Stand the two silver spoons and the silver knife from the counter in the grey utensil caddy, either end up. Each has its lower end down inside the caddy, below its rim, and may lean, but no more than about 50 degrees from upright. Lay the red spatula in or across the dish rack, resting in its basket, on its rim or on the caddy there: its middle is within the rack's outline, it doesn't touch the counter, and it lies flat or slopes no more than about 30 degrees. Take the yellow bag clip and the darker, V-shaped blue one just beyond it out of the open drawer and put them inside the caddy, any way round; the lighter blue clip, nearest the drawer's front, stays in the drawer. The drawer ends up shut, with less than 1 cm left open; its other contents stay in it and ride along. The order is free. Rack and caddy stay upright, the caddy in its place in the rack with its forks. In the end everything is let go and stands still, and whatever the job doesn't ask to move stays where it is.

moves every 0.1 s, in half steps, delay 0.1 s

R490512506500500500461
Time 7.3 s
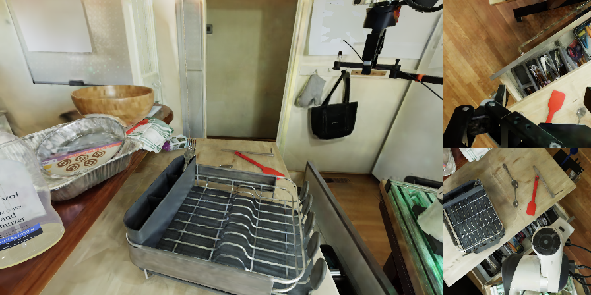C527 R613523415513599505438511422084e689454328

R477524511500502500461
R450552525499504503464
R428574535500508504473
R403602545499510505483
R387618552497512506492
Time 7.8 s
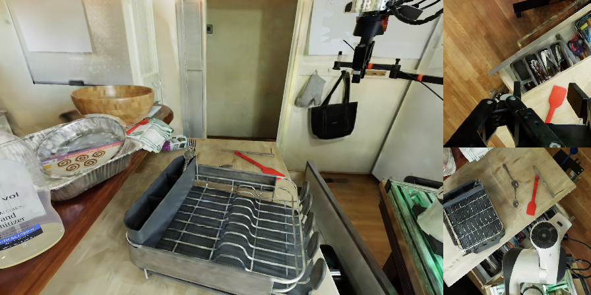C527 R605532419511599506437511423045e682451333

R376628558494514506500
R374632562494514506500
R372632566494516506500
R370628571496516505500
R367626573496516505500
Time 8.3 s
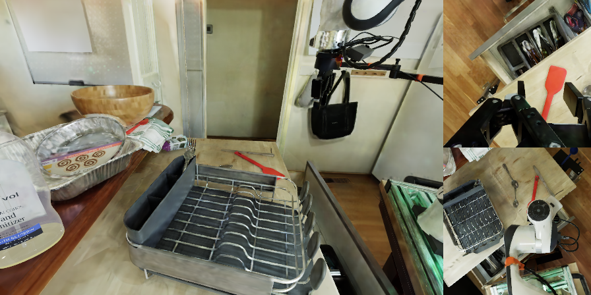C527 R584556428506600504432507427046e661446350

R366626576496516505500
R364626577496514505500
R364628577496514505500
R363630578496514505500
R362632576498514504500
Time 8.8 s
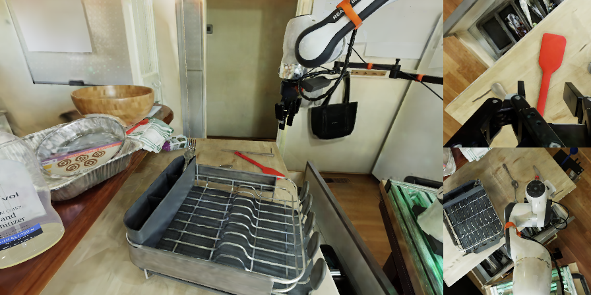C527 R562579439503600501427503432046e634452368

R376634565498514504500
R392636554499512505500
R427632533499510505500
R456626519499508503500
R477598509499506503500
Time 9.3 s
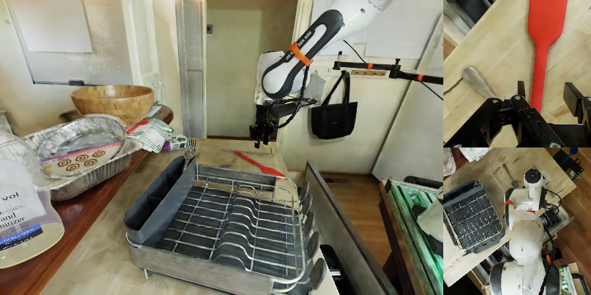C527 R547604446502600500424501435046e614465381

R489572504499506503500
R489538504499506505500
R490512506499506505500
R488498507499504505500
R488492507
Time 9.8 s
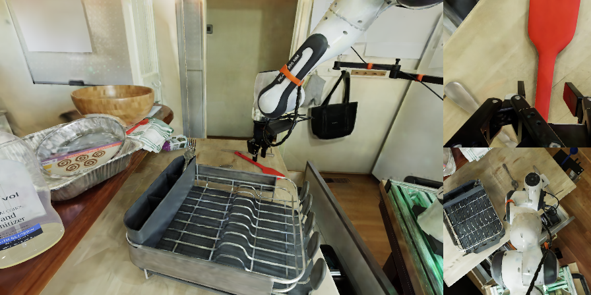C527 R547614446502600500423502436046e609471385

R487492505
R489494504
R492496502
R497498502
hold
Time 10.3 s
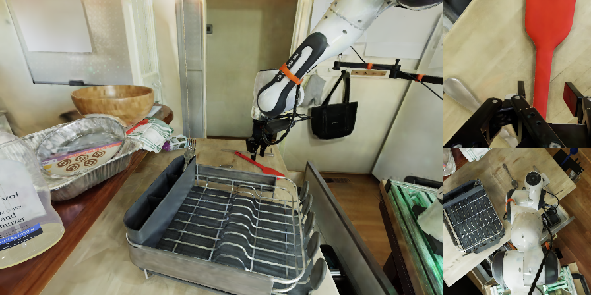C527 R546614447500600500422500437046e609471385

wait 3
R498506501
R497510502
R497512502
R495518503
R496522505
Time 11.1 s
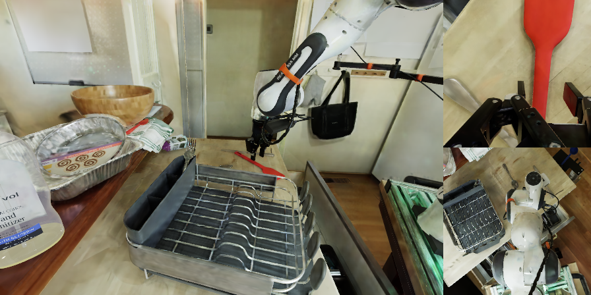C527 R545614446500600500422500437046e609472386

R494522506
R494522506
R492522507
R494520506
R494520506
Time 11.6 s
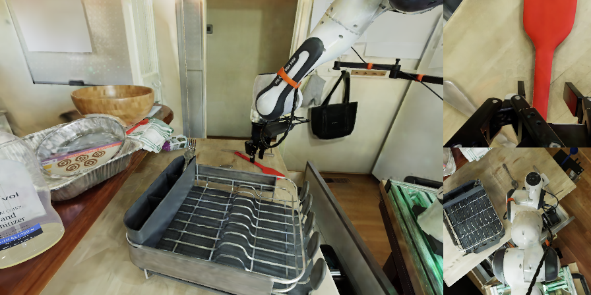C527 R545617447500600500422500437046e607474387

R494522506
R494520506
R494520506
R496522505
R496520505
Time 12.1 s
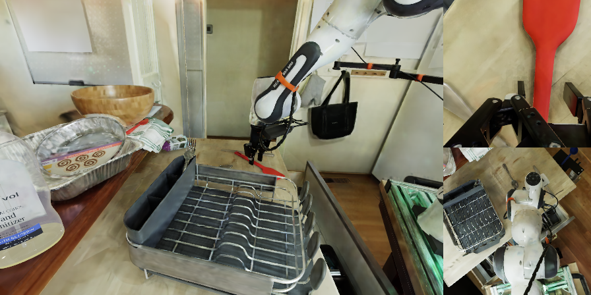C527 R544620447500600500422500437046e606475388

R498522504
R498524504
R498522504
R500500500
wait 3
R500500500500500500460
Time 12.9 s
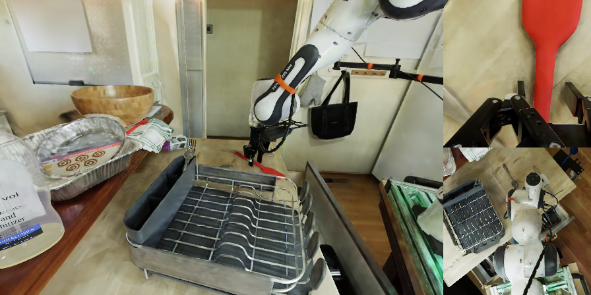C527 R544622447500600500422500437046e606476388

R500500500500500500460
R502498499500500500460
R503500498500500500465
R504502495499500498475
R504502495499500498475
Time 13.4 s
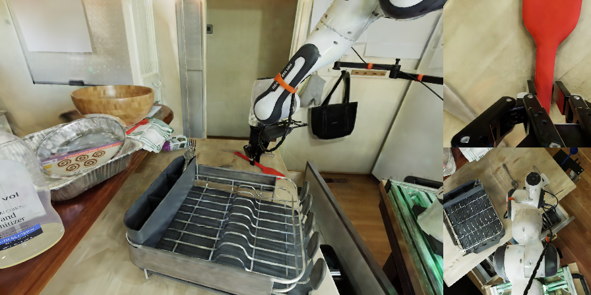C527 R543621448499600500422499438024e606476388

R504502495499500498475
R504502495
R504502495
R504502495
R504502495
R504502495
R504502495
R504502495
R504502495
R504502495
R504500495
R504500495
R504502495
R504482495
R504462495
R501418490500502500490
R495372487
R485326474502510503490
R483298459505514504490
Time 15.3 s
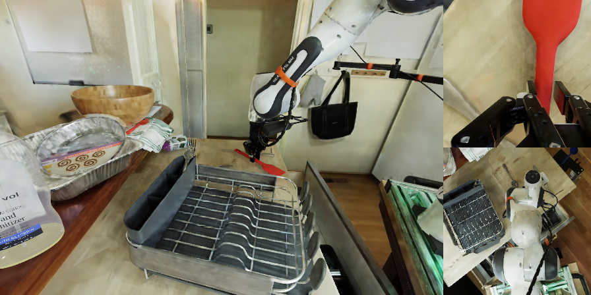C527 R542611446499600498422498438024e610471384

R482286446505518504490
R484288437506520503490
R482300425506524503490
R478312418506528503490
R467338399506534506490
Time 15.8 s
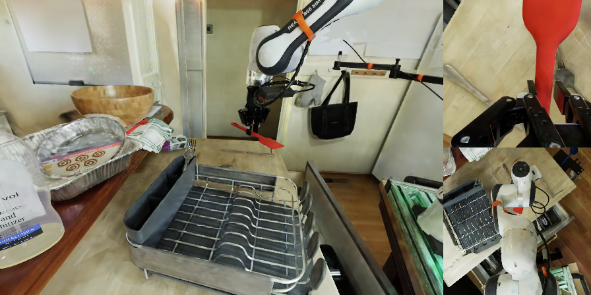C527 R534575433496600498415496447024e622457371

R456358385507540508490
R443396367505546509490
R434428351504550511490
R428458345504552511490
R424478345503554512490
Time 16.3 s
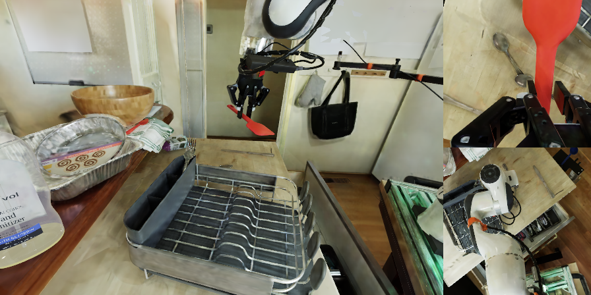C527 R521557405491600499405491472024e630450360

R418486348505554516490
R413488351503554517490
R410490353504554519490
R404494352502556520490
R407534369501550518490
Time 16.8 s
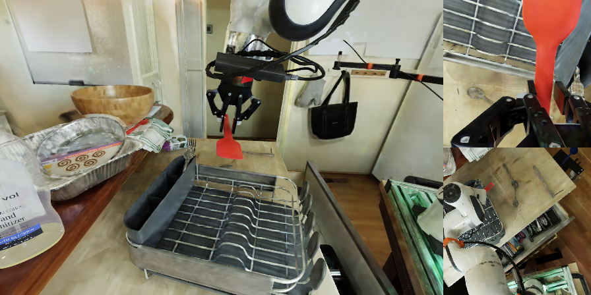C527 R507556372485599502401484503024e627451354

R409572384498546517490
R424622426499534514490
R438658462500524512490
R453664491501516509490
R465656504502510508490
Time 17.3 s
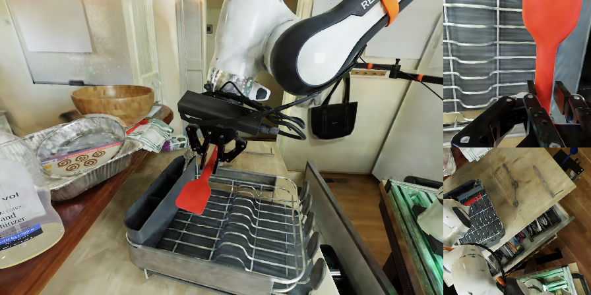C527 R498578354481598504405480523024e615457352

R470634508502506508490
R473616509505504509490
R474588506505504509490
R474564506505502509490
R471542505503502510490
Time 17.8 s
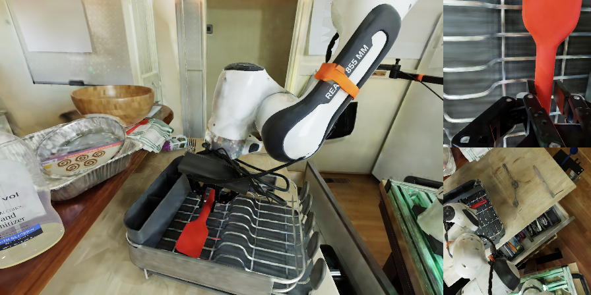C527 R498603355481598504405481525024e602466353

R469526506503502510490
R470510508502502508490
R470500508502502508490
R470492508502502508490
R472492507504502507490
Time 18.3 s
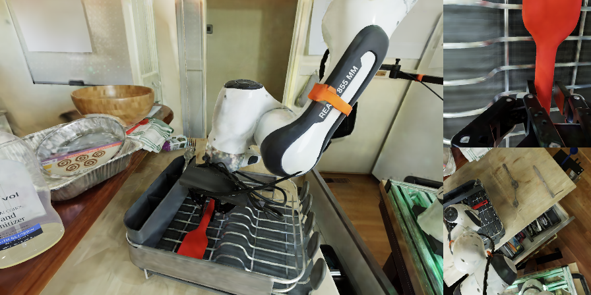C527 R498607354480598504405480525024e599469352

R475492508504502507490
R475492508504502507490
R478494506502502508490
R486496504
R492500502
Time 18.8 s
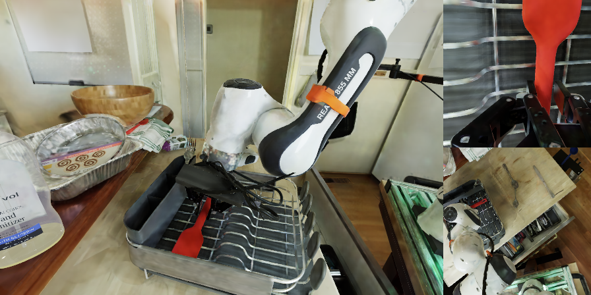C527 R495606355477597506406477525024e598470352

hold
hold
hold
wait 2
R502498499500500500518
R502496499500500500518
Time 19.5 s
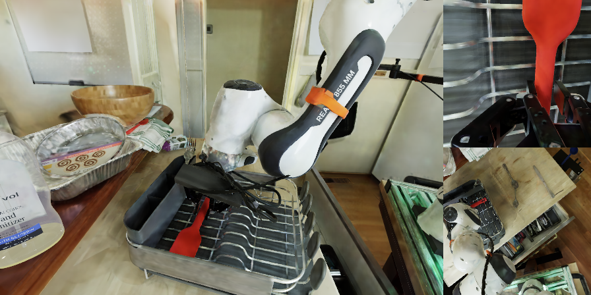C527 R494606355477597506406476525024e598470352

R502496499500500500518
R503496501499500498512
R506484499
R509474499
R520440498
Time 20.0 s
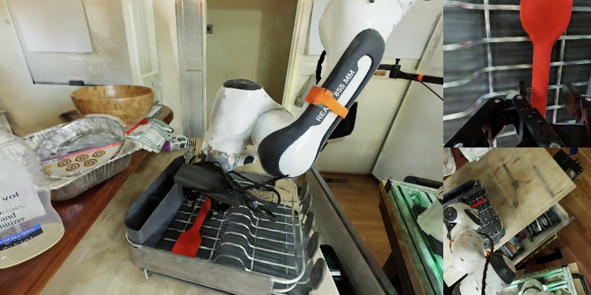C527 R494606355476597506406475525042e599469352

R529408495
R550372506500494493500
R571346514501488490500
R589376561503468482500
R599414607502450476500
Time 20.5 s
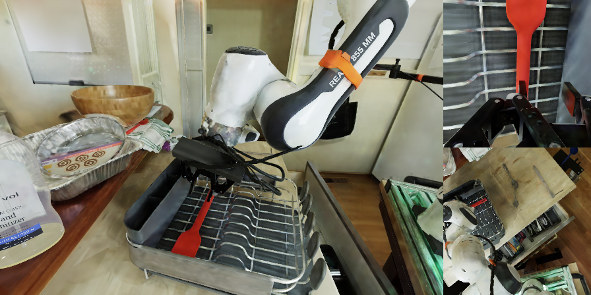C527 R495586359477597508405476521042e607462353

R602464647501438469500
R596500664499430466500
R586518663497426467500
R574522654493424467500
R561522648489422469500
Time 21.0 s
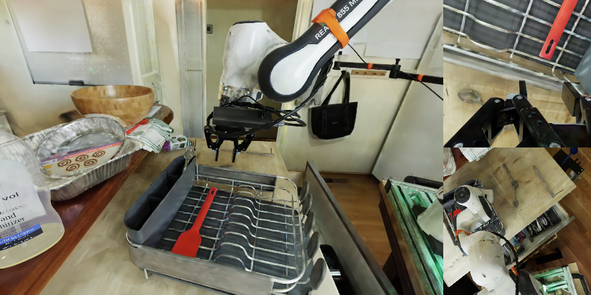C527 R512582392493600507402494482042e615458362

R552526648485422470500
R546532649481424472500
R542538651479424473500
R540544655478424474500
R539548658478424474500
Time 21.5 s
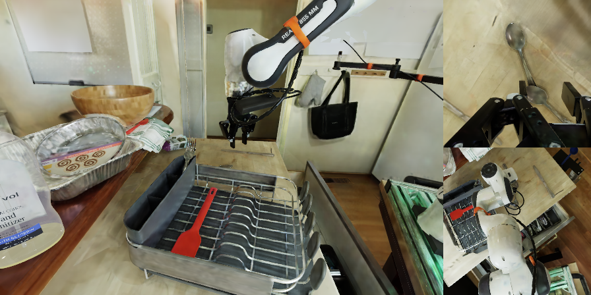C527 R524587424509600502419509442042e612464375

R539550662475424473500
R540552664473424474500
R538554668471424475500
R536554669470426476500
R532564650470434480500
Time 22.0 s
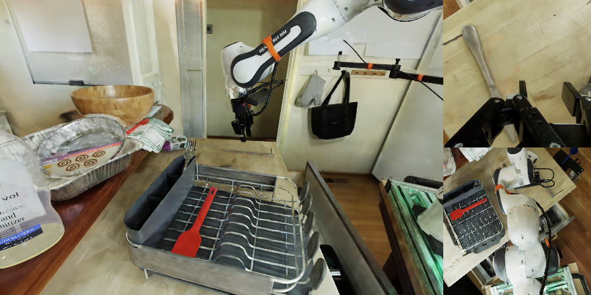C527 R535595456526596498454511412042e605480391

R528572632471440482500
R524592585474454487500
R521606548479466492500
R514598515485478495500
R511578498489486497500
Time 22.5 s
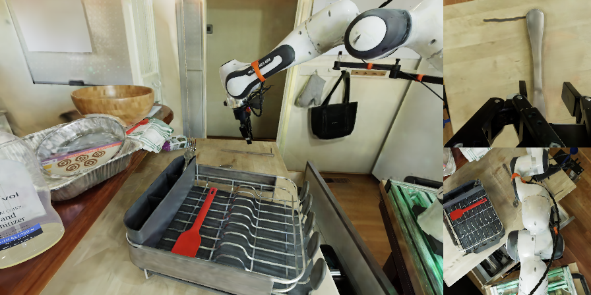C527 R542611472536593495478503403042e601499402

R502544496491490501500
R495516499495492503500
R492502502496492505500
R492498502496492505500
R496498500495492503500
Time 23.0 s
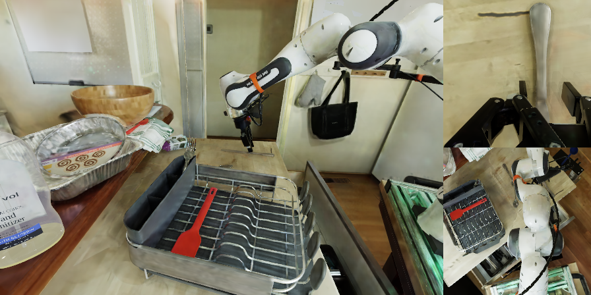C527 R543616472537593495479503402042e600504403

R496500498495492503500
R496500498495494503500
R498500497495496503500
hold
hold
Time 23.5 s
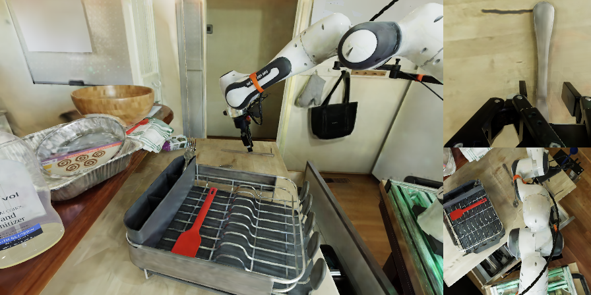C527 R542616472537593495483501401042e600504403

R498500497
R498500497
R498500497
R498500497
R498500497
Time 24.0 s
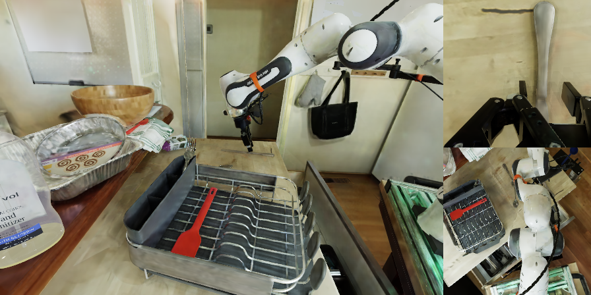C527 R542616472536593494483500402042e600504403

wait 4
R498506501
R497510502
R495510503
R494516506
R492520507502502499500
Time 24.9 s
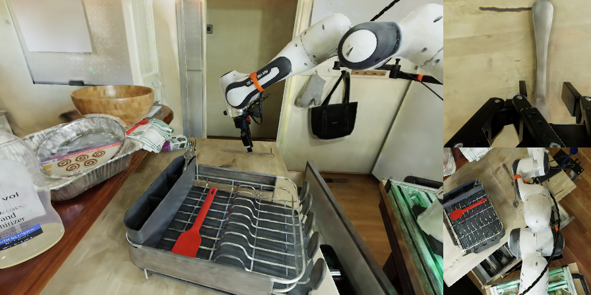C527 R542617472535593493482500402042e600505404

R494518506
R495520503
R497522502
R497520502
R497522502
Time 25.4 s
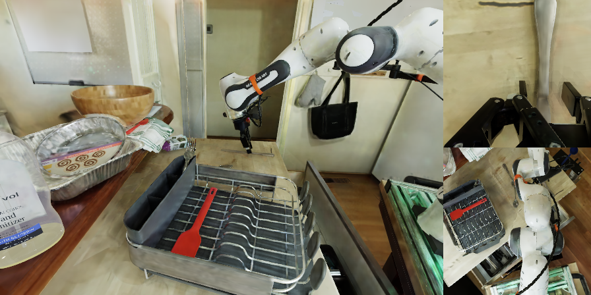C527 R542619472535593493482499402042e600507404

R497524502
R495522503
R495524503
R496526505
R495530503
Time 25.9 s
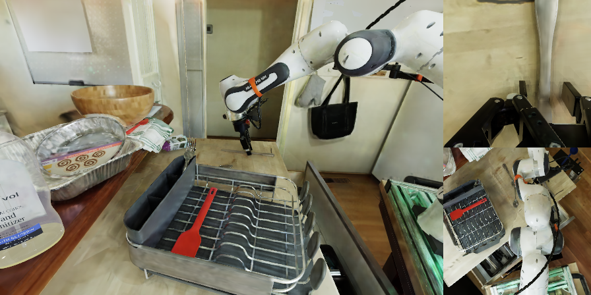C527 R542621472535593493482499402042e600509404

R500500500500500500500
hold
hold
hold
R500500500500500500460
R500500500500500500460
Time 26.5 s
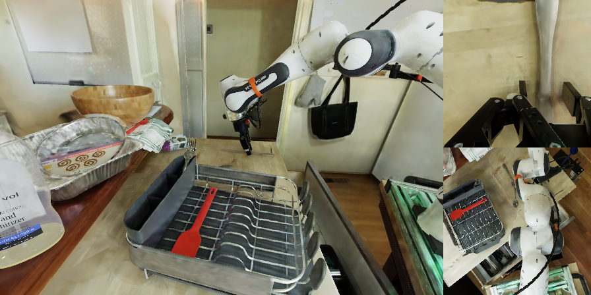C527 R541621472535593493482499402040e600509404

R502500499500500500460
R503502498499500498469
R502504496499500498478
R504504495499500498486
R504504495499500498486
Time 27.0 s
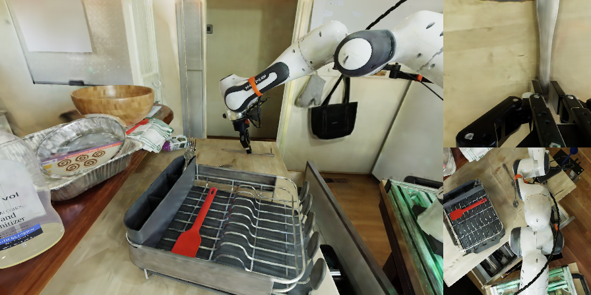C527 R541620473535594493482499402014e600508404

R504504495499500498486
R504504495
R504504495
R504504495
R505504497
R503504498
R502504496
R502504496
R503504498
R503504498
R503504498
R503504498
R503504498
R502486496
R501466495
R492428479502500503490
R483388466505500509490
R460360428512498521490
R443348394518500531490
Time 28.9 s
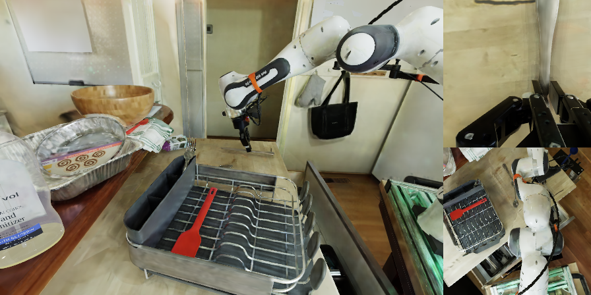C527 R538613470532595493483499401014e601501401

R437352361524502537490
R443360339525502539490
R451368332525504539490
R456372333524504541490
R457374340525504543490
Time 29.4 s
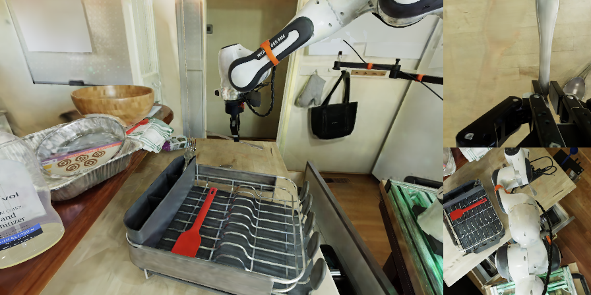C527 R520591444509599506484507401014e608474386

R456374345523504544490
R455374348525504543490
R450374351526504545490
R446380351527504547490
R440388350527502547490
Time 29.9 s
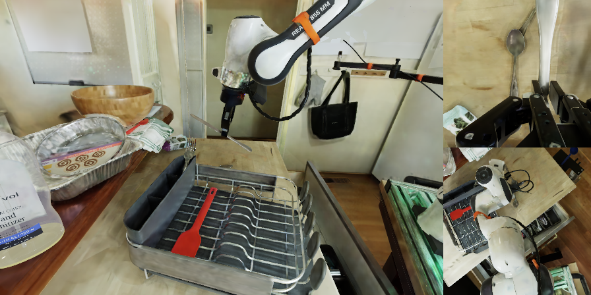C527 R507572416482597518481515403014e617458370

R435398346526502549490
R430408344526502549490
R426418342526500552490
R423428344523500551490
R445444391516500539490
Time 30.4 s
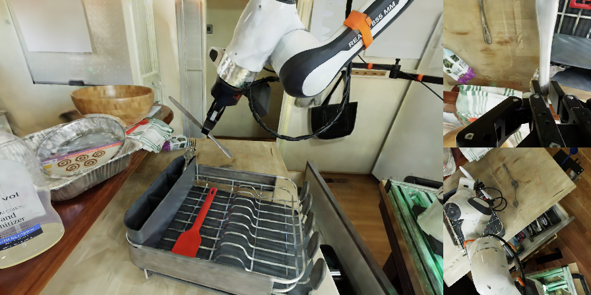C527 R492560385457583534476526406014e622453358

R440446389514500540490
R424442382517500545490
R407436360521500552490
R396438341522500554490
R388440336522498554490
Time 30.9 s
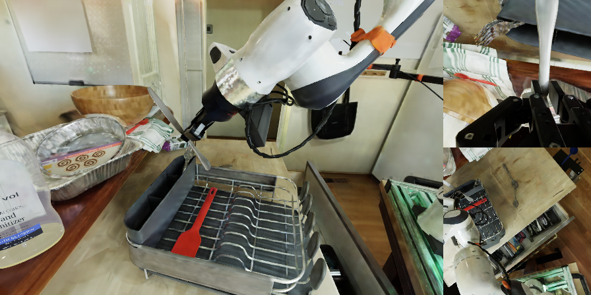C527 R482553361438566543470531410014e619454351

R385442335522498554490
R393458356518498550490
R403472374515498545490
R426496416509498532490
R443516450504498523490
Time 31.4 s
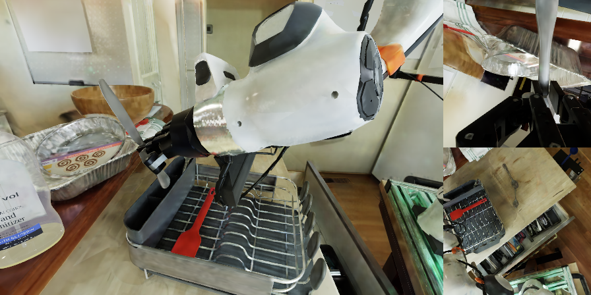C527 R468549335424543550463534414014e610460342

R458510476502498515490
R468496489501496513490
R475480489500496512490
R480472489500496512490
R482472489499496510490
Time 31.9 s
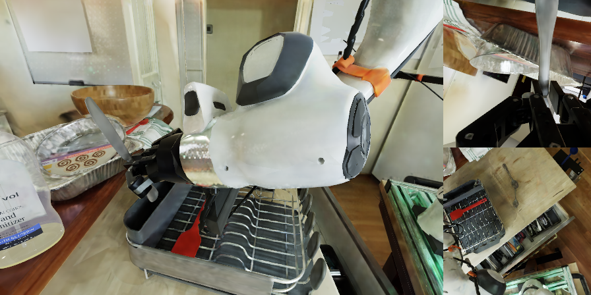C527 R465554334423540550461534414014e605464340

R482472489499496510490
R487478489500498507490
R493486492
R497494495
hold
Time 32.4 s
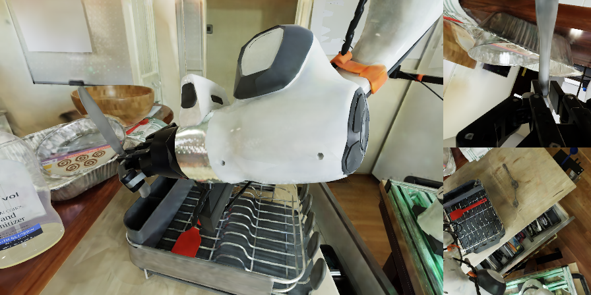C527 R463550332421537549461532414014e605464340

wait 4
R508504502
R516504504
R520510507
R526514508
R523538507
R520558507
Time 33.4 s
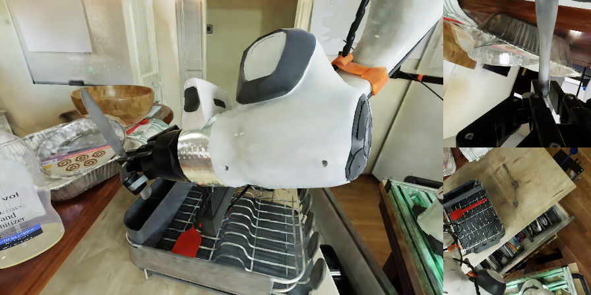C527 R464552332421537549461532414014e605464339

R515578505
R511592503
R505594501
R504590500
R502572499
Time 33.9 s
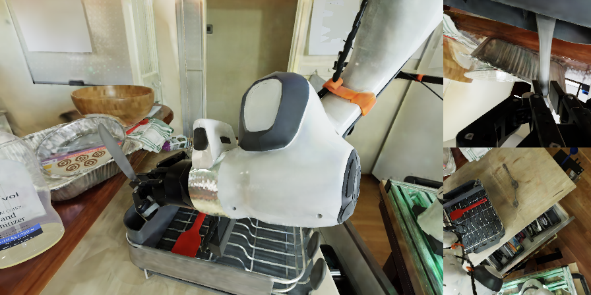C527 R467568334421537549461532414014e601468339

R498556497
R495530496
R493512495
R494502497
R494498497
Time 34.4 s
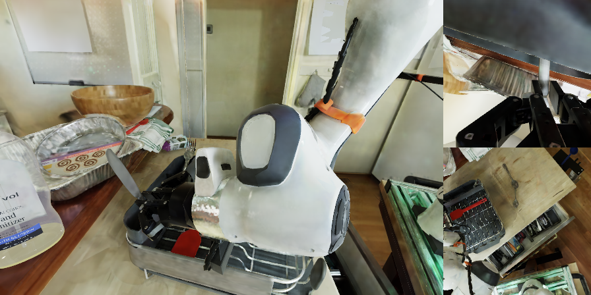C527 R467575333421537549461532414014e597472338

R496498498
hold
hold
hold
hold
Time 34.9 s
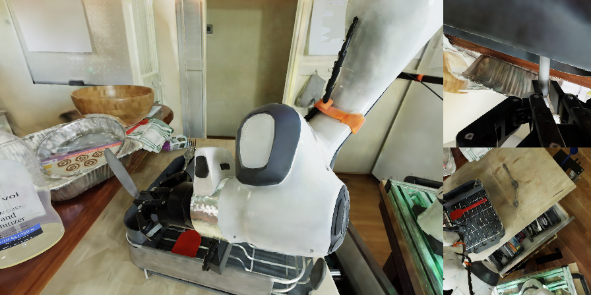C527 R466575333421537549461532414014e597472338

hold
hold
hold
hold
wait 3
R505498497498500501531
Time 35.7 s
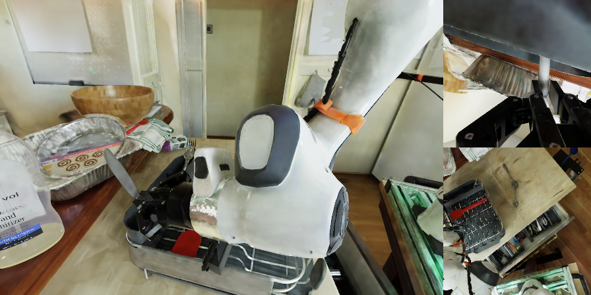C527 R466575333421537549461532414014e597472338

R510494494498500501531
R524478486500500500531
R537460481500500500523
R572444481497500495479
R607434489493502488470
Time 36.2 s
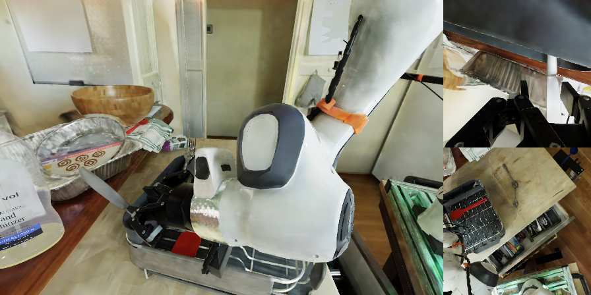C527 R467572330420536548462531413043e600469338

R652454518486502471467
R685476543479502457477
R710498567474500443486
R723506581471498438495
R729510584470498437500
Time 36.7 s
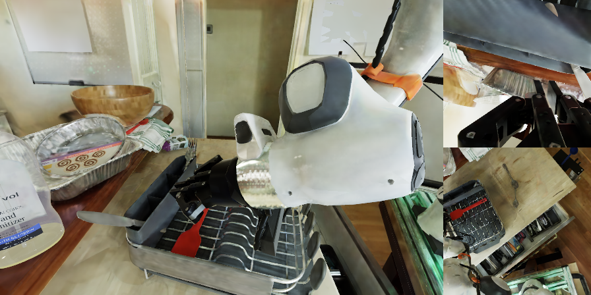C527 R492569335432559544466527410010e616457342

R730508581469498439500
R729508575467496440500
R715506567469496446500
R669500547475494461500
R669500547475494461500
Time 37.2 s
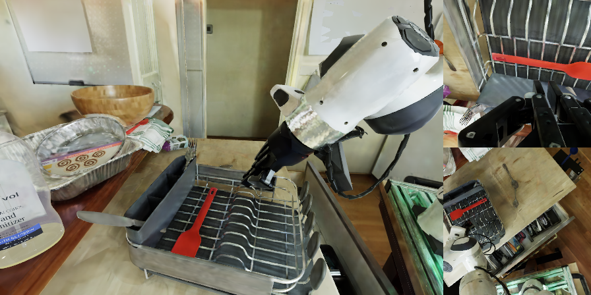C527 R526573350460586531473521406010e640447349

R678504551473494458500
R697508559469494451500
R710508563467494447500
R713508559464494447500
R711510553461494449500
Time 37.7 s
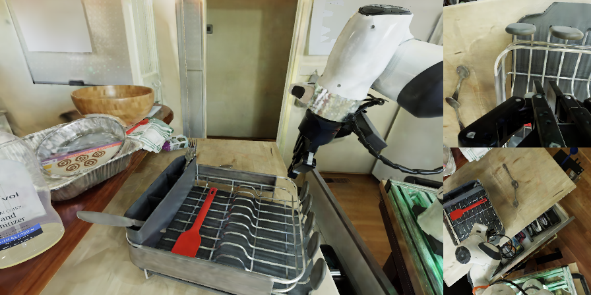C527 R558577364491598516477514404010e658445353

R678552535465492460500
R646596519471492470500
R602644501479490484500
R570678494486490492500
R546698496493494500500
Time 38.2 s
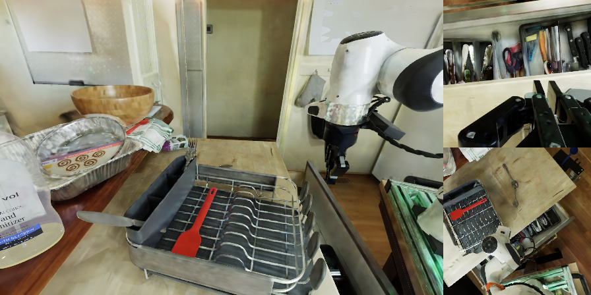C527 R583593369509600501482502402010e657447357

R536710502499498503500
R527712510507506508500
R523716516514514513500e181650536
R520714514518508511500e205688554
R516714507515502505500e235718557
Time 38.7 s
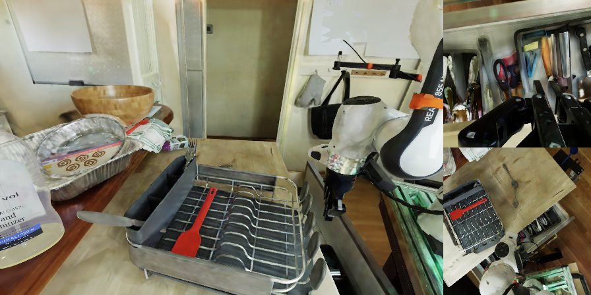C527 R588625369502600504478504403010e617458354

R509698499514498501500
R500678500515496498500
R493642504518494499500
R490612506520492498500
R486578508518486499500
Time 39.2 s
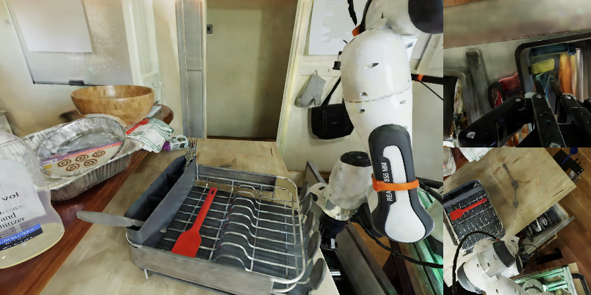C527 R590655368504599512480512403010e585488355

R486552515515482498500
R489526518512486500500
R493508520509492499500e493516476
R496498521505496501500
R497496518
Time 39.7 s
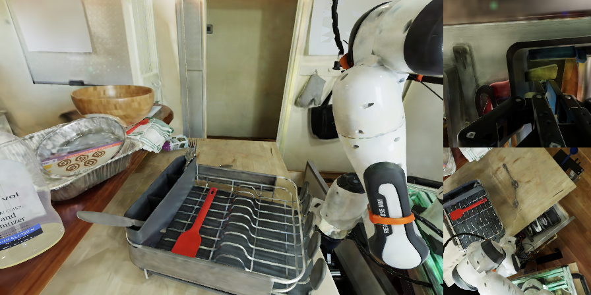C527 R588662367504598518488518402010e580498347

R498496517
R499496514
R500496512
R501498506
R502498503
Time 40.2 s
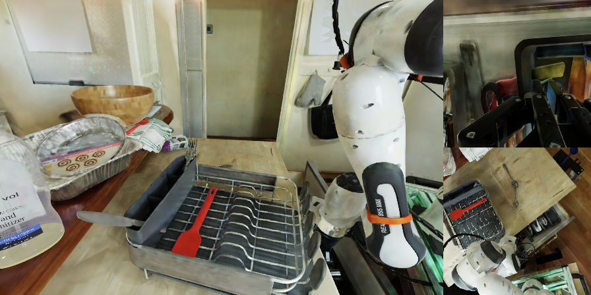C527 R588661369504598519488519403010e580498347

hold
hold
hold
hold
hold
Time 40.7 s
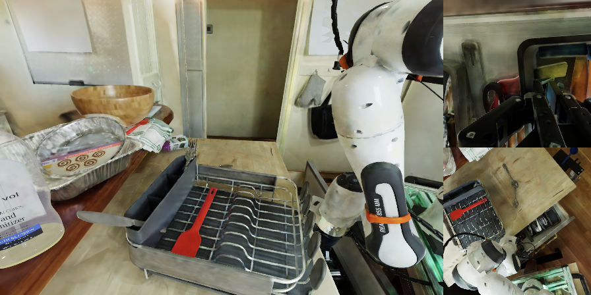C527 R588661370503598519488519403010e580498347

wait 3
R501500497
R498500497
R498500497
R498500497
R498500497
R498500497
R498500497
R498500497
R498500497
hold
hold
R497504499
R497508499
R497514499
R497518499
R498520501
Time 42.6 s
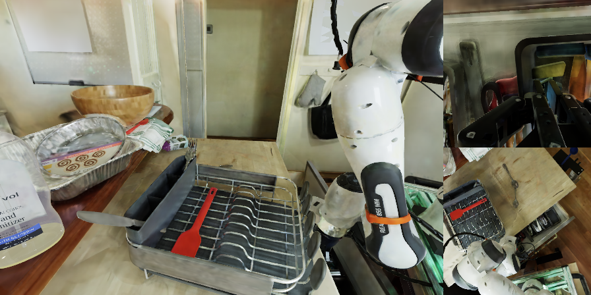C527 R588662369503598519488519403010e580499348

R500520500
R500516500
R498512501e497514490
R497510499e497512490
R497510499
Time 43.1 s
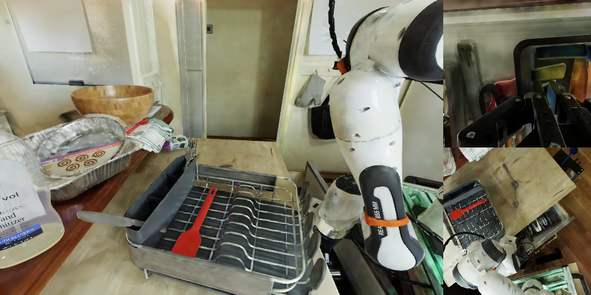C527 R588663369504598519489519403010e579500347

R497510499
R497510499
R497510499
R497510499
R497510499
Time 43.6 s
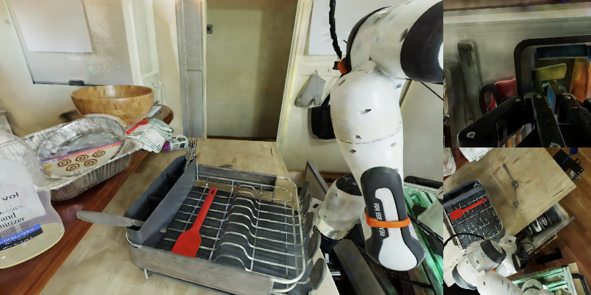C527 R588663369504598519489519403010e579500346

R497508499500502500490
R497508499500502500490
R497508499500502500492
R498508501500502500494
R498508501500502500494
R498508501500502500494
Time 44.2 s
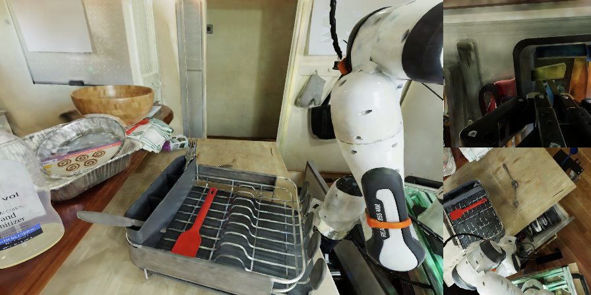C527 R588663369503598519488520403005e579500346

R498508501
R498508501
R498508501
R498508501
R499494498
R499480498
R501462497496502500494
R504446495492504502494
R509424492488512503494
R516408491482522501494
R521394488479542500494
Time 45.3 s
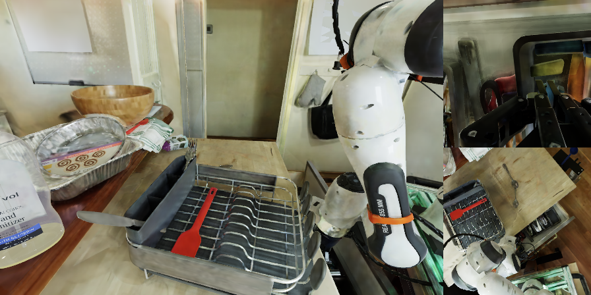C527 R587659369502598517485518403005e582495349

R522384487478558499494
R524374486477572497494
R524368486478580494494
R526358485478582490494
R526350485479582487494
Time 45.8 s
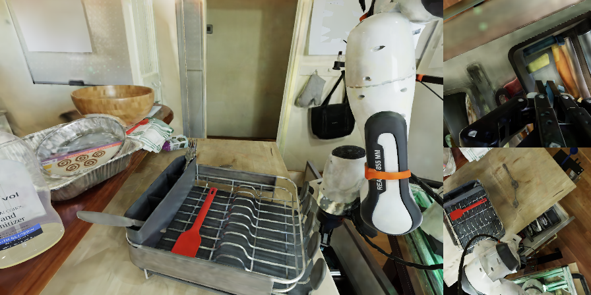C527 R589644368510599503446508416005e596475358

R519320482478566485494
R516294479477550484494
R504274479481530491494
R496266470486518496494
R498282469495532499494
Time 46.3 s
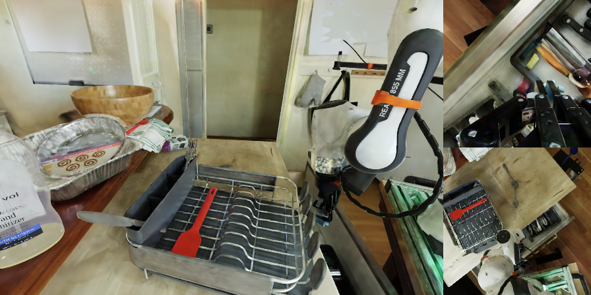C527 R587614369519597489425507435005e627453355

R500304472502550499494
R500330479509568495494
R498352489512576493494
R463362484508572493494
R430366479502564496494
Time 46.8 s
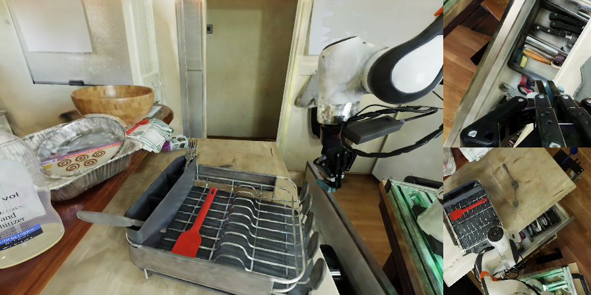C527 R582584365517597485406511468005e659445353

R389380465494548501494
R362396453487538505494
R342424444481530507494
R329448438478526506494
R319476436475524505494
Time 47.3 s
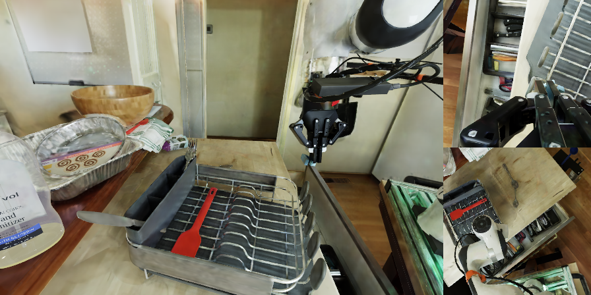C527 R556564358504597477400503492005e657446352

R313494438474524503494
R307506439474524503494
R301510440475524505494
R296508441475524505494
R294506440475524508494
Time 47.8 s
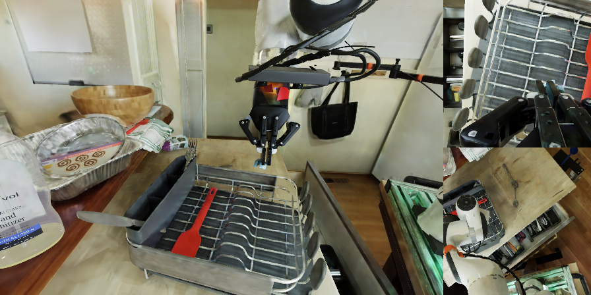C527 R523563347496593462400498507005e633449352

R294502440475524508494
R292500441473524509494
R297498442472522507494
R303498444472522507494
R327504453475518505494
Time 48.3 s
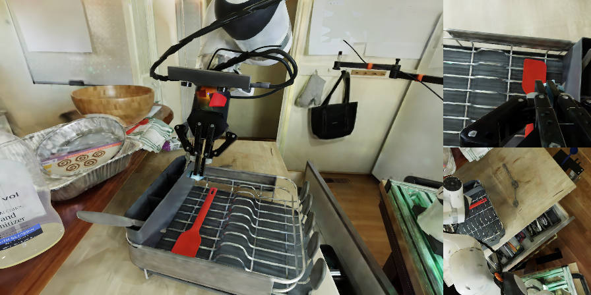C527 R488564337484586451402494521005e609461352

R351510462479514503494e398596523
R386518476484508500494e418584522
R413520486486506499494
R444510496490502499494
R467496496490502499494
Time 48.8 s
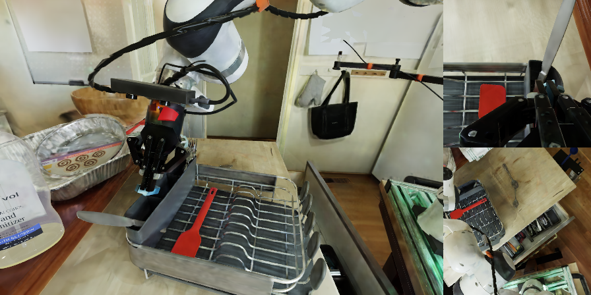C527 R469570333480583447404494527005e595474353

R485484495492500498494
R494478494492500498494
R499476494492500498494
R500478496493500500494
R501484497
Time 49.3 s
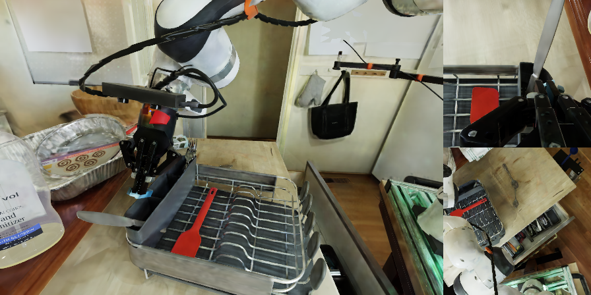C527 R466570332480582446404495527005e592477354

R502490499
R503494498
R502496496
R502498496
R502498496
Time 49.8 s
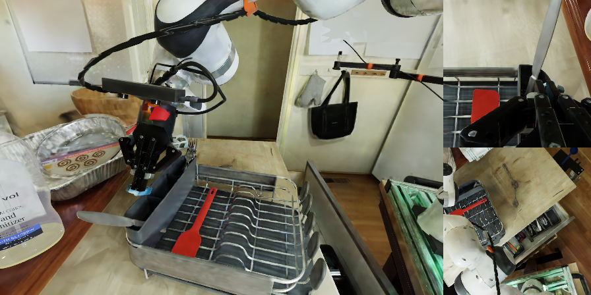C527 R466568332480581444404495527005e592477354

hold
hold
hold
hold
hold
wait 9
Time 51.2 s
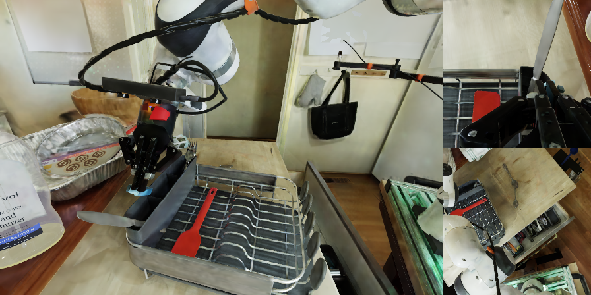C527 R467568332480581444404495527005e592476354

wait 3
R499514498
R500526496
R499540494
R497552495
R494560497
R491566501
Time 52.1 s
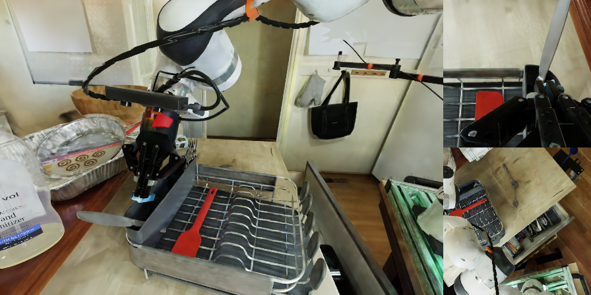C527 R468573331481581444404496528005e592477354

R488564500
R486560499
R485544497
R486528496
R484514496
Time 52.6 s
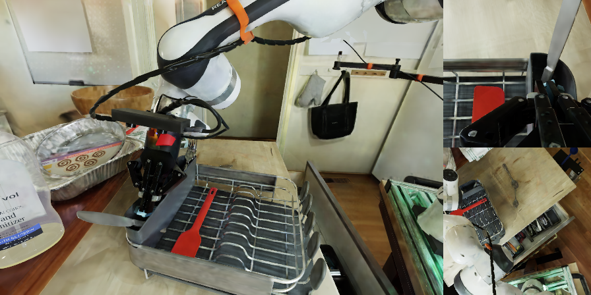C527 R469582331481581445404496528005e590480354

R485508495
R485508495
R485508495
R486508496
R487506498
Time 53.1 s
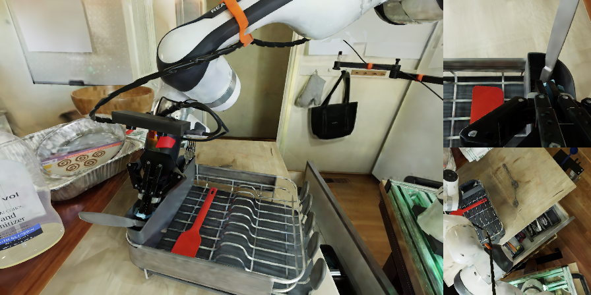C527 R468583331480581445404495527005e590480354

R488504500
R492500502
R495498503
R498496504
R501496502
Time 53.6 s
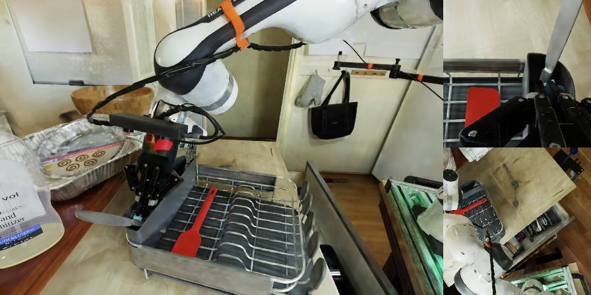C527 R467583331480581444404495527005e589482354

hold
hold
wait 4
R500496500502500499514
R500496500502500499510
R500496500502500499510
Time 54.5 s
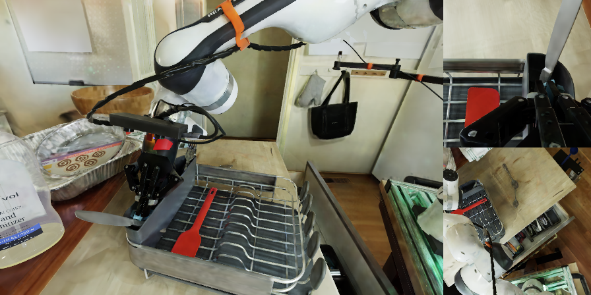C527 R466583331480581444404494527013e589482354

R504500500
R511492503
R513478506
R517442513500500496513
R522408522501500495513
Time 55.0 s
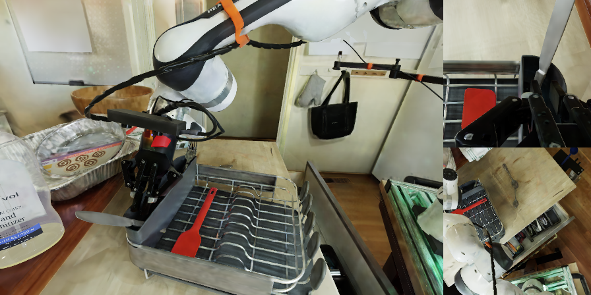C527 R465580331479580444404494527017e590480354

R563394533509496495511
R602396540518492494500
R658432544525486492500
R701464547531484489500
R728490550533480490500
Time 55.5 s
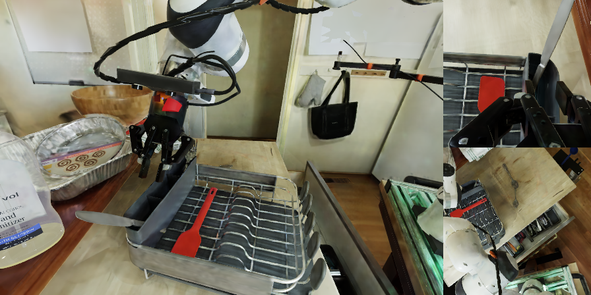C527 R477564338483585450402492521028e601468354

R741502552534476492500
R744504552535474493500
R740502554536474495500
R736500552535474496500
R734498551533472497500
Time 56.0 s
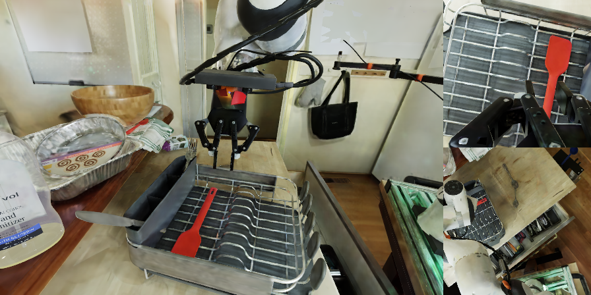C527 R515565349497594467400498504028e625452353

R729498552531472498500
R726500551531470498500
R722514551530470496500
R718528551527470496500
R710552551526470497500
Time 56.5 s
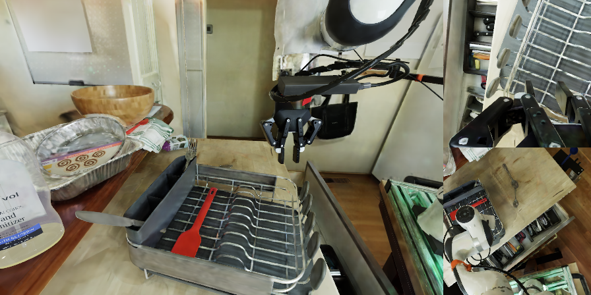C527 R553566359508599485401506487028e651445351

R702568549525470495500
R666590538518454499500
R631604526510438501500
R587608514499424503500
R555610507493416504500
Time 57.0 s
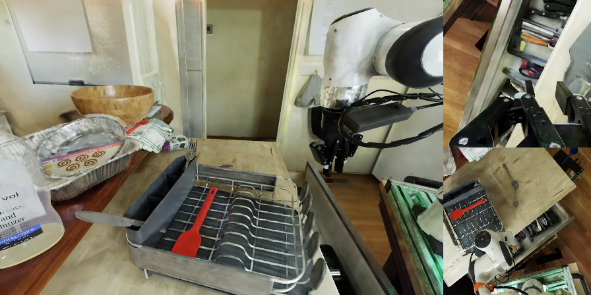C527 R582582366515599498409513460028e664445350

R535622505490414503500
R527636503489414502500
R525658499491430501500
R525674499495446499500
R523666500497462499500
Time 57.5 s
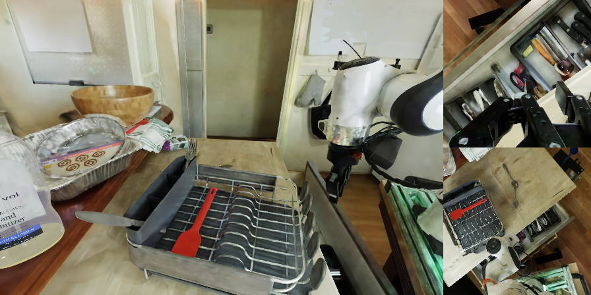C527 R587604366513599499437507423028e647447354

R522654501498472501500
R514640501498480504500
R507630500500482507500
R503622501498486508500
R503618501498488508500
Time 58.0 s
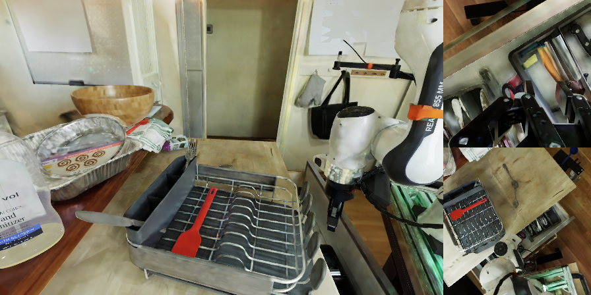C527 R591628365510599500447505415028e614459358

R503612501499494505500
R502608499499498505500
R501598497500506504500
R498590497499512503500
R496578498501528502500
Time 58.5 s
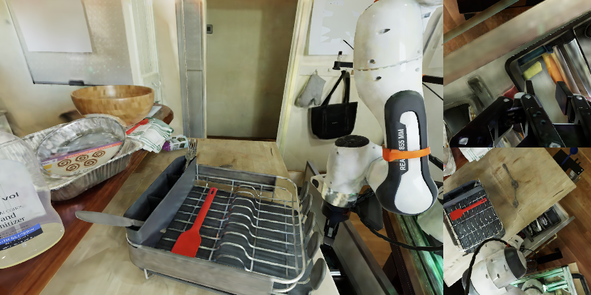C527 R592646366509600499447504415028e595476363

R493566495502540499500
R491552496503550498500
R489540497503556498500
R489530497505558497500
R493524500504560495500
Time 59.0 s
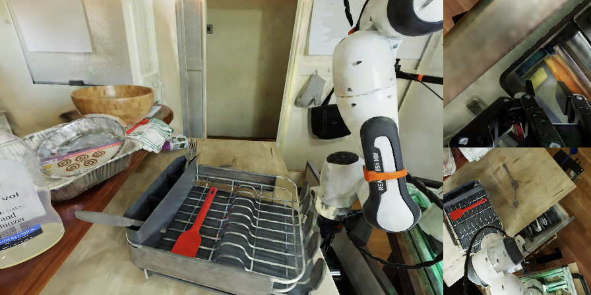C527 R591655366511599499426507434028e588486366

R496520500506560494500
R498518501506560494500
R499518503505560497500
R502518503505560497500
R505516504503552498500
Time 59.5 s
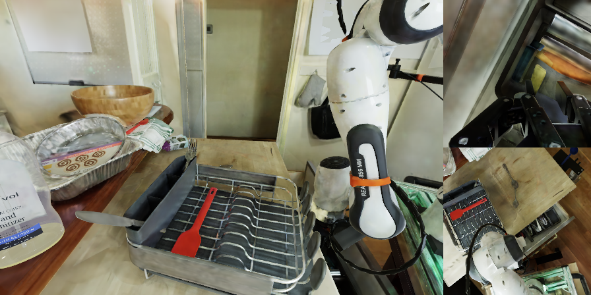C527 R590659367513599499407511465028e586490367

R505514504503542498500
R504508502502528499500
R503504498502516499500
R502500496500510500500
R503498494500506500500
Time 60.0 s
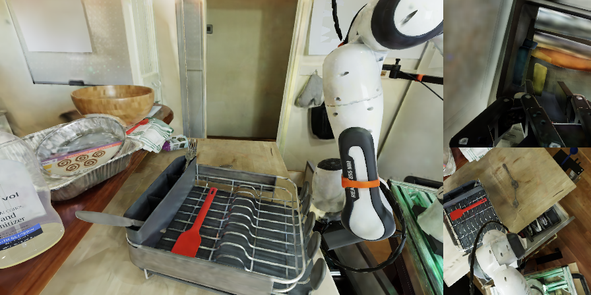C527 R590661368513599498403512480028e586492369

R503498494
R504498495
R502498496
R503498498
hold
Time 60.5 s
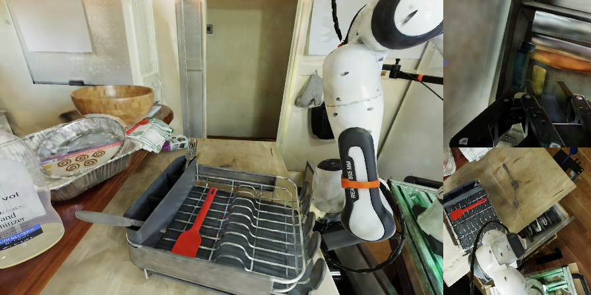C527 R590661368513599498402512482028e585492369

hold
hold
hold
hold
hold
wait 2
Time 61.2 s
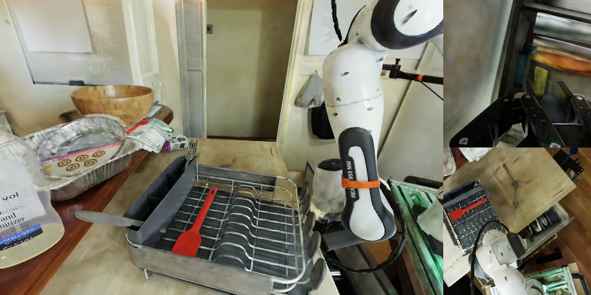C527 R591661367513599498402512482028e585492369

hold
R498502501
R500506500
R500510500
R502516499
R502520499
R500522500
R498524501
R497526502
R494522501
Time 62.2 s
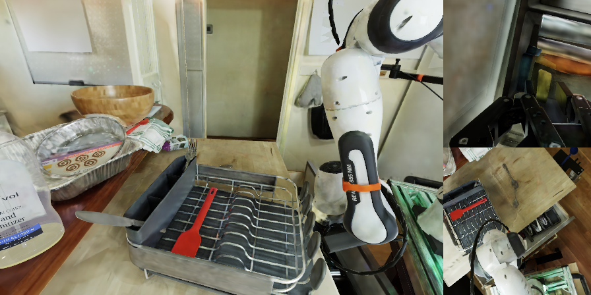C527 R592662367513599498402513482028e585494369

R494520501
R494516501
R494516501
R494516501
R494516501
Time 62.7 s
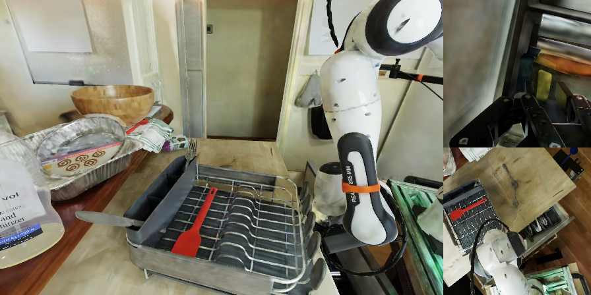C527 R592663367513599498402513482028e584495370

R494516501
R496514500
R496514500
R496514500
R494502501
R494490501
R491492501
R488492500500500504500
R488492500
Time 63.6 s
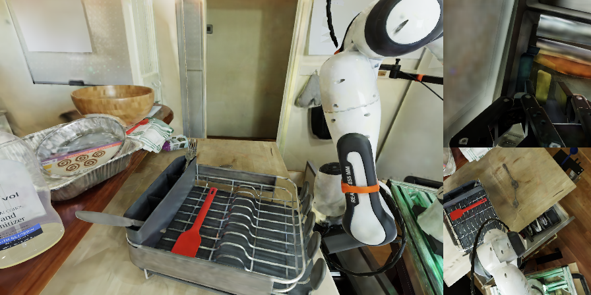C527 R592663367513599498402512482028e584495370

R491492501
R496492500
R497494499
R497494499
R499494498
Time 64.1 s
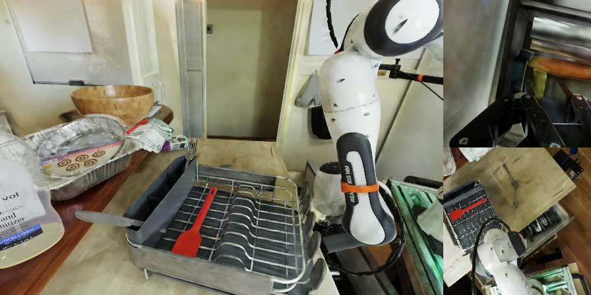C527 R590663367511599498402511483028e584495370

R500494500
R500494500
R500494500
R500494500
R501494502
R501494502
R503494501
R503494501
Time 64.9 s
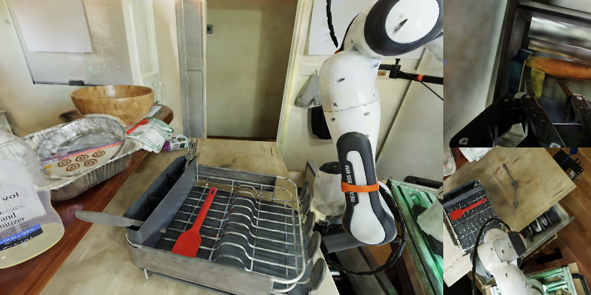C527 R590663367511599498402510482028e585495371

R504496500
hold
hold
hold
hold
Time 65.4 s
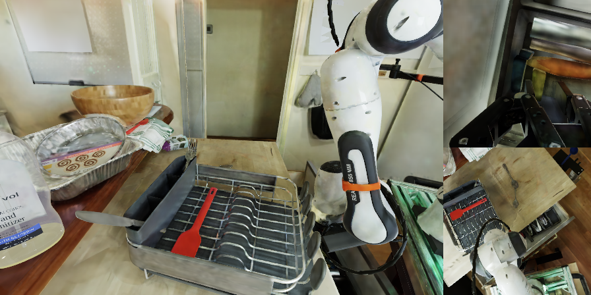C527 R591662367511599498402510482028e585494371

hold
R498506501
R499510503
R499514503
R499520503
R499524503
R499528503
R499526503
R499526503
R498524504
R498522504
R496522505
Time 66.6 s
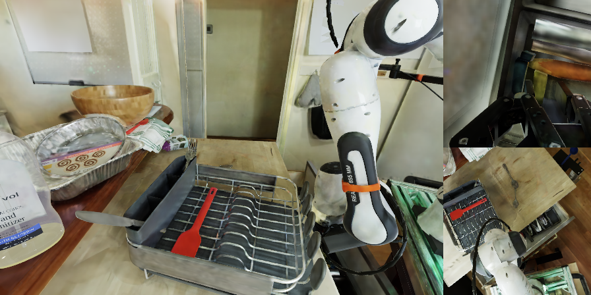C527 R591663367511599498402511482028e584495371

R496520505
R498518504
R498514504
R499508503
R501504502
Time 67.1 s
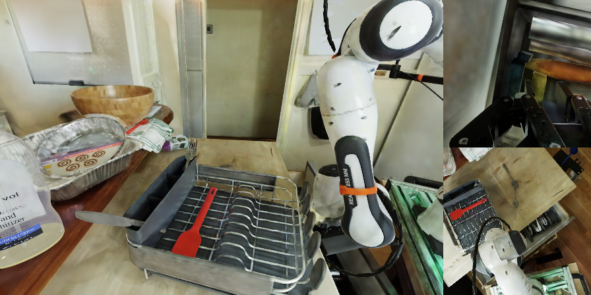C527 R590665367511599498402510483028e584497371

hold
R501500502500500500471
R501500502500500500471
R503500501499500498474
R504500500499500498483
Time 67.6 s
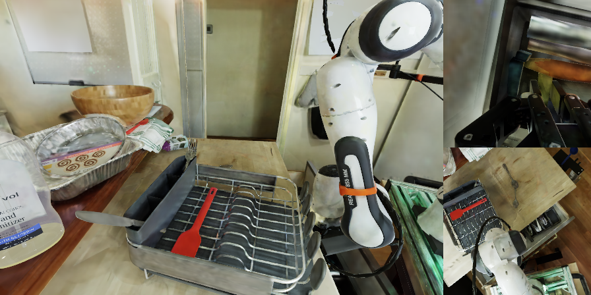C527 R590665367511599498402510483015e584498371

R504500500499500498485
R504500500499500498485
R504500500499500498485
R504500500
R504500500
R504500500
R505486501
R507472500
R507466500497490499490
R506458499497480499490
R502452496496458500490
R500448496494438501490
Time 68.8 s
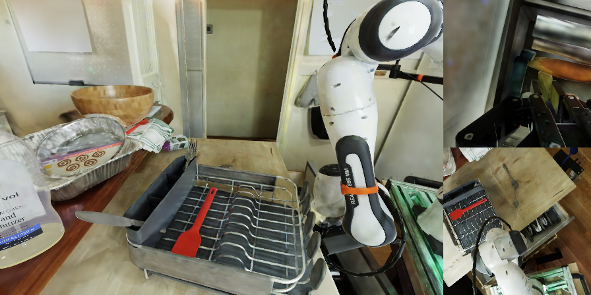C527 R591664368511599498403510476015e584496371

R501444497493424504490
R504442495494416506490
R507434496495414507490
R505428497497412511490
R501406497500422512490
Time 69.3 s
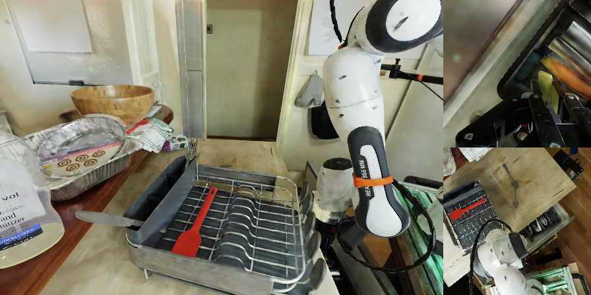C527 R591659367509600497425505434015e587490370

R498386497501434509490
R494352497501452506490
R491326496502466503490
R489296497501484495490
R489276497502496487490
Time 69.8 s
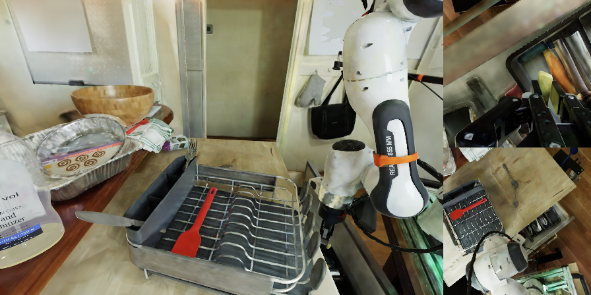C527 R590641368508600499445503417015e601472364

R485262495502506487490
R479254484501514495490
R475266473504534502490
R480282470504550507490
R490318471507566508490
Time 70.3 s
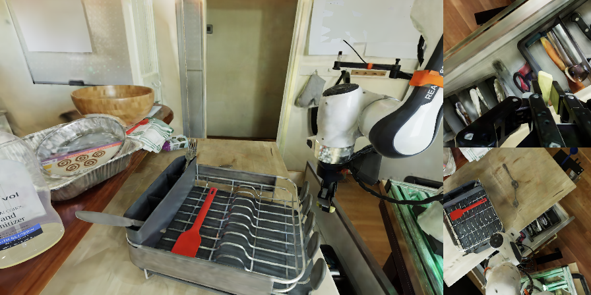C527 R585604371517599501434511425015e639448355

R497352474508574507490
R492372475510578506490
R485382479509580504490
R444376468501570506490
R409368458493558508490
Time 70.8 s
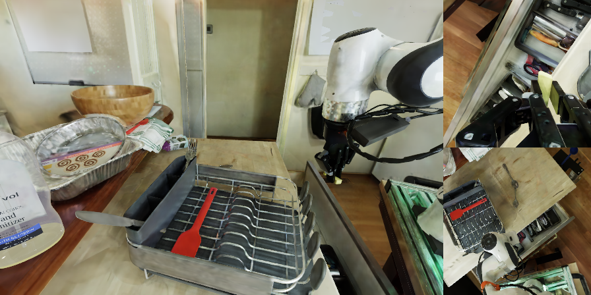C527 R582581370514599500407513465015e665445352

R371372446483544510490
R349384435477534511490
R330412428471528510490
R317438421470526508490
R308468417467524507490
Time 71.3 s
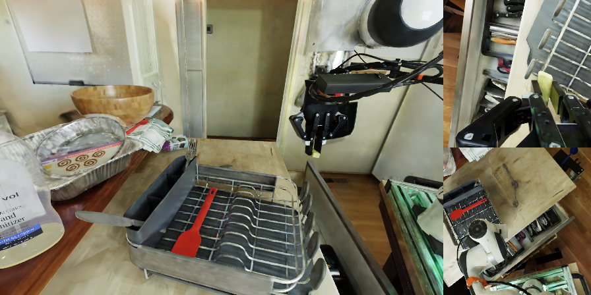C527 R556561363502599487401500489015e661446351

R301488417466524506490
R295498418465524504490
R289502420465524507490
R284502420465524507490
R285502417466524508490
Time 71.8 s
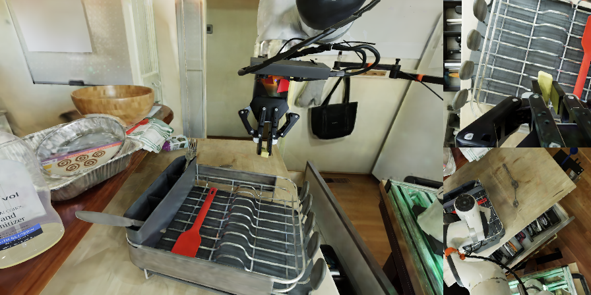C527 R523560354494595469400496506015e635449353

R284506415465522507490
R286512412463522508490
R295520411462520506490
R303526413461518504490
R330530423467514503490
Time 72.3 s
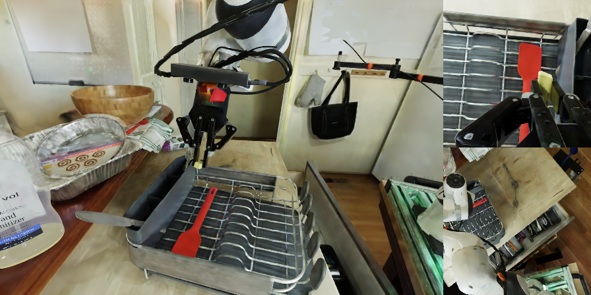C527 R489565345484587454403493522015e609461353

R354530432471510503490
R387524441478506501490
R410516446480502502490
R439498450485500502490
R458484452486500504490
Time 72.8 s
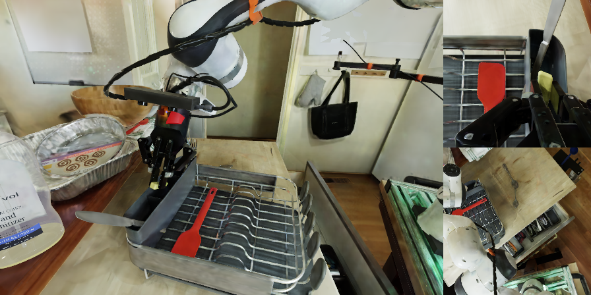C527 R470575342481584449404495528015e594475355

R474472455488498503490
R483466455488498503490
R487466454487498501490
R489470453487498501490
R491476461489500502490
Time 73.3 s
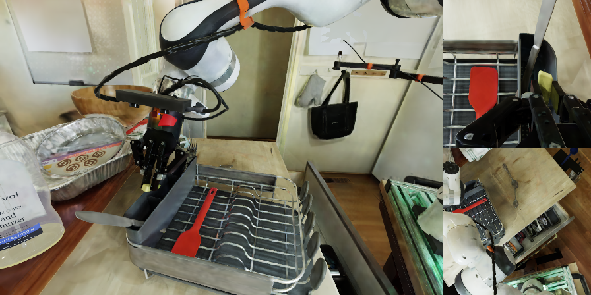C527 R468574339481582447404495527015e591478355

R495486475494500501490
R498496489
hold
hold
hold
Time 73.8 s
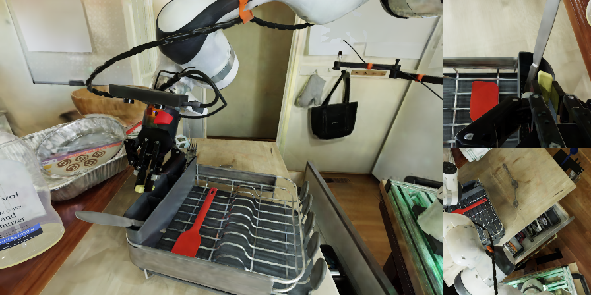C527 R467572336480581444404496528015e591478355

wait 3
R502514499
R500528500
R500542500
R500554500
R497554502
R494552501
R492536502501498506490
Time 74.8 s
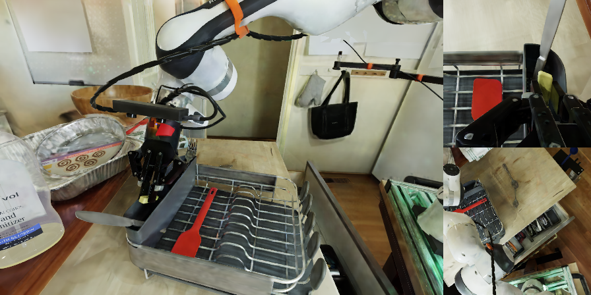C527 R468580336482581444404499528015e589481355

R490520503502498508490
R490506503502498508490
R490500503502498508490
R490500503502498508490
R492502502502498508490
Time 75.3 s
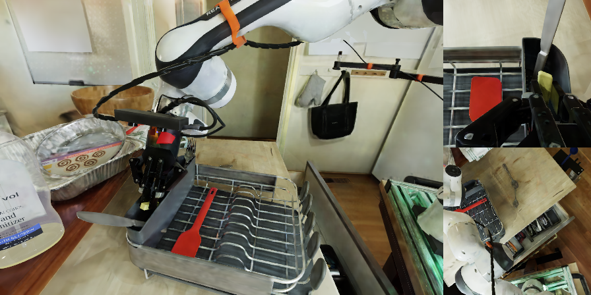C527 R468583336482581444404498528015e588482355

R495502503503498505490
hold
hold
hold
hold
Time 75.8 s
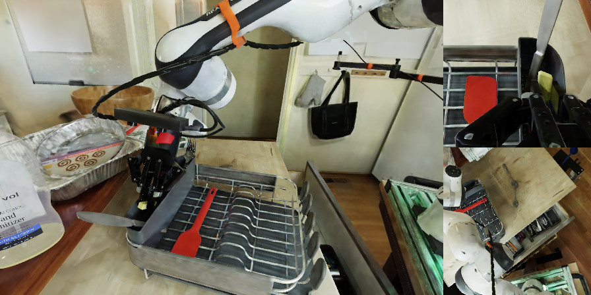C527 R467583336480581444404496528015e588482355

hold
hold
R503500501500500500514
R502500499500500500510
R502498499500500500510
hold
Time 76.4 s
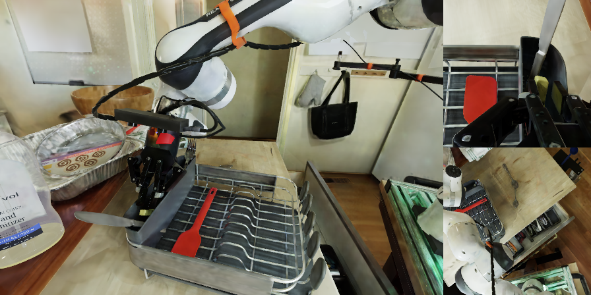C527 R466582336480581444404495528024e588482355

R505490504
R507480508
R521450520503496501475
R536422534504492502475
R582430554508480509477
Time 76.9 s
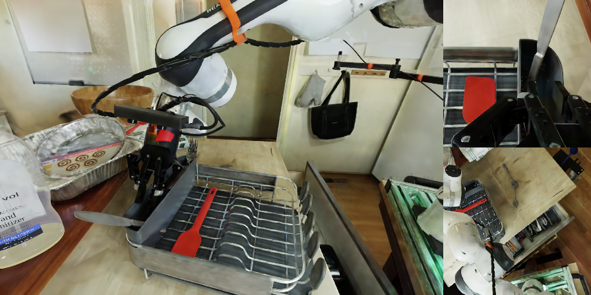C527 R466579338479580444404493527013e591479356

R628450569512466512487
R674480579516456516500
R700498585519448517500
R713506584520446518500
R715504583521444520500
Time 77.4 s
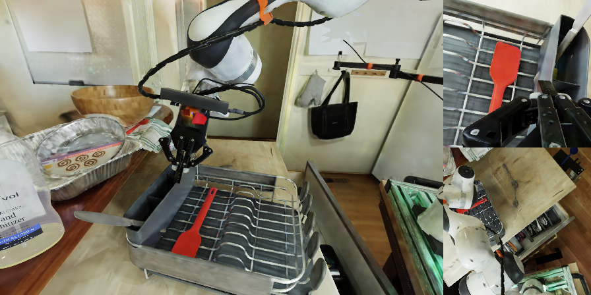C527 R489577352483583446402480501000e603467359

R712502582520444523500
R709502584521444525500
R706500583519444524500
R703500583519444524500
R699500583519444524500
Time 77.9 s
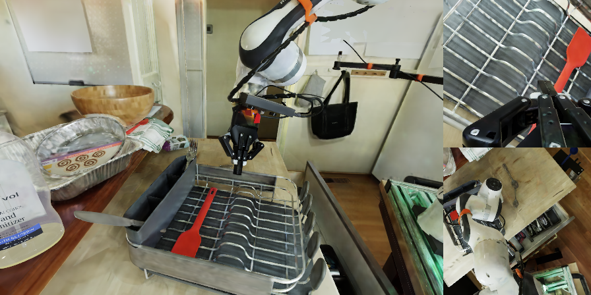C527 R524581368489586450412468465000e620455361

R695500583519442524500
R692500583516442523500
R689500582516442523500
R687500583514442524500
R686502584514442524500
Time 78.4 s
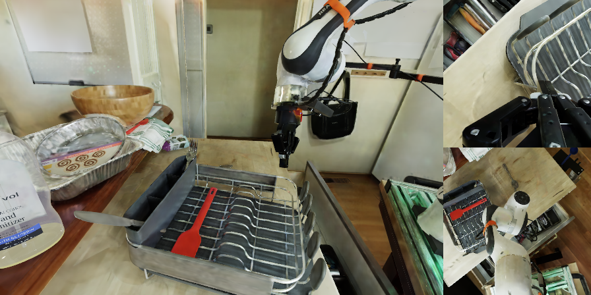C527 R559585385495589455436462433000e636449361

R685502582513442522500
R682502581513440522500
R677506582512440521500
R674510584512442521500
R666534582509444520500
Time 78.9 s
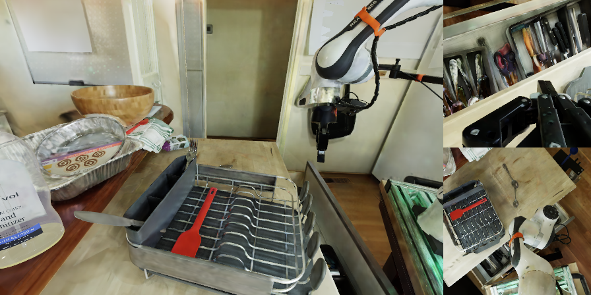C527 R593588400500591459471461413000e648446362

R658556579509446520500
R645588573507450517500
R634616570507452512500
R616644564508458507500
R599664558507464505500
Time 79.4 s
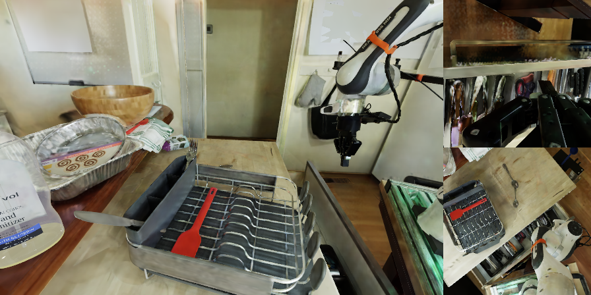C527 R619603412500593464504464407000e646450370

R576676546507474505500
R556684537508480502500
R533686529509488504500
R515688521510492506500e444646669
R502672520508496507500e482644659
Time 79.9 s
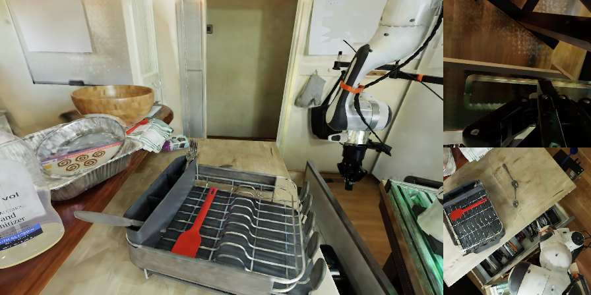C527 R630634414500596471516471406000e628464392

R495654519508500509500
R484616523506502510500
R474584527506504510500
R464552530505504509500
R457530530505504509500
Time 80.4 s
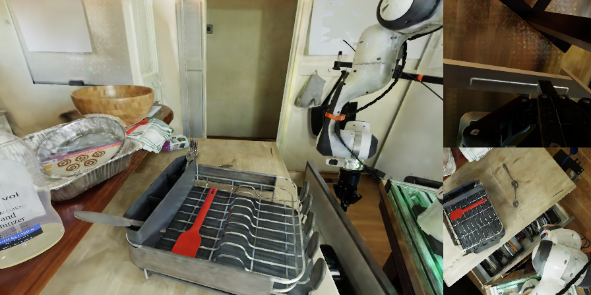C527 R630654413496596472518473405000e628482411

R453516527504502507500
R453510527504502507500
R451508526504502507500
R447506524503504510500
R431506524503504512500
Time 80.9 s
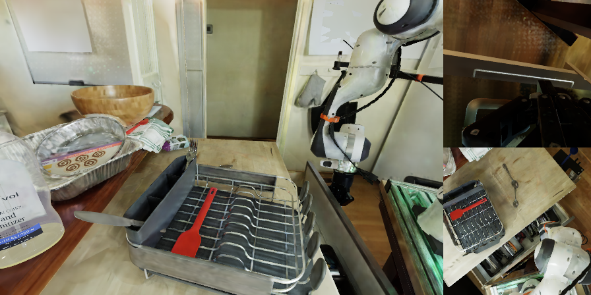C527 R624656414494596473519475405000e629485413

R407506524503504517500
R381506526503504521500
R358506527502504524500
R342506527502506527500
R335506527501506530500e511532523
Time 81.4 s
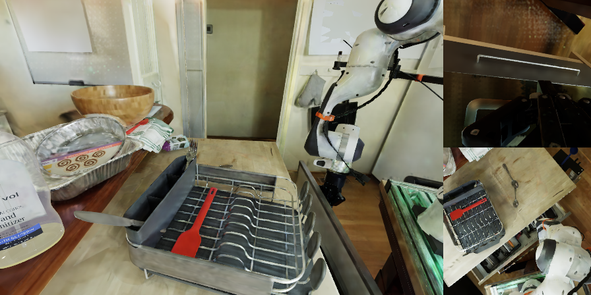C527 R611656414486596474519477405000e629486414

R338506528501506530500e513538527
R342504527501506530500
R365504526501506525500
R386504527501506522500
R411506526503504517500
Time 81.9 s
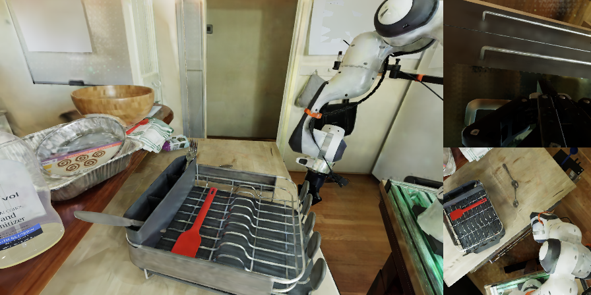C527 R586656415472593475521480404000e630491417

R432506526503504512500
R447508524501504509500
R456508523501504506500
R459508521501504506500e499520510
R458506520501504506500e498520508
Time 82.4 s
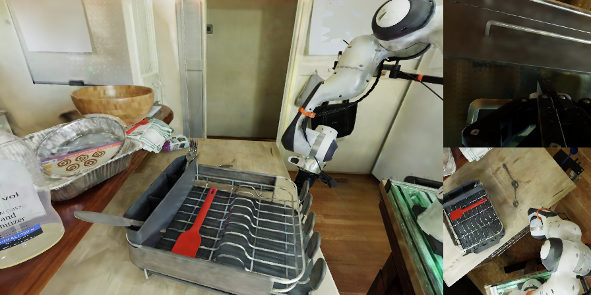C527 R579656416468591475521481404000e630493418

R460504519501504506500
R463502519501504506500
R467502519500504504500
R470502520500504504500
R472500519500504504500
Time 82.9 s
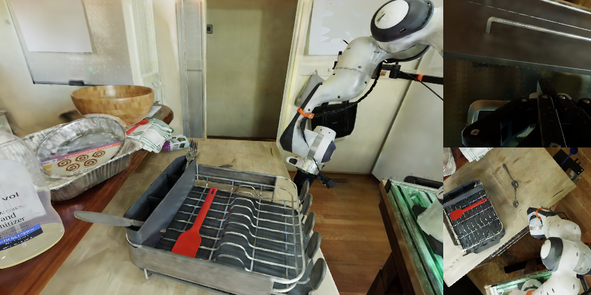C527 R577657416468591475521482404000e630494419

R472500519500504504500
R472500519500504504500
R473500518500504504500
R473498518500504504500
R473498518500504504500
R473498518500504504500
R487484517500504504500
R500470516500504504500
R527438514
R554406513501502502500
R562358508507494492500
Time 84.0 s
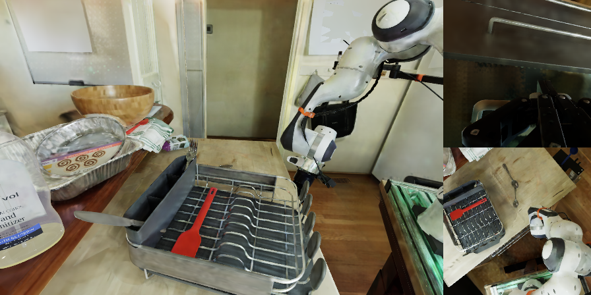C527 R579654418467591476520482404000e630489415

R563322500509488481500
R547292493512484470500
R531272486515482459500
R497266483518488459532
R476270482518494464532
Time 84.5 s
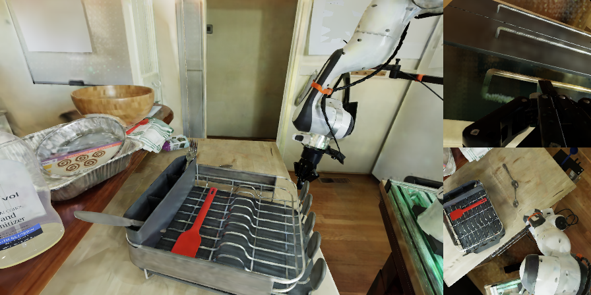C527 R584625422484597481529486405001e629466393

R431322494518510483530
R399376513515522498521
R369434530510530513512
R349476542507534519500
R330496553506536526500
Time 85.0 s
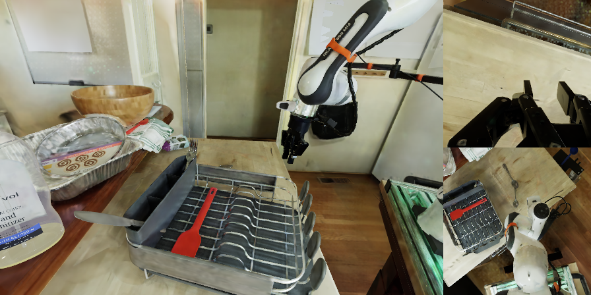C527 R563600422483598493521497402032e630453373

R313508556505538529500
R306512556503538533500
R299512557501538534500
R299512560500538535500
R298510562500538535500
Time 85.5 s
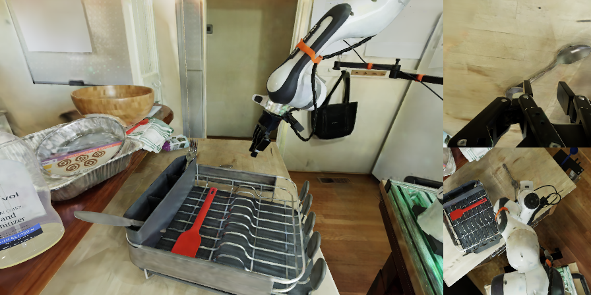C527 R529599430463593503501503400032e618462380

R305518563498536536500
R313526560498534536500
R362562546497528530500
R408592533497522523500
R457598525496514514500
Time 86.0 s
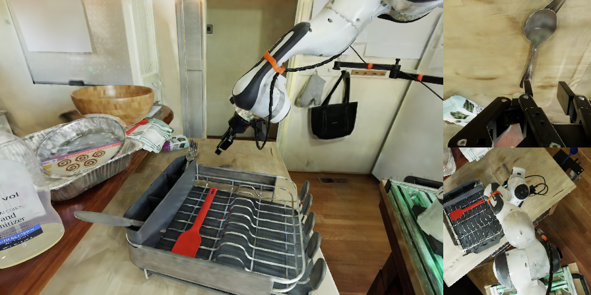C527 R501604435447584510483501401032e607477390

R483588522498508508500
R492554521499504505500
R489524518
R487502514
R488494512
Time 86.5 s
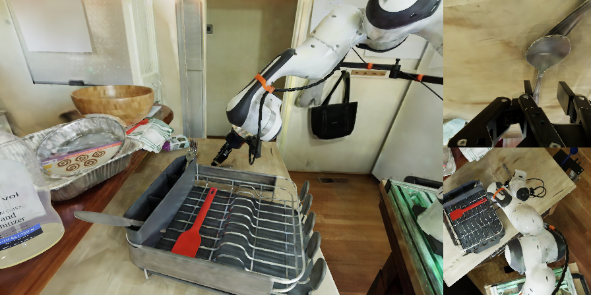C527 R500615437445583510480499402032e605488399

R492494510
R496498509
R498502508
R499502505
R499504503
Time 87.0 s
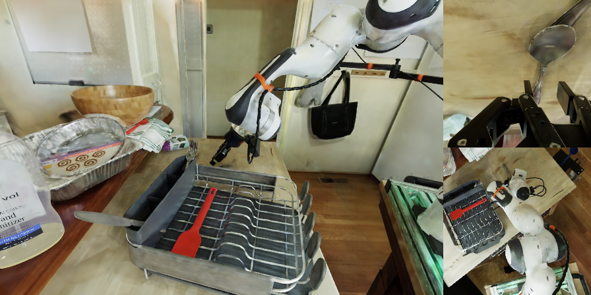C527 R499614438444582511480500402032e605489399

hold
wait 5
R498504501
R497510502
R496512500
R494516501
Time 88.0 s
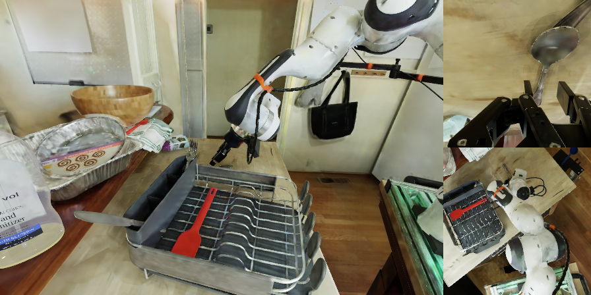C527 R498616438444582511480499402032e605490400

R494520501
R494516501
R494518501
R494518501
R496518500
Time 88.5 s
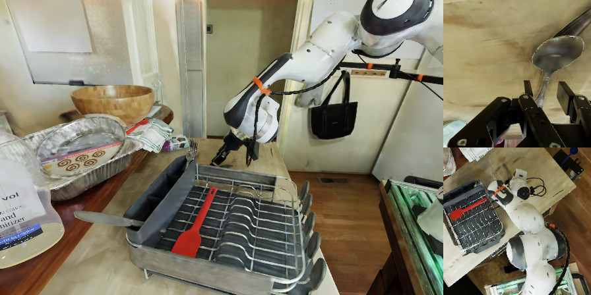C527 R498619438444582511480499402032e604492401

R496518500
R496520500
R496518500
R500500500
R500500500
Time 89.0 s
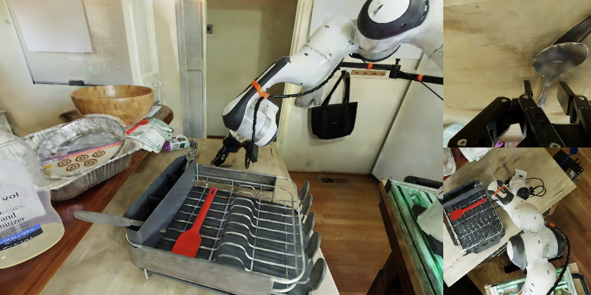C527 R497620438444582511479500402032e603494401

hold
hold
R502500499500500500468
R502500499500500500468
R502500499500500500470
R501502497500500500479
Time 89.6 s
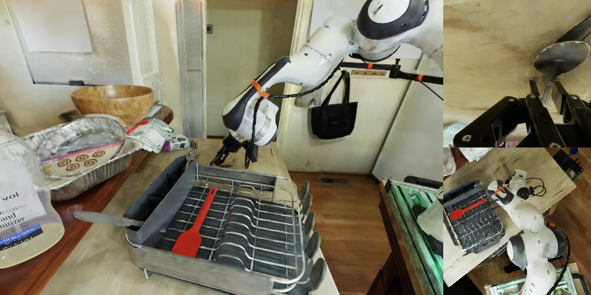C527 R497620439444582512479500402011e603494401

R501502497500500500489
R501502497500500500492
R501502497500500500492
R501502497500500500492
hold
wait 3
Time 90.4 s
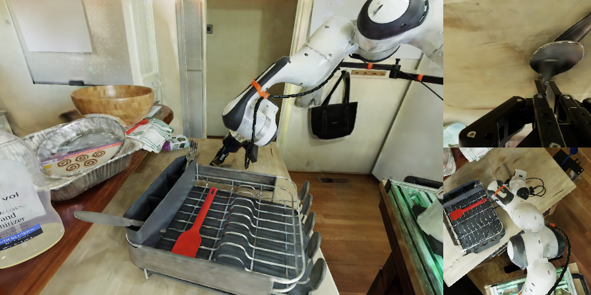C527 R497620438444582512479500402008e604494402

hold
hold
hold
hold
hold
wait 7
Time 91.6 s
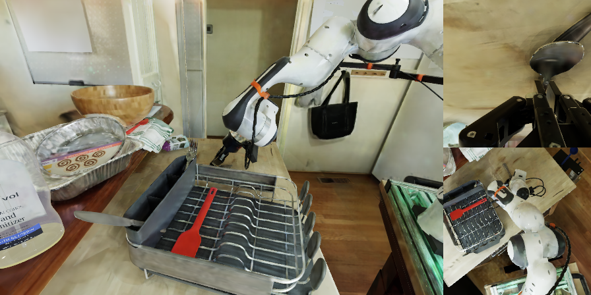C527 R497620438444582512479500402008e604493401

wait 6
R503484498
R503466498
R500426493503494498492
R498386489507490496492
R488342475521474492492
R480310458532464491492
R475288438543452486492
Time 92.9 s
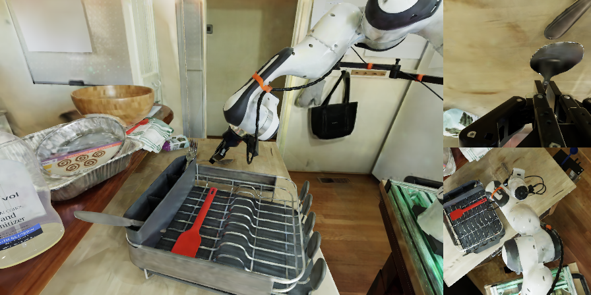C527 R496608437445583513489508401008e604484391

R479282424548444483492
R484284421551440480492
R489286421550440478492
R491292422549440476492
R490296420549438476492e591416414
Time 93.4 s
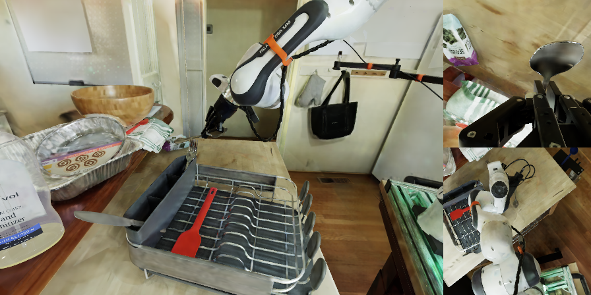C527 R490574424450584521530540413008e607465367

R486314413551430472492e588432440
R483330408556424469492
R477368405560418465492
R469396403561414462492
R461432402562410459492
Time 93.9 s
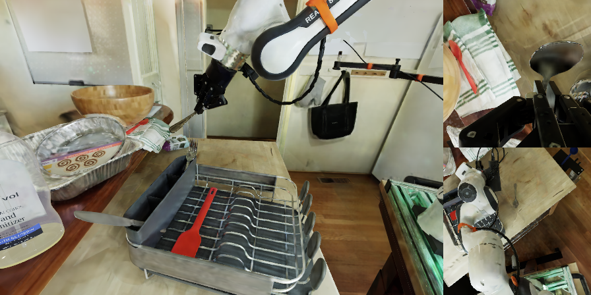C527 R487551406456585528573552456008e617455356

R456456408563408457492
R455468415561414458492
R451472420556418458492
R449482432546430464492
R451490443538442471492
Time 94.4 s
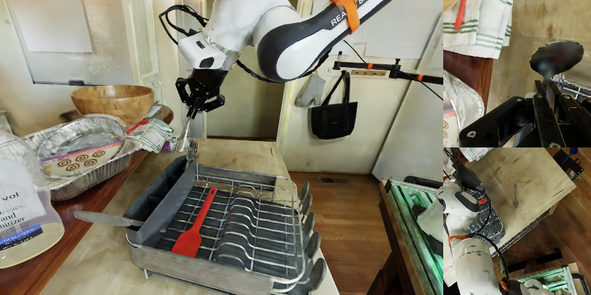C527 R484551389463585537593533518008e616456351

R458500467526460480492
R464506482516474488492
R468494493509486495492
R469478495506490499492
R467464496504492502492
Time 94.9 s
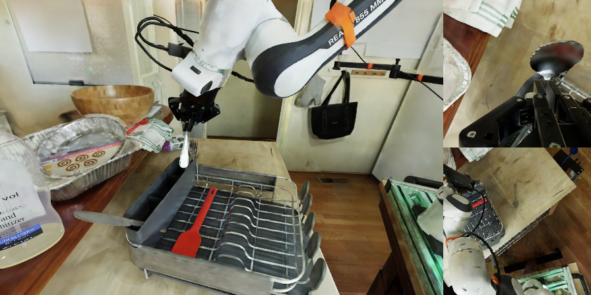C527 R482558385466585540592521534008e612458349

R469458495505494504492
R469456495503494505492
R471458494502494503492
R475464494502496503492
R485478495
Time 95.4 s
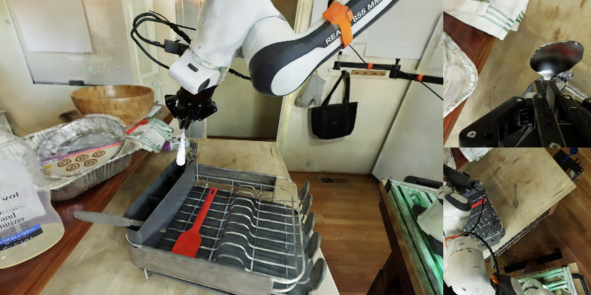C527 R479554385463584541590522537008e612458349

R496492493
R502500496
R503504498
R503504501
R503504501
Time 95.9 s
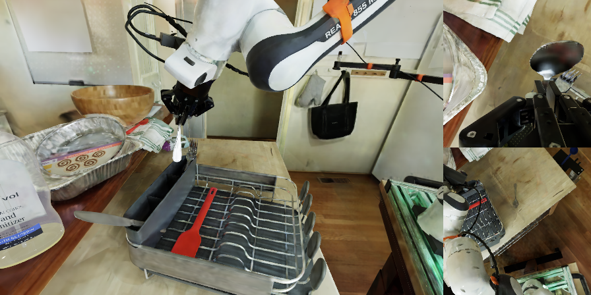C527 R478553384463584541590522537008e612458348

hold
hold
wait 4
R499510498
R498522497
R498542497
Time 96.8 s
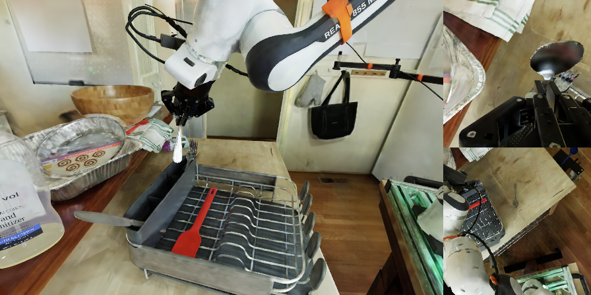C527 R478554385464584541590521537008e611459348

R498558497
R496570498
R496578498
R496576498499502505492
R498570497500502507492
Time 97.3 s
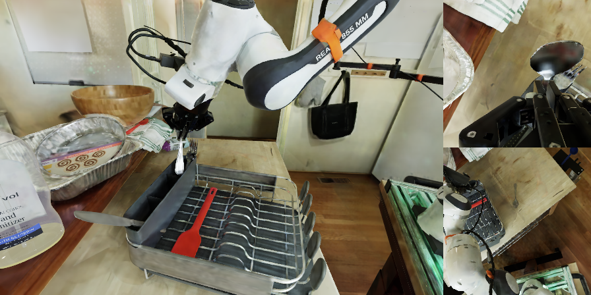C527 R478566384465585540591519538008e606462347

R499554498501502506492
R499542498501502506492
R499524498500500507492
R499510498500500507492
R499502498500502507492
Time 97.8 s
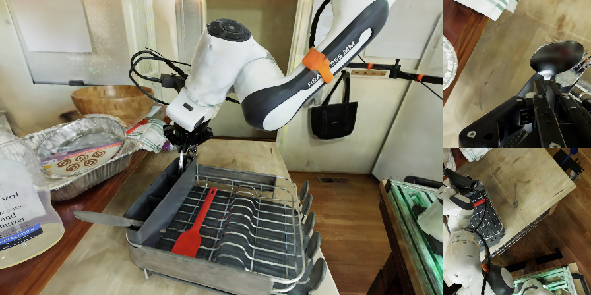C527 R478574384465585540591519538008e603465347

R501500497500502507492
R501498497500502507492
R501498497500502507492
hold
R506502499
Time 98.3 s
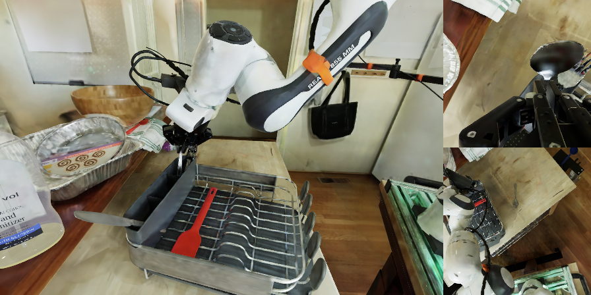C527 R477574384464584541590521537008e602465347

R506500499
R504498500
R503496501
R503494501
R503494501
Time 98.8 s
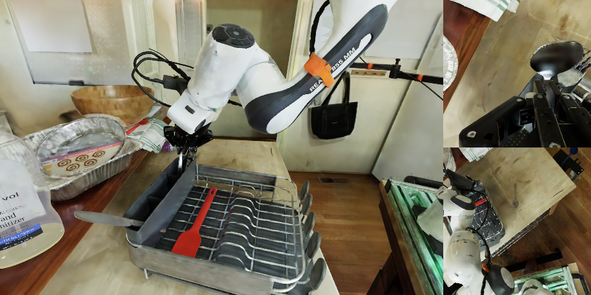C527 R478574384463584541590522537008e603465347

R503496501
hold
hold
hold
hold
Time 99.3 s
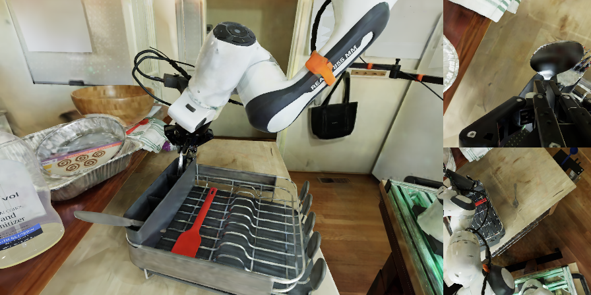C527 R478574384463584541590522537008e603465347

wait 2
R502496499502498499537
R504490495502498499537
R508470490500498500536
R514452485500500500527
R527426479498506501500
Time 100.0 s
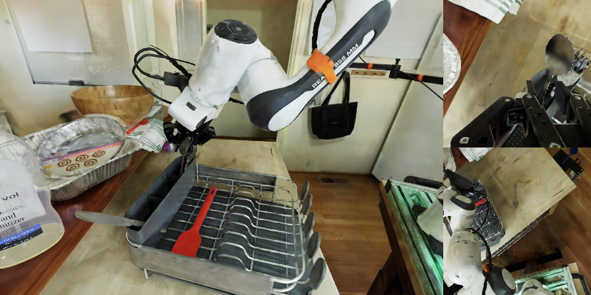C527 R478571384462583540590523537035e605463347

R540408474494510501495
R553426492484532509486
R563454512473550518485
R568488530465566523494
R568510541461574528500
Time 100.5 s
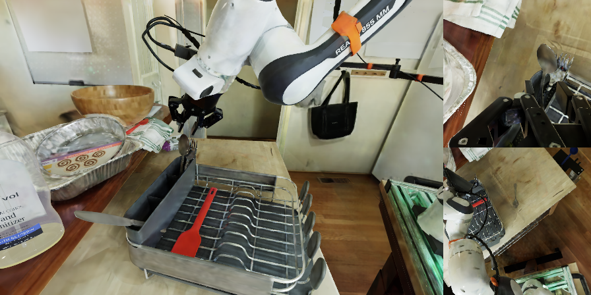C527 R485558385462583540592534517029e614457348

R562518543457576530500
R555518539456578532500
R552516537456578532500
R550512538457578534500
R550518538459578533500
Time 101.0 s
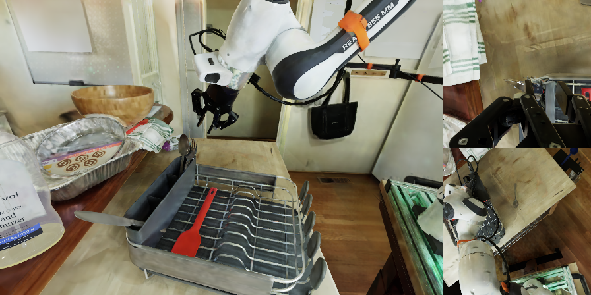C527 R495561396465586538580549464029e619454351

R550524538459580533500
R550534538458580531500
R548544539458580531500
R545556541460580530500
R544566544460580530500
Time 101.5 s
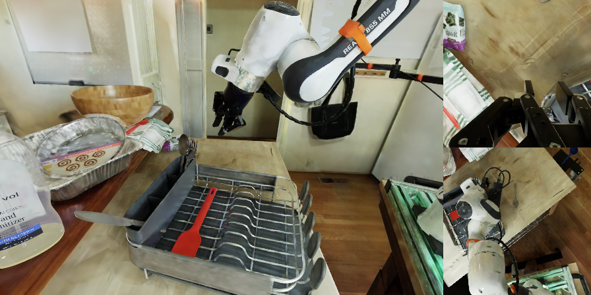C527 R506567404466588534540546421029e621453353

R542578548462580529500
R538590554463582528500
R537598559465582527500
R535602560464582526500e439536526
R534604559466582525500
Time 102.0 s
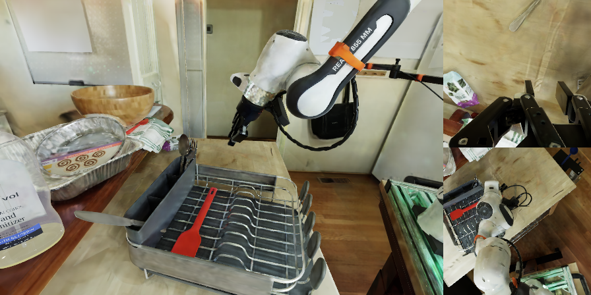C527 R516582413466590529487526404029e617456356

R533602560466584525500
R532608551469576523500
R531614542473568521500
R529622525479550515500
R527628514485536511500
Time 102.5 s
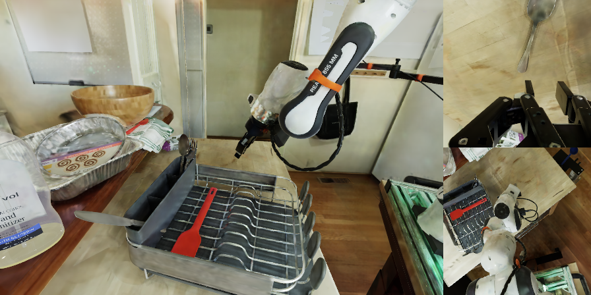C527 R525600421467591526444504417029e609462363

R518612503491522505500
R511594498495514503500
R502562499497508502500
R492536502498506504500
R491520508499506503500
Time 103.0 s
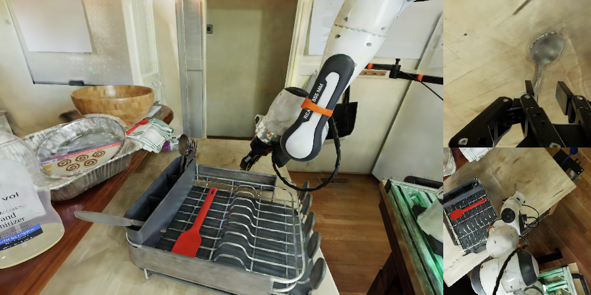C527 R529614420467591526438500421029e602469369

R490512511
R489512509
R489512509
R491514508
R491512505
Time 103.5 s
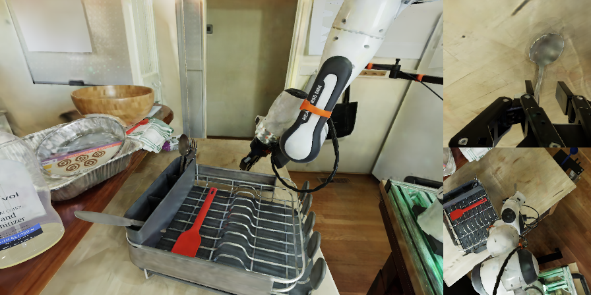C527 R528614421467591526437499423029e602470370

R495510503
R497504502
hold
hold
hold
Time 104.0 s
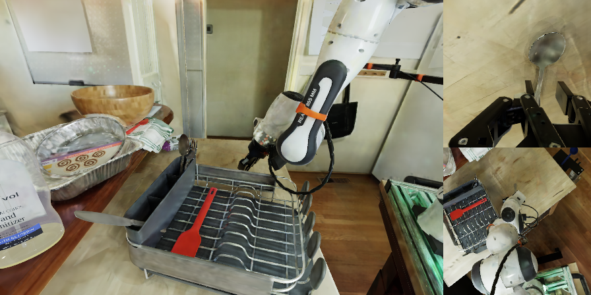C527 R527616421467591526436499423029e600472370

R502496499
R502498499
R502498499
R502498499
R502498499
R502498499
R502498499
R502498499
R502498499
R502498499
R502498499
R502498499
R503504501
R501508502
R499510503
R498514504
R498520504
R496522505
R496526505
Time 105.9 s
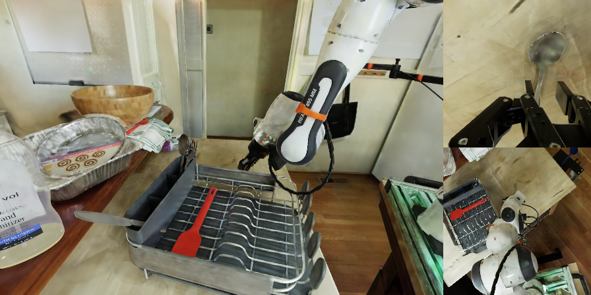C527 R528616421467591526436500423029e600472370

R495530507
R493528508
R493530508
R492532510
R491530508
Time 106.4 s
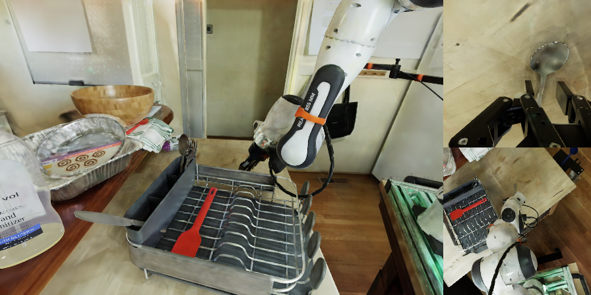C527 R528619421468591526437500423029e599474371

R491530508
R491532508
R500500500
R500500500
hold
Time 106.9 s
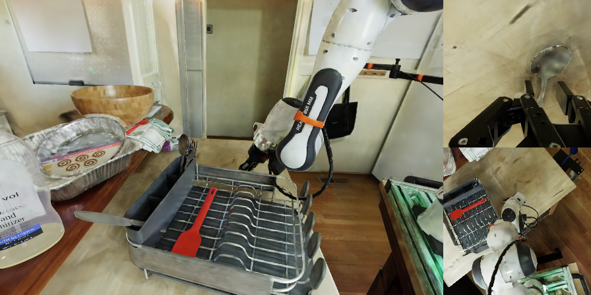C527 R528620421467591527437500423029e598475371

hold
R500500500500500500470
R500500500500500500470
R502500499500500500472
R502502499500500500482
R502502499500500500491
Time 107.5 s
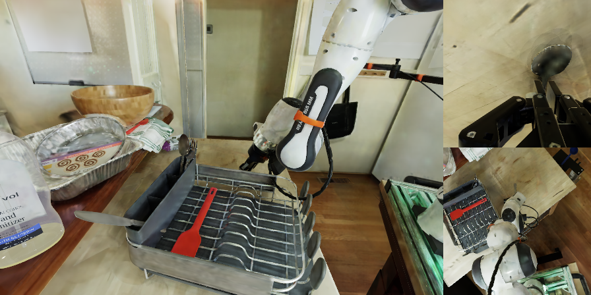C527 R528620421467590527437500423006e598475371

R502502499500500500494
R502502499500500500494
R502502499500500500494
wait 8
R502482499
R499462498
R494416494502494496494
R488374491507488492494
R474336478515470482494
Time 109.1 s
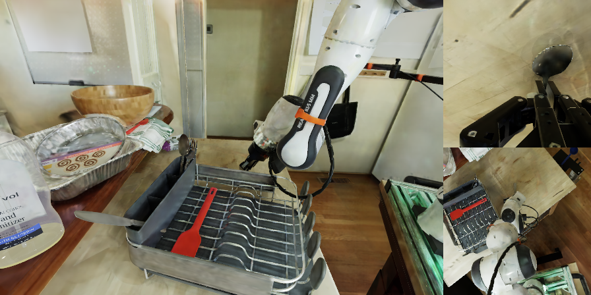C527 R527615422467590528438502422006e600471367

R479362473512474484494
R471352459514464480494
R469346455519454473494
R462326459525442464494
R449308456526438462494
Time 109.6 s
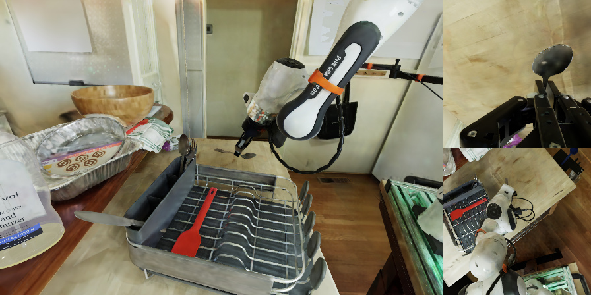C527 R520588416472591532461520410006e612459352

R443298457528436461494
R441294463527434459494
R440292468527434459494
R429304462529426451494
R419318457532418444494
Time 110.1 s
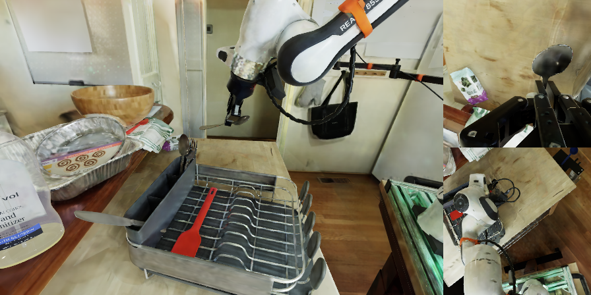C527 R509554406481591537509539408006e623452348

R408372445534408436494
R397422439537402432494
R389488440536402426494
R383536443535402422494
R382560448529408423494e344614450
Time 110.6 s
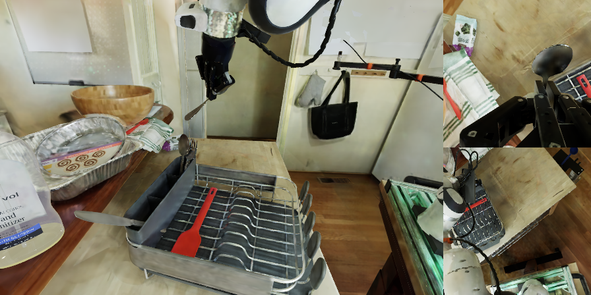C527 R496540393493589546574536443006e616457342

R383566450524414426494e351626462
R397560458518430436494
R411550466513442446494
R432544479508462463494
R451542487504476479494
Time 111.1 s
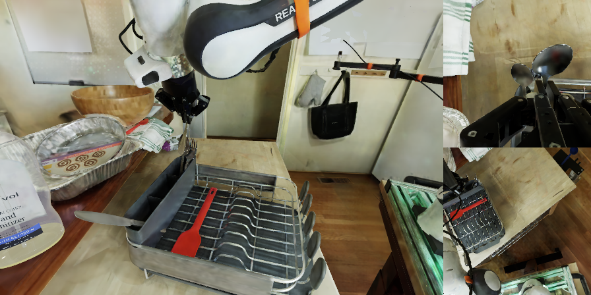C527 R482554385504583555599505486006e597472336

R465524492501488490494
R476508495499494494494
R480492493
R482486489
R484488488
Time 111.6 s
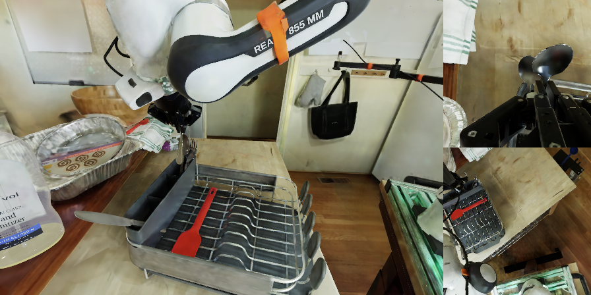C527 R479558385505582557600501491006e592478335

R486490487
R487494489
R490498494
R495500499
hold
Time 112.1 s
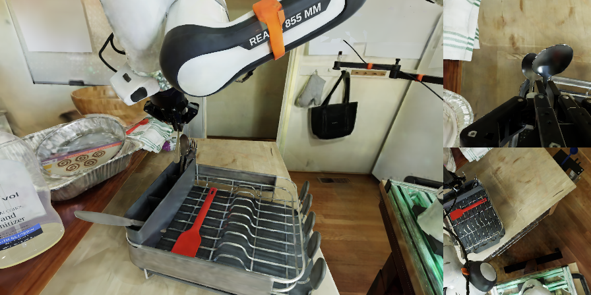C527 R477557384505583556600500491006e592479336

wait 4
R509500499
R516502500501500502494
R516522500
R516540500
R513562499
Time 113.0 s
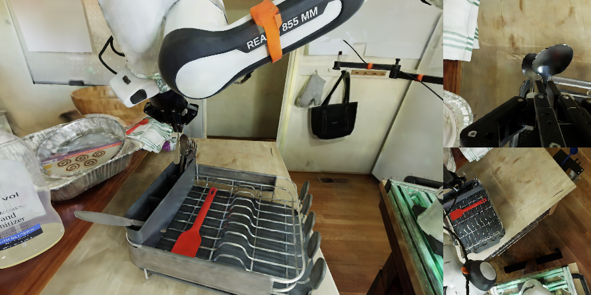C527 R478559384506583556600499491006e591480336

R508576498
R505582497501502506494
R502582496502502508494
R501570497502502508494
R501556497502502508494
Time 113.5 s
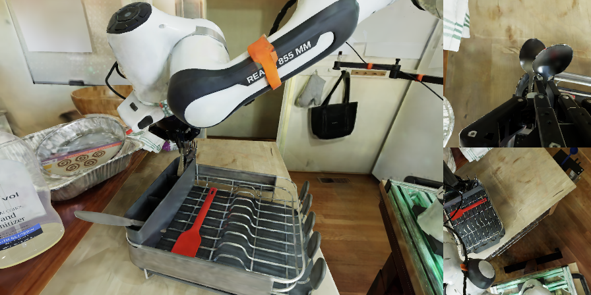C527 R479572384506583556600498492006e589482335

R501534497500502507494
R501518497500504507494
R501506497500504507494
R499504498500504507494
R499504498500502507494
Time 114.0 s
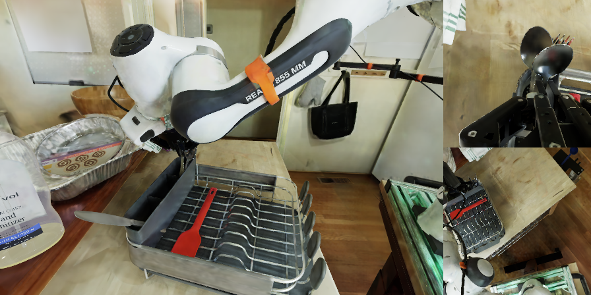C527 R479576384507582556600498492006e588484335

R499504498500502507494
R502504499500502507494
R504502500
R507500500
R507494500
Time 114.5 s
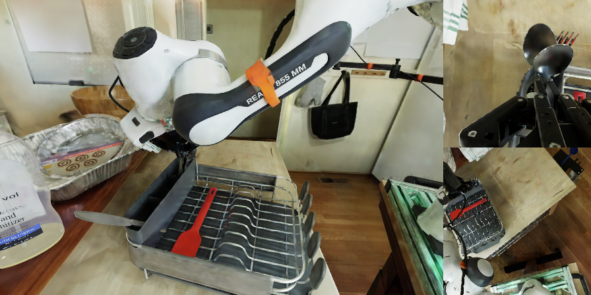C527 R478577384504583556600501490006e588484335

R506492499
R505490497
R503494498
hold
hold
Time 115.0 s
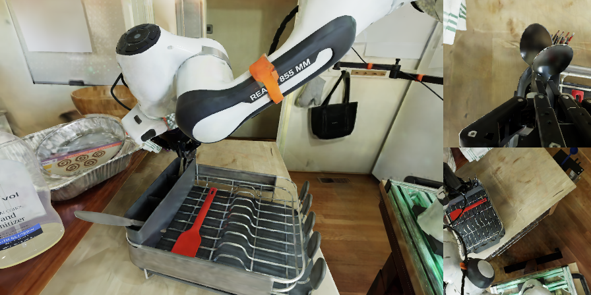C527 R479576383504583555600501490006e589483335

R499500505
R498500504
R498500504
R497500502
hold
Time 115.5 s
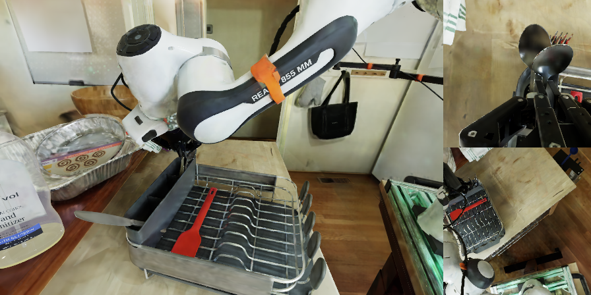C527 R479576384504583556600501491006e589482334

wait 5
R497496499502500499539
R497490495502500499539
R496466486500500500538
R496444477500500500529
R499410466501502497520
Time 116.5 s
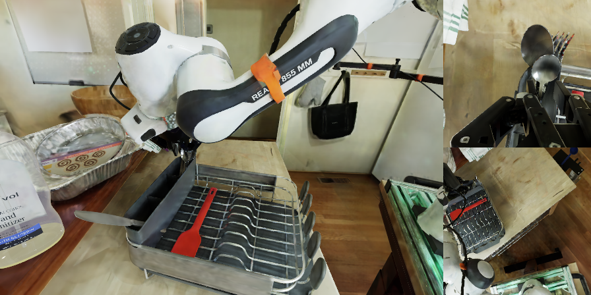C527 R478574383503583556600503492033e590481334

R504386456501502497511
R505366446
R507360440
R509382448499500494500
R509408460500498493500
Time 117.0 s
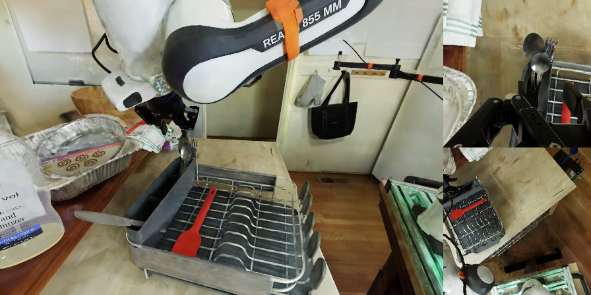C527 R477552373502583556599505490045e593477333

R508448479499498491500
R508478493499498491500
R507494500499498491500
R507500500499496491500
R507500500499496491500
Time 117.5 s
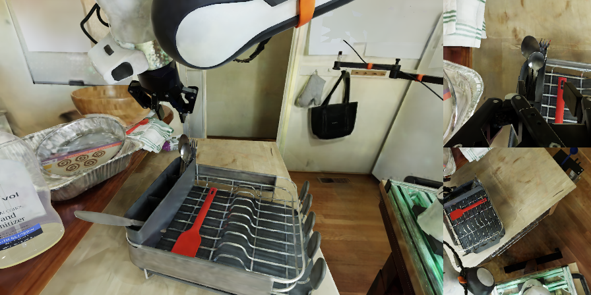C527 R477546371502583556599505489045e595476332

R505500501499496491500
R504500500499498494500
hold
hold
R496504498
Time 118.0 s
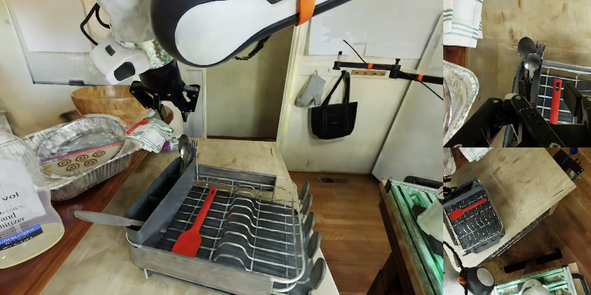C527 R478545371504582557600501491045e595476332

R496504498
R496504498
hold
hold
hold
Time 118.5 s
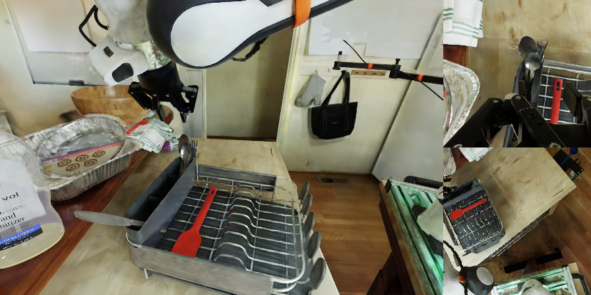C527 R478546371504583556600501490045e594477332

hold
hold
hold
hold
hold
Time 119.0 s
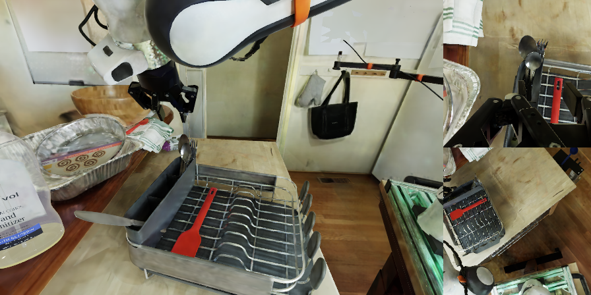C527 R478546371504583556600501490045e594477332

hold
hold
hold
hold
hold
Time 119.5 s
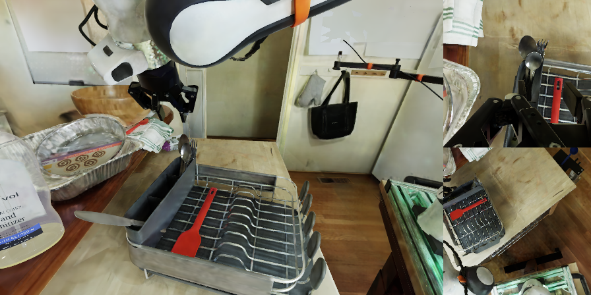C527 R478546371504583556600501490045e594477332

hold
hold
hold
hold
hold
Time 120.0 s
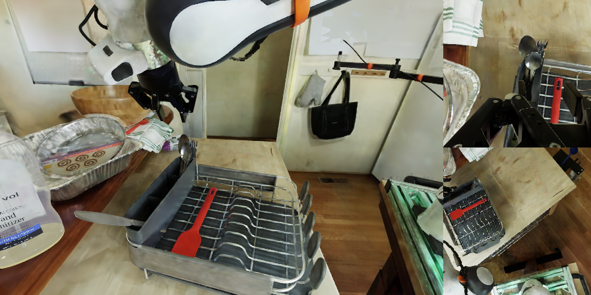C527 R478546371504583556600501490045e594477332

done
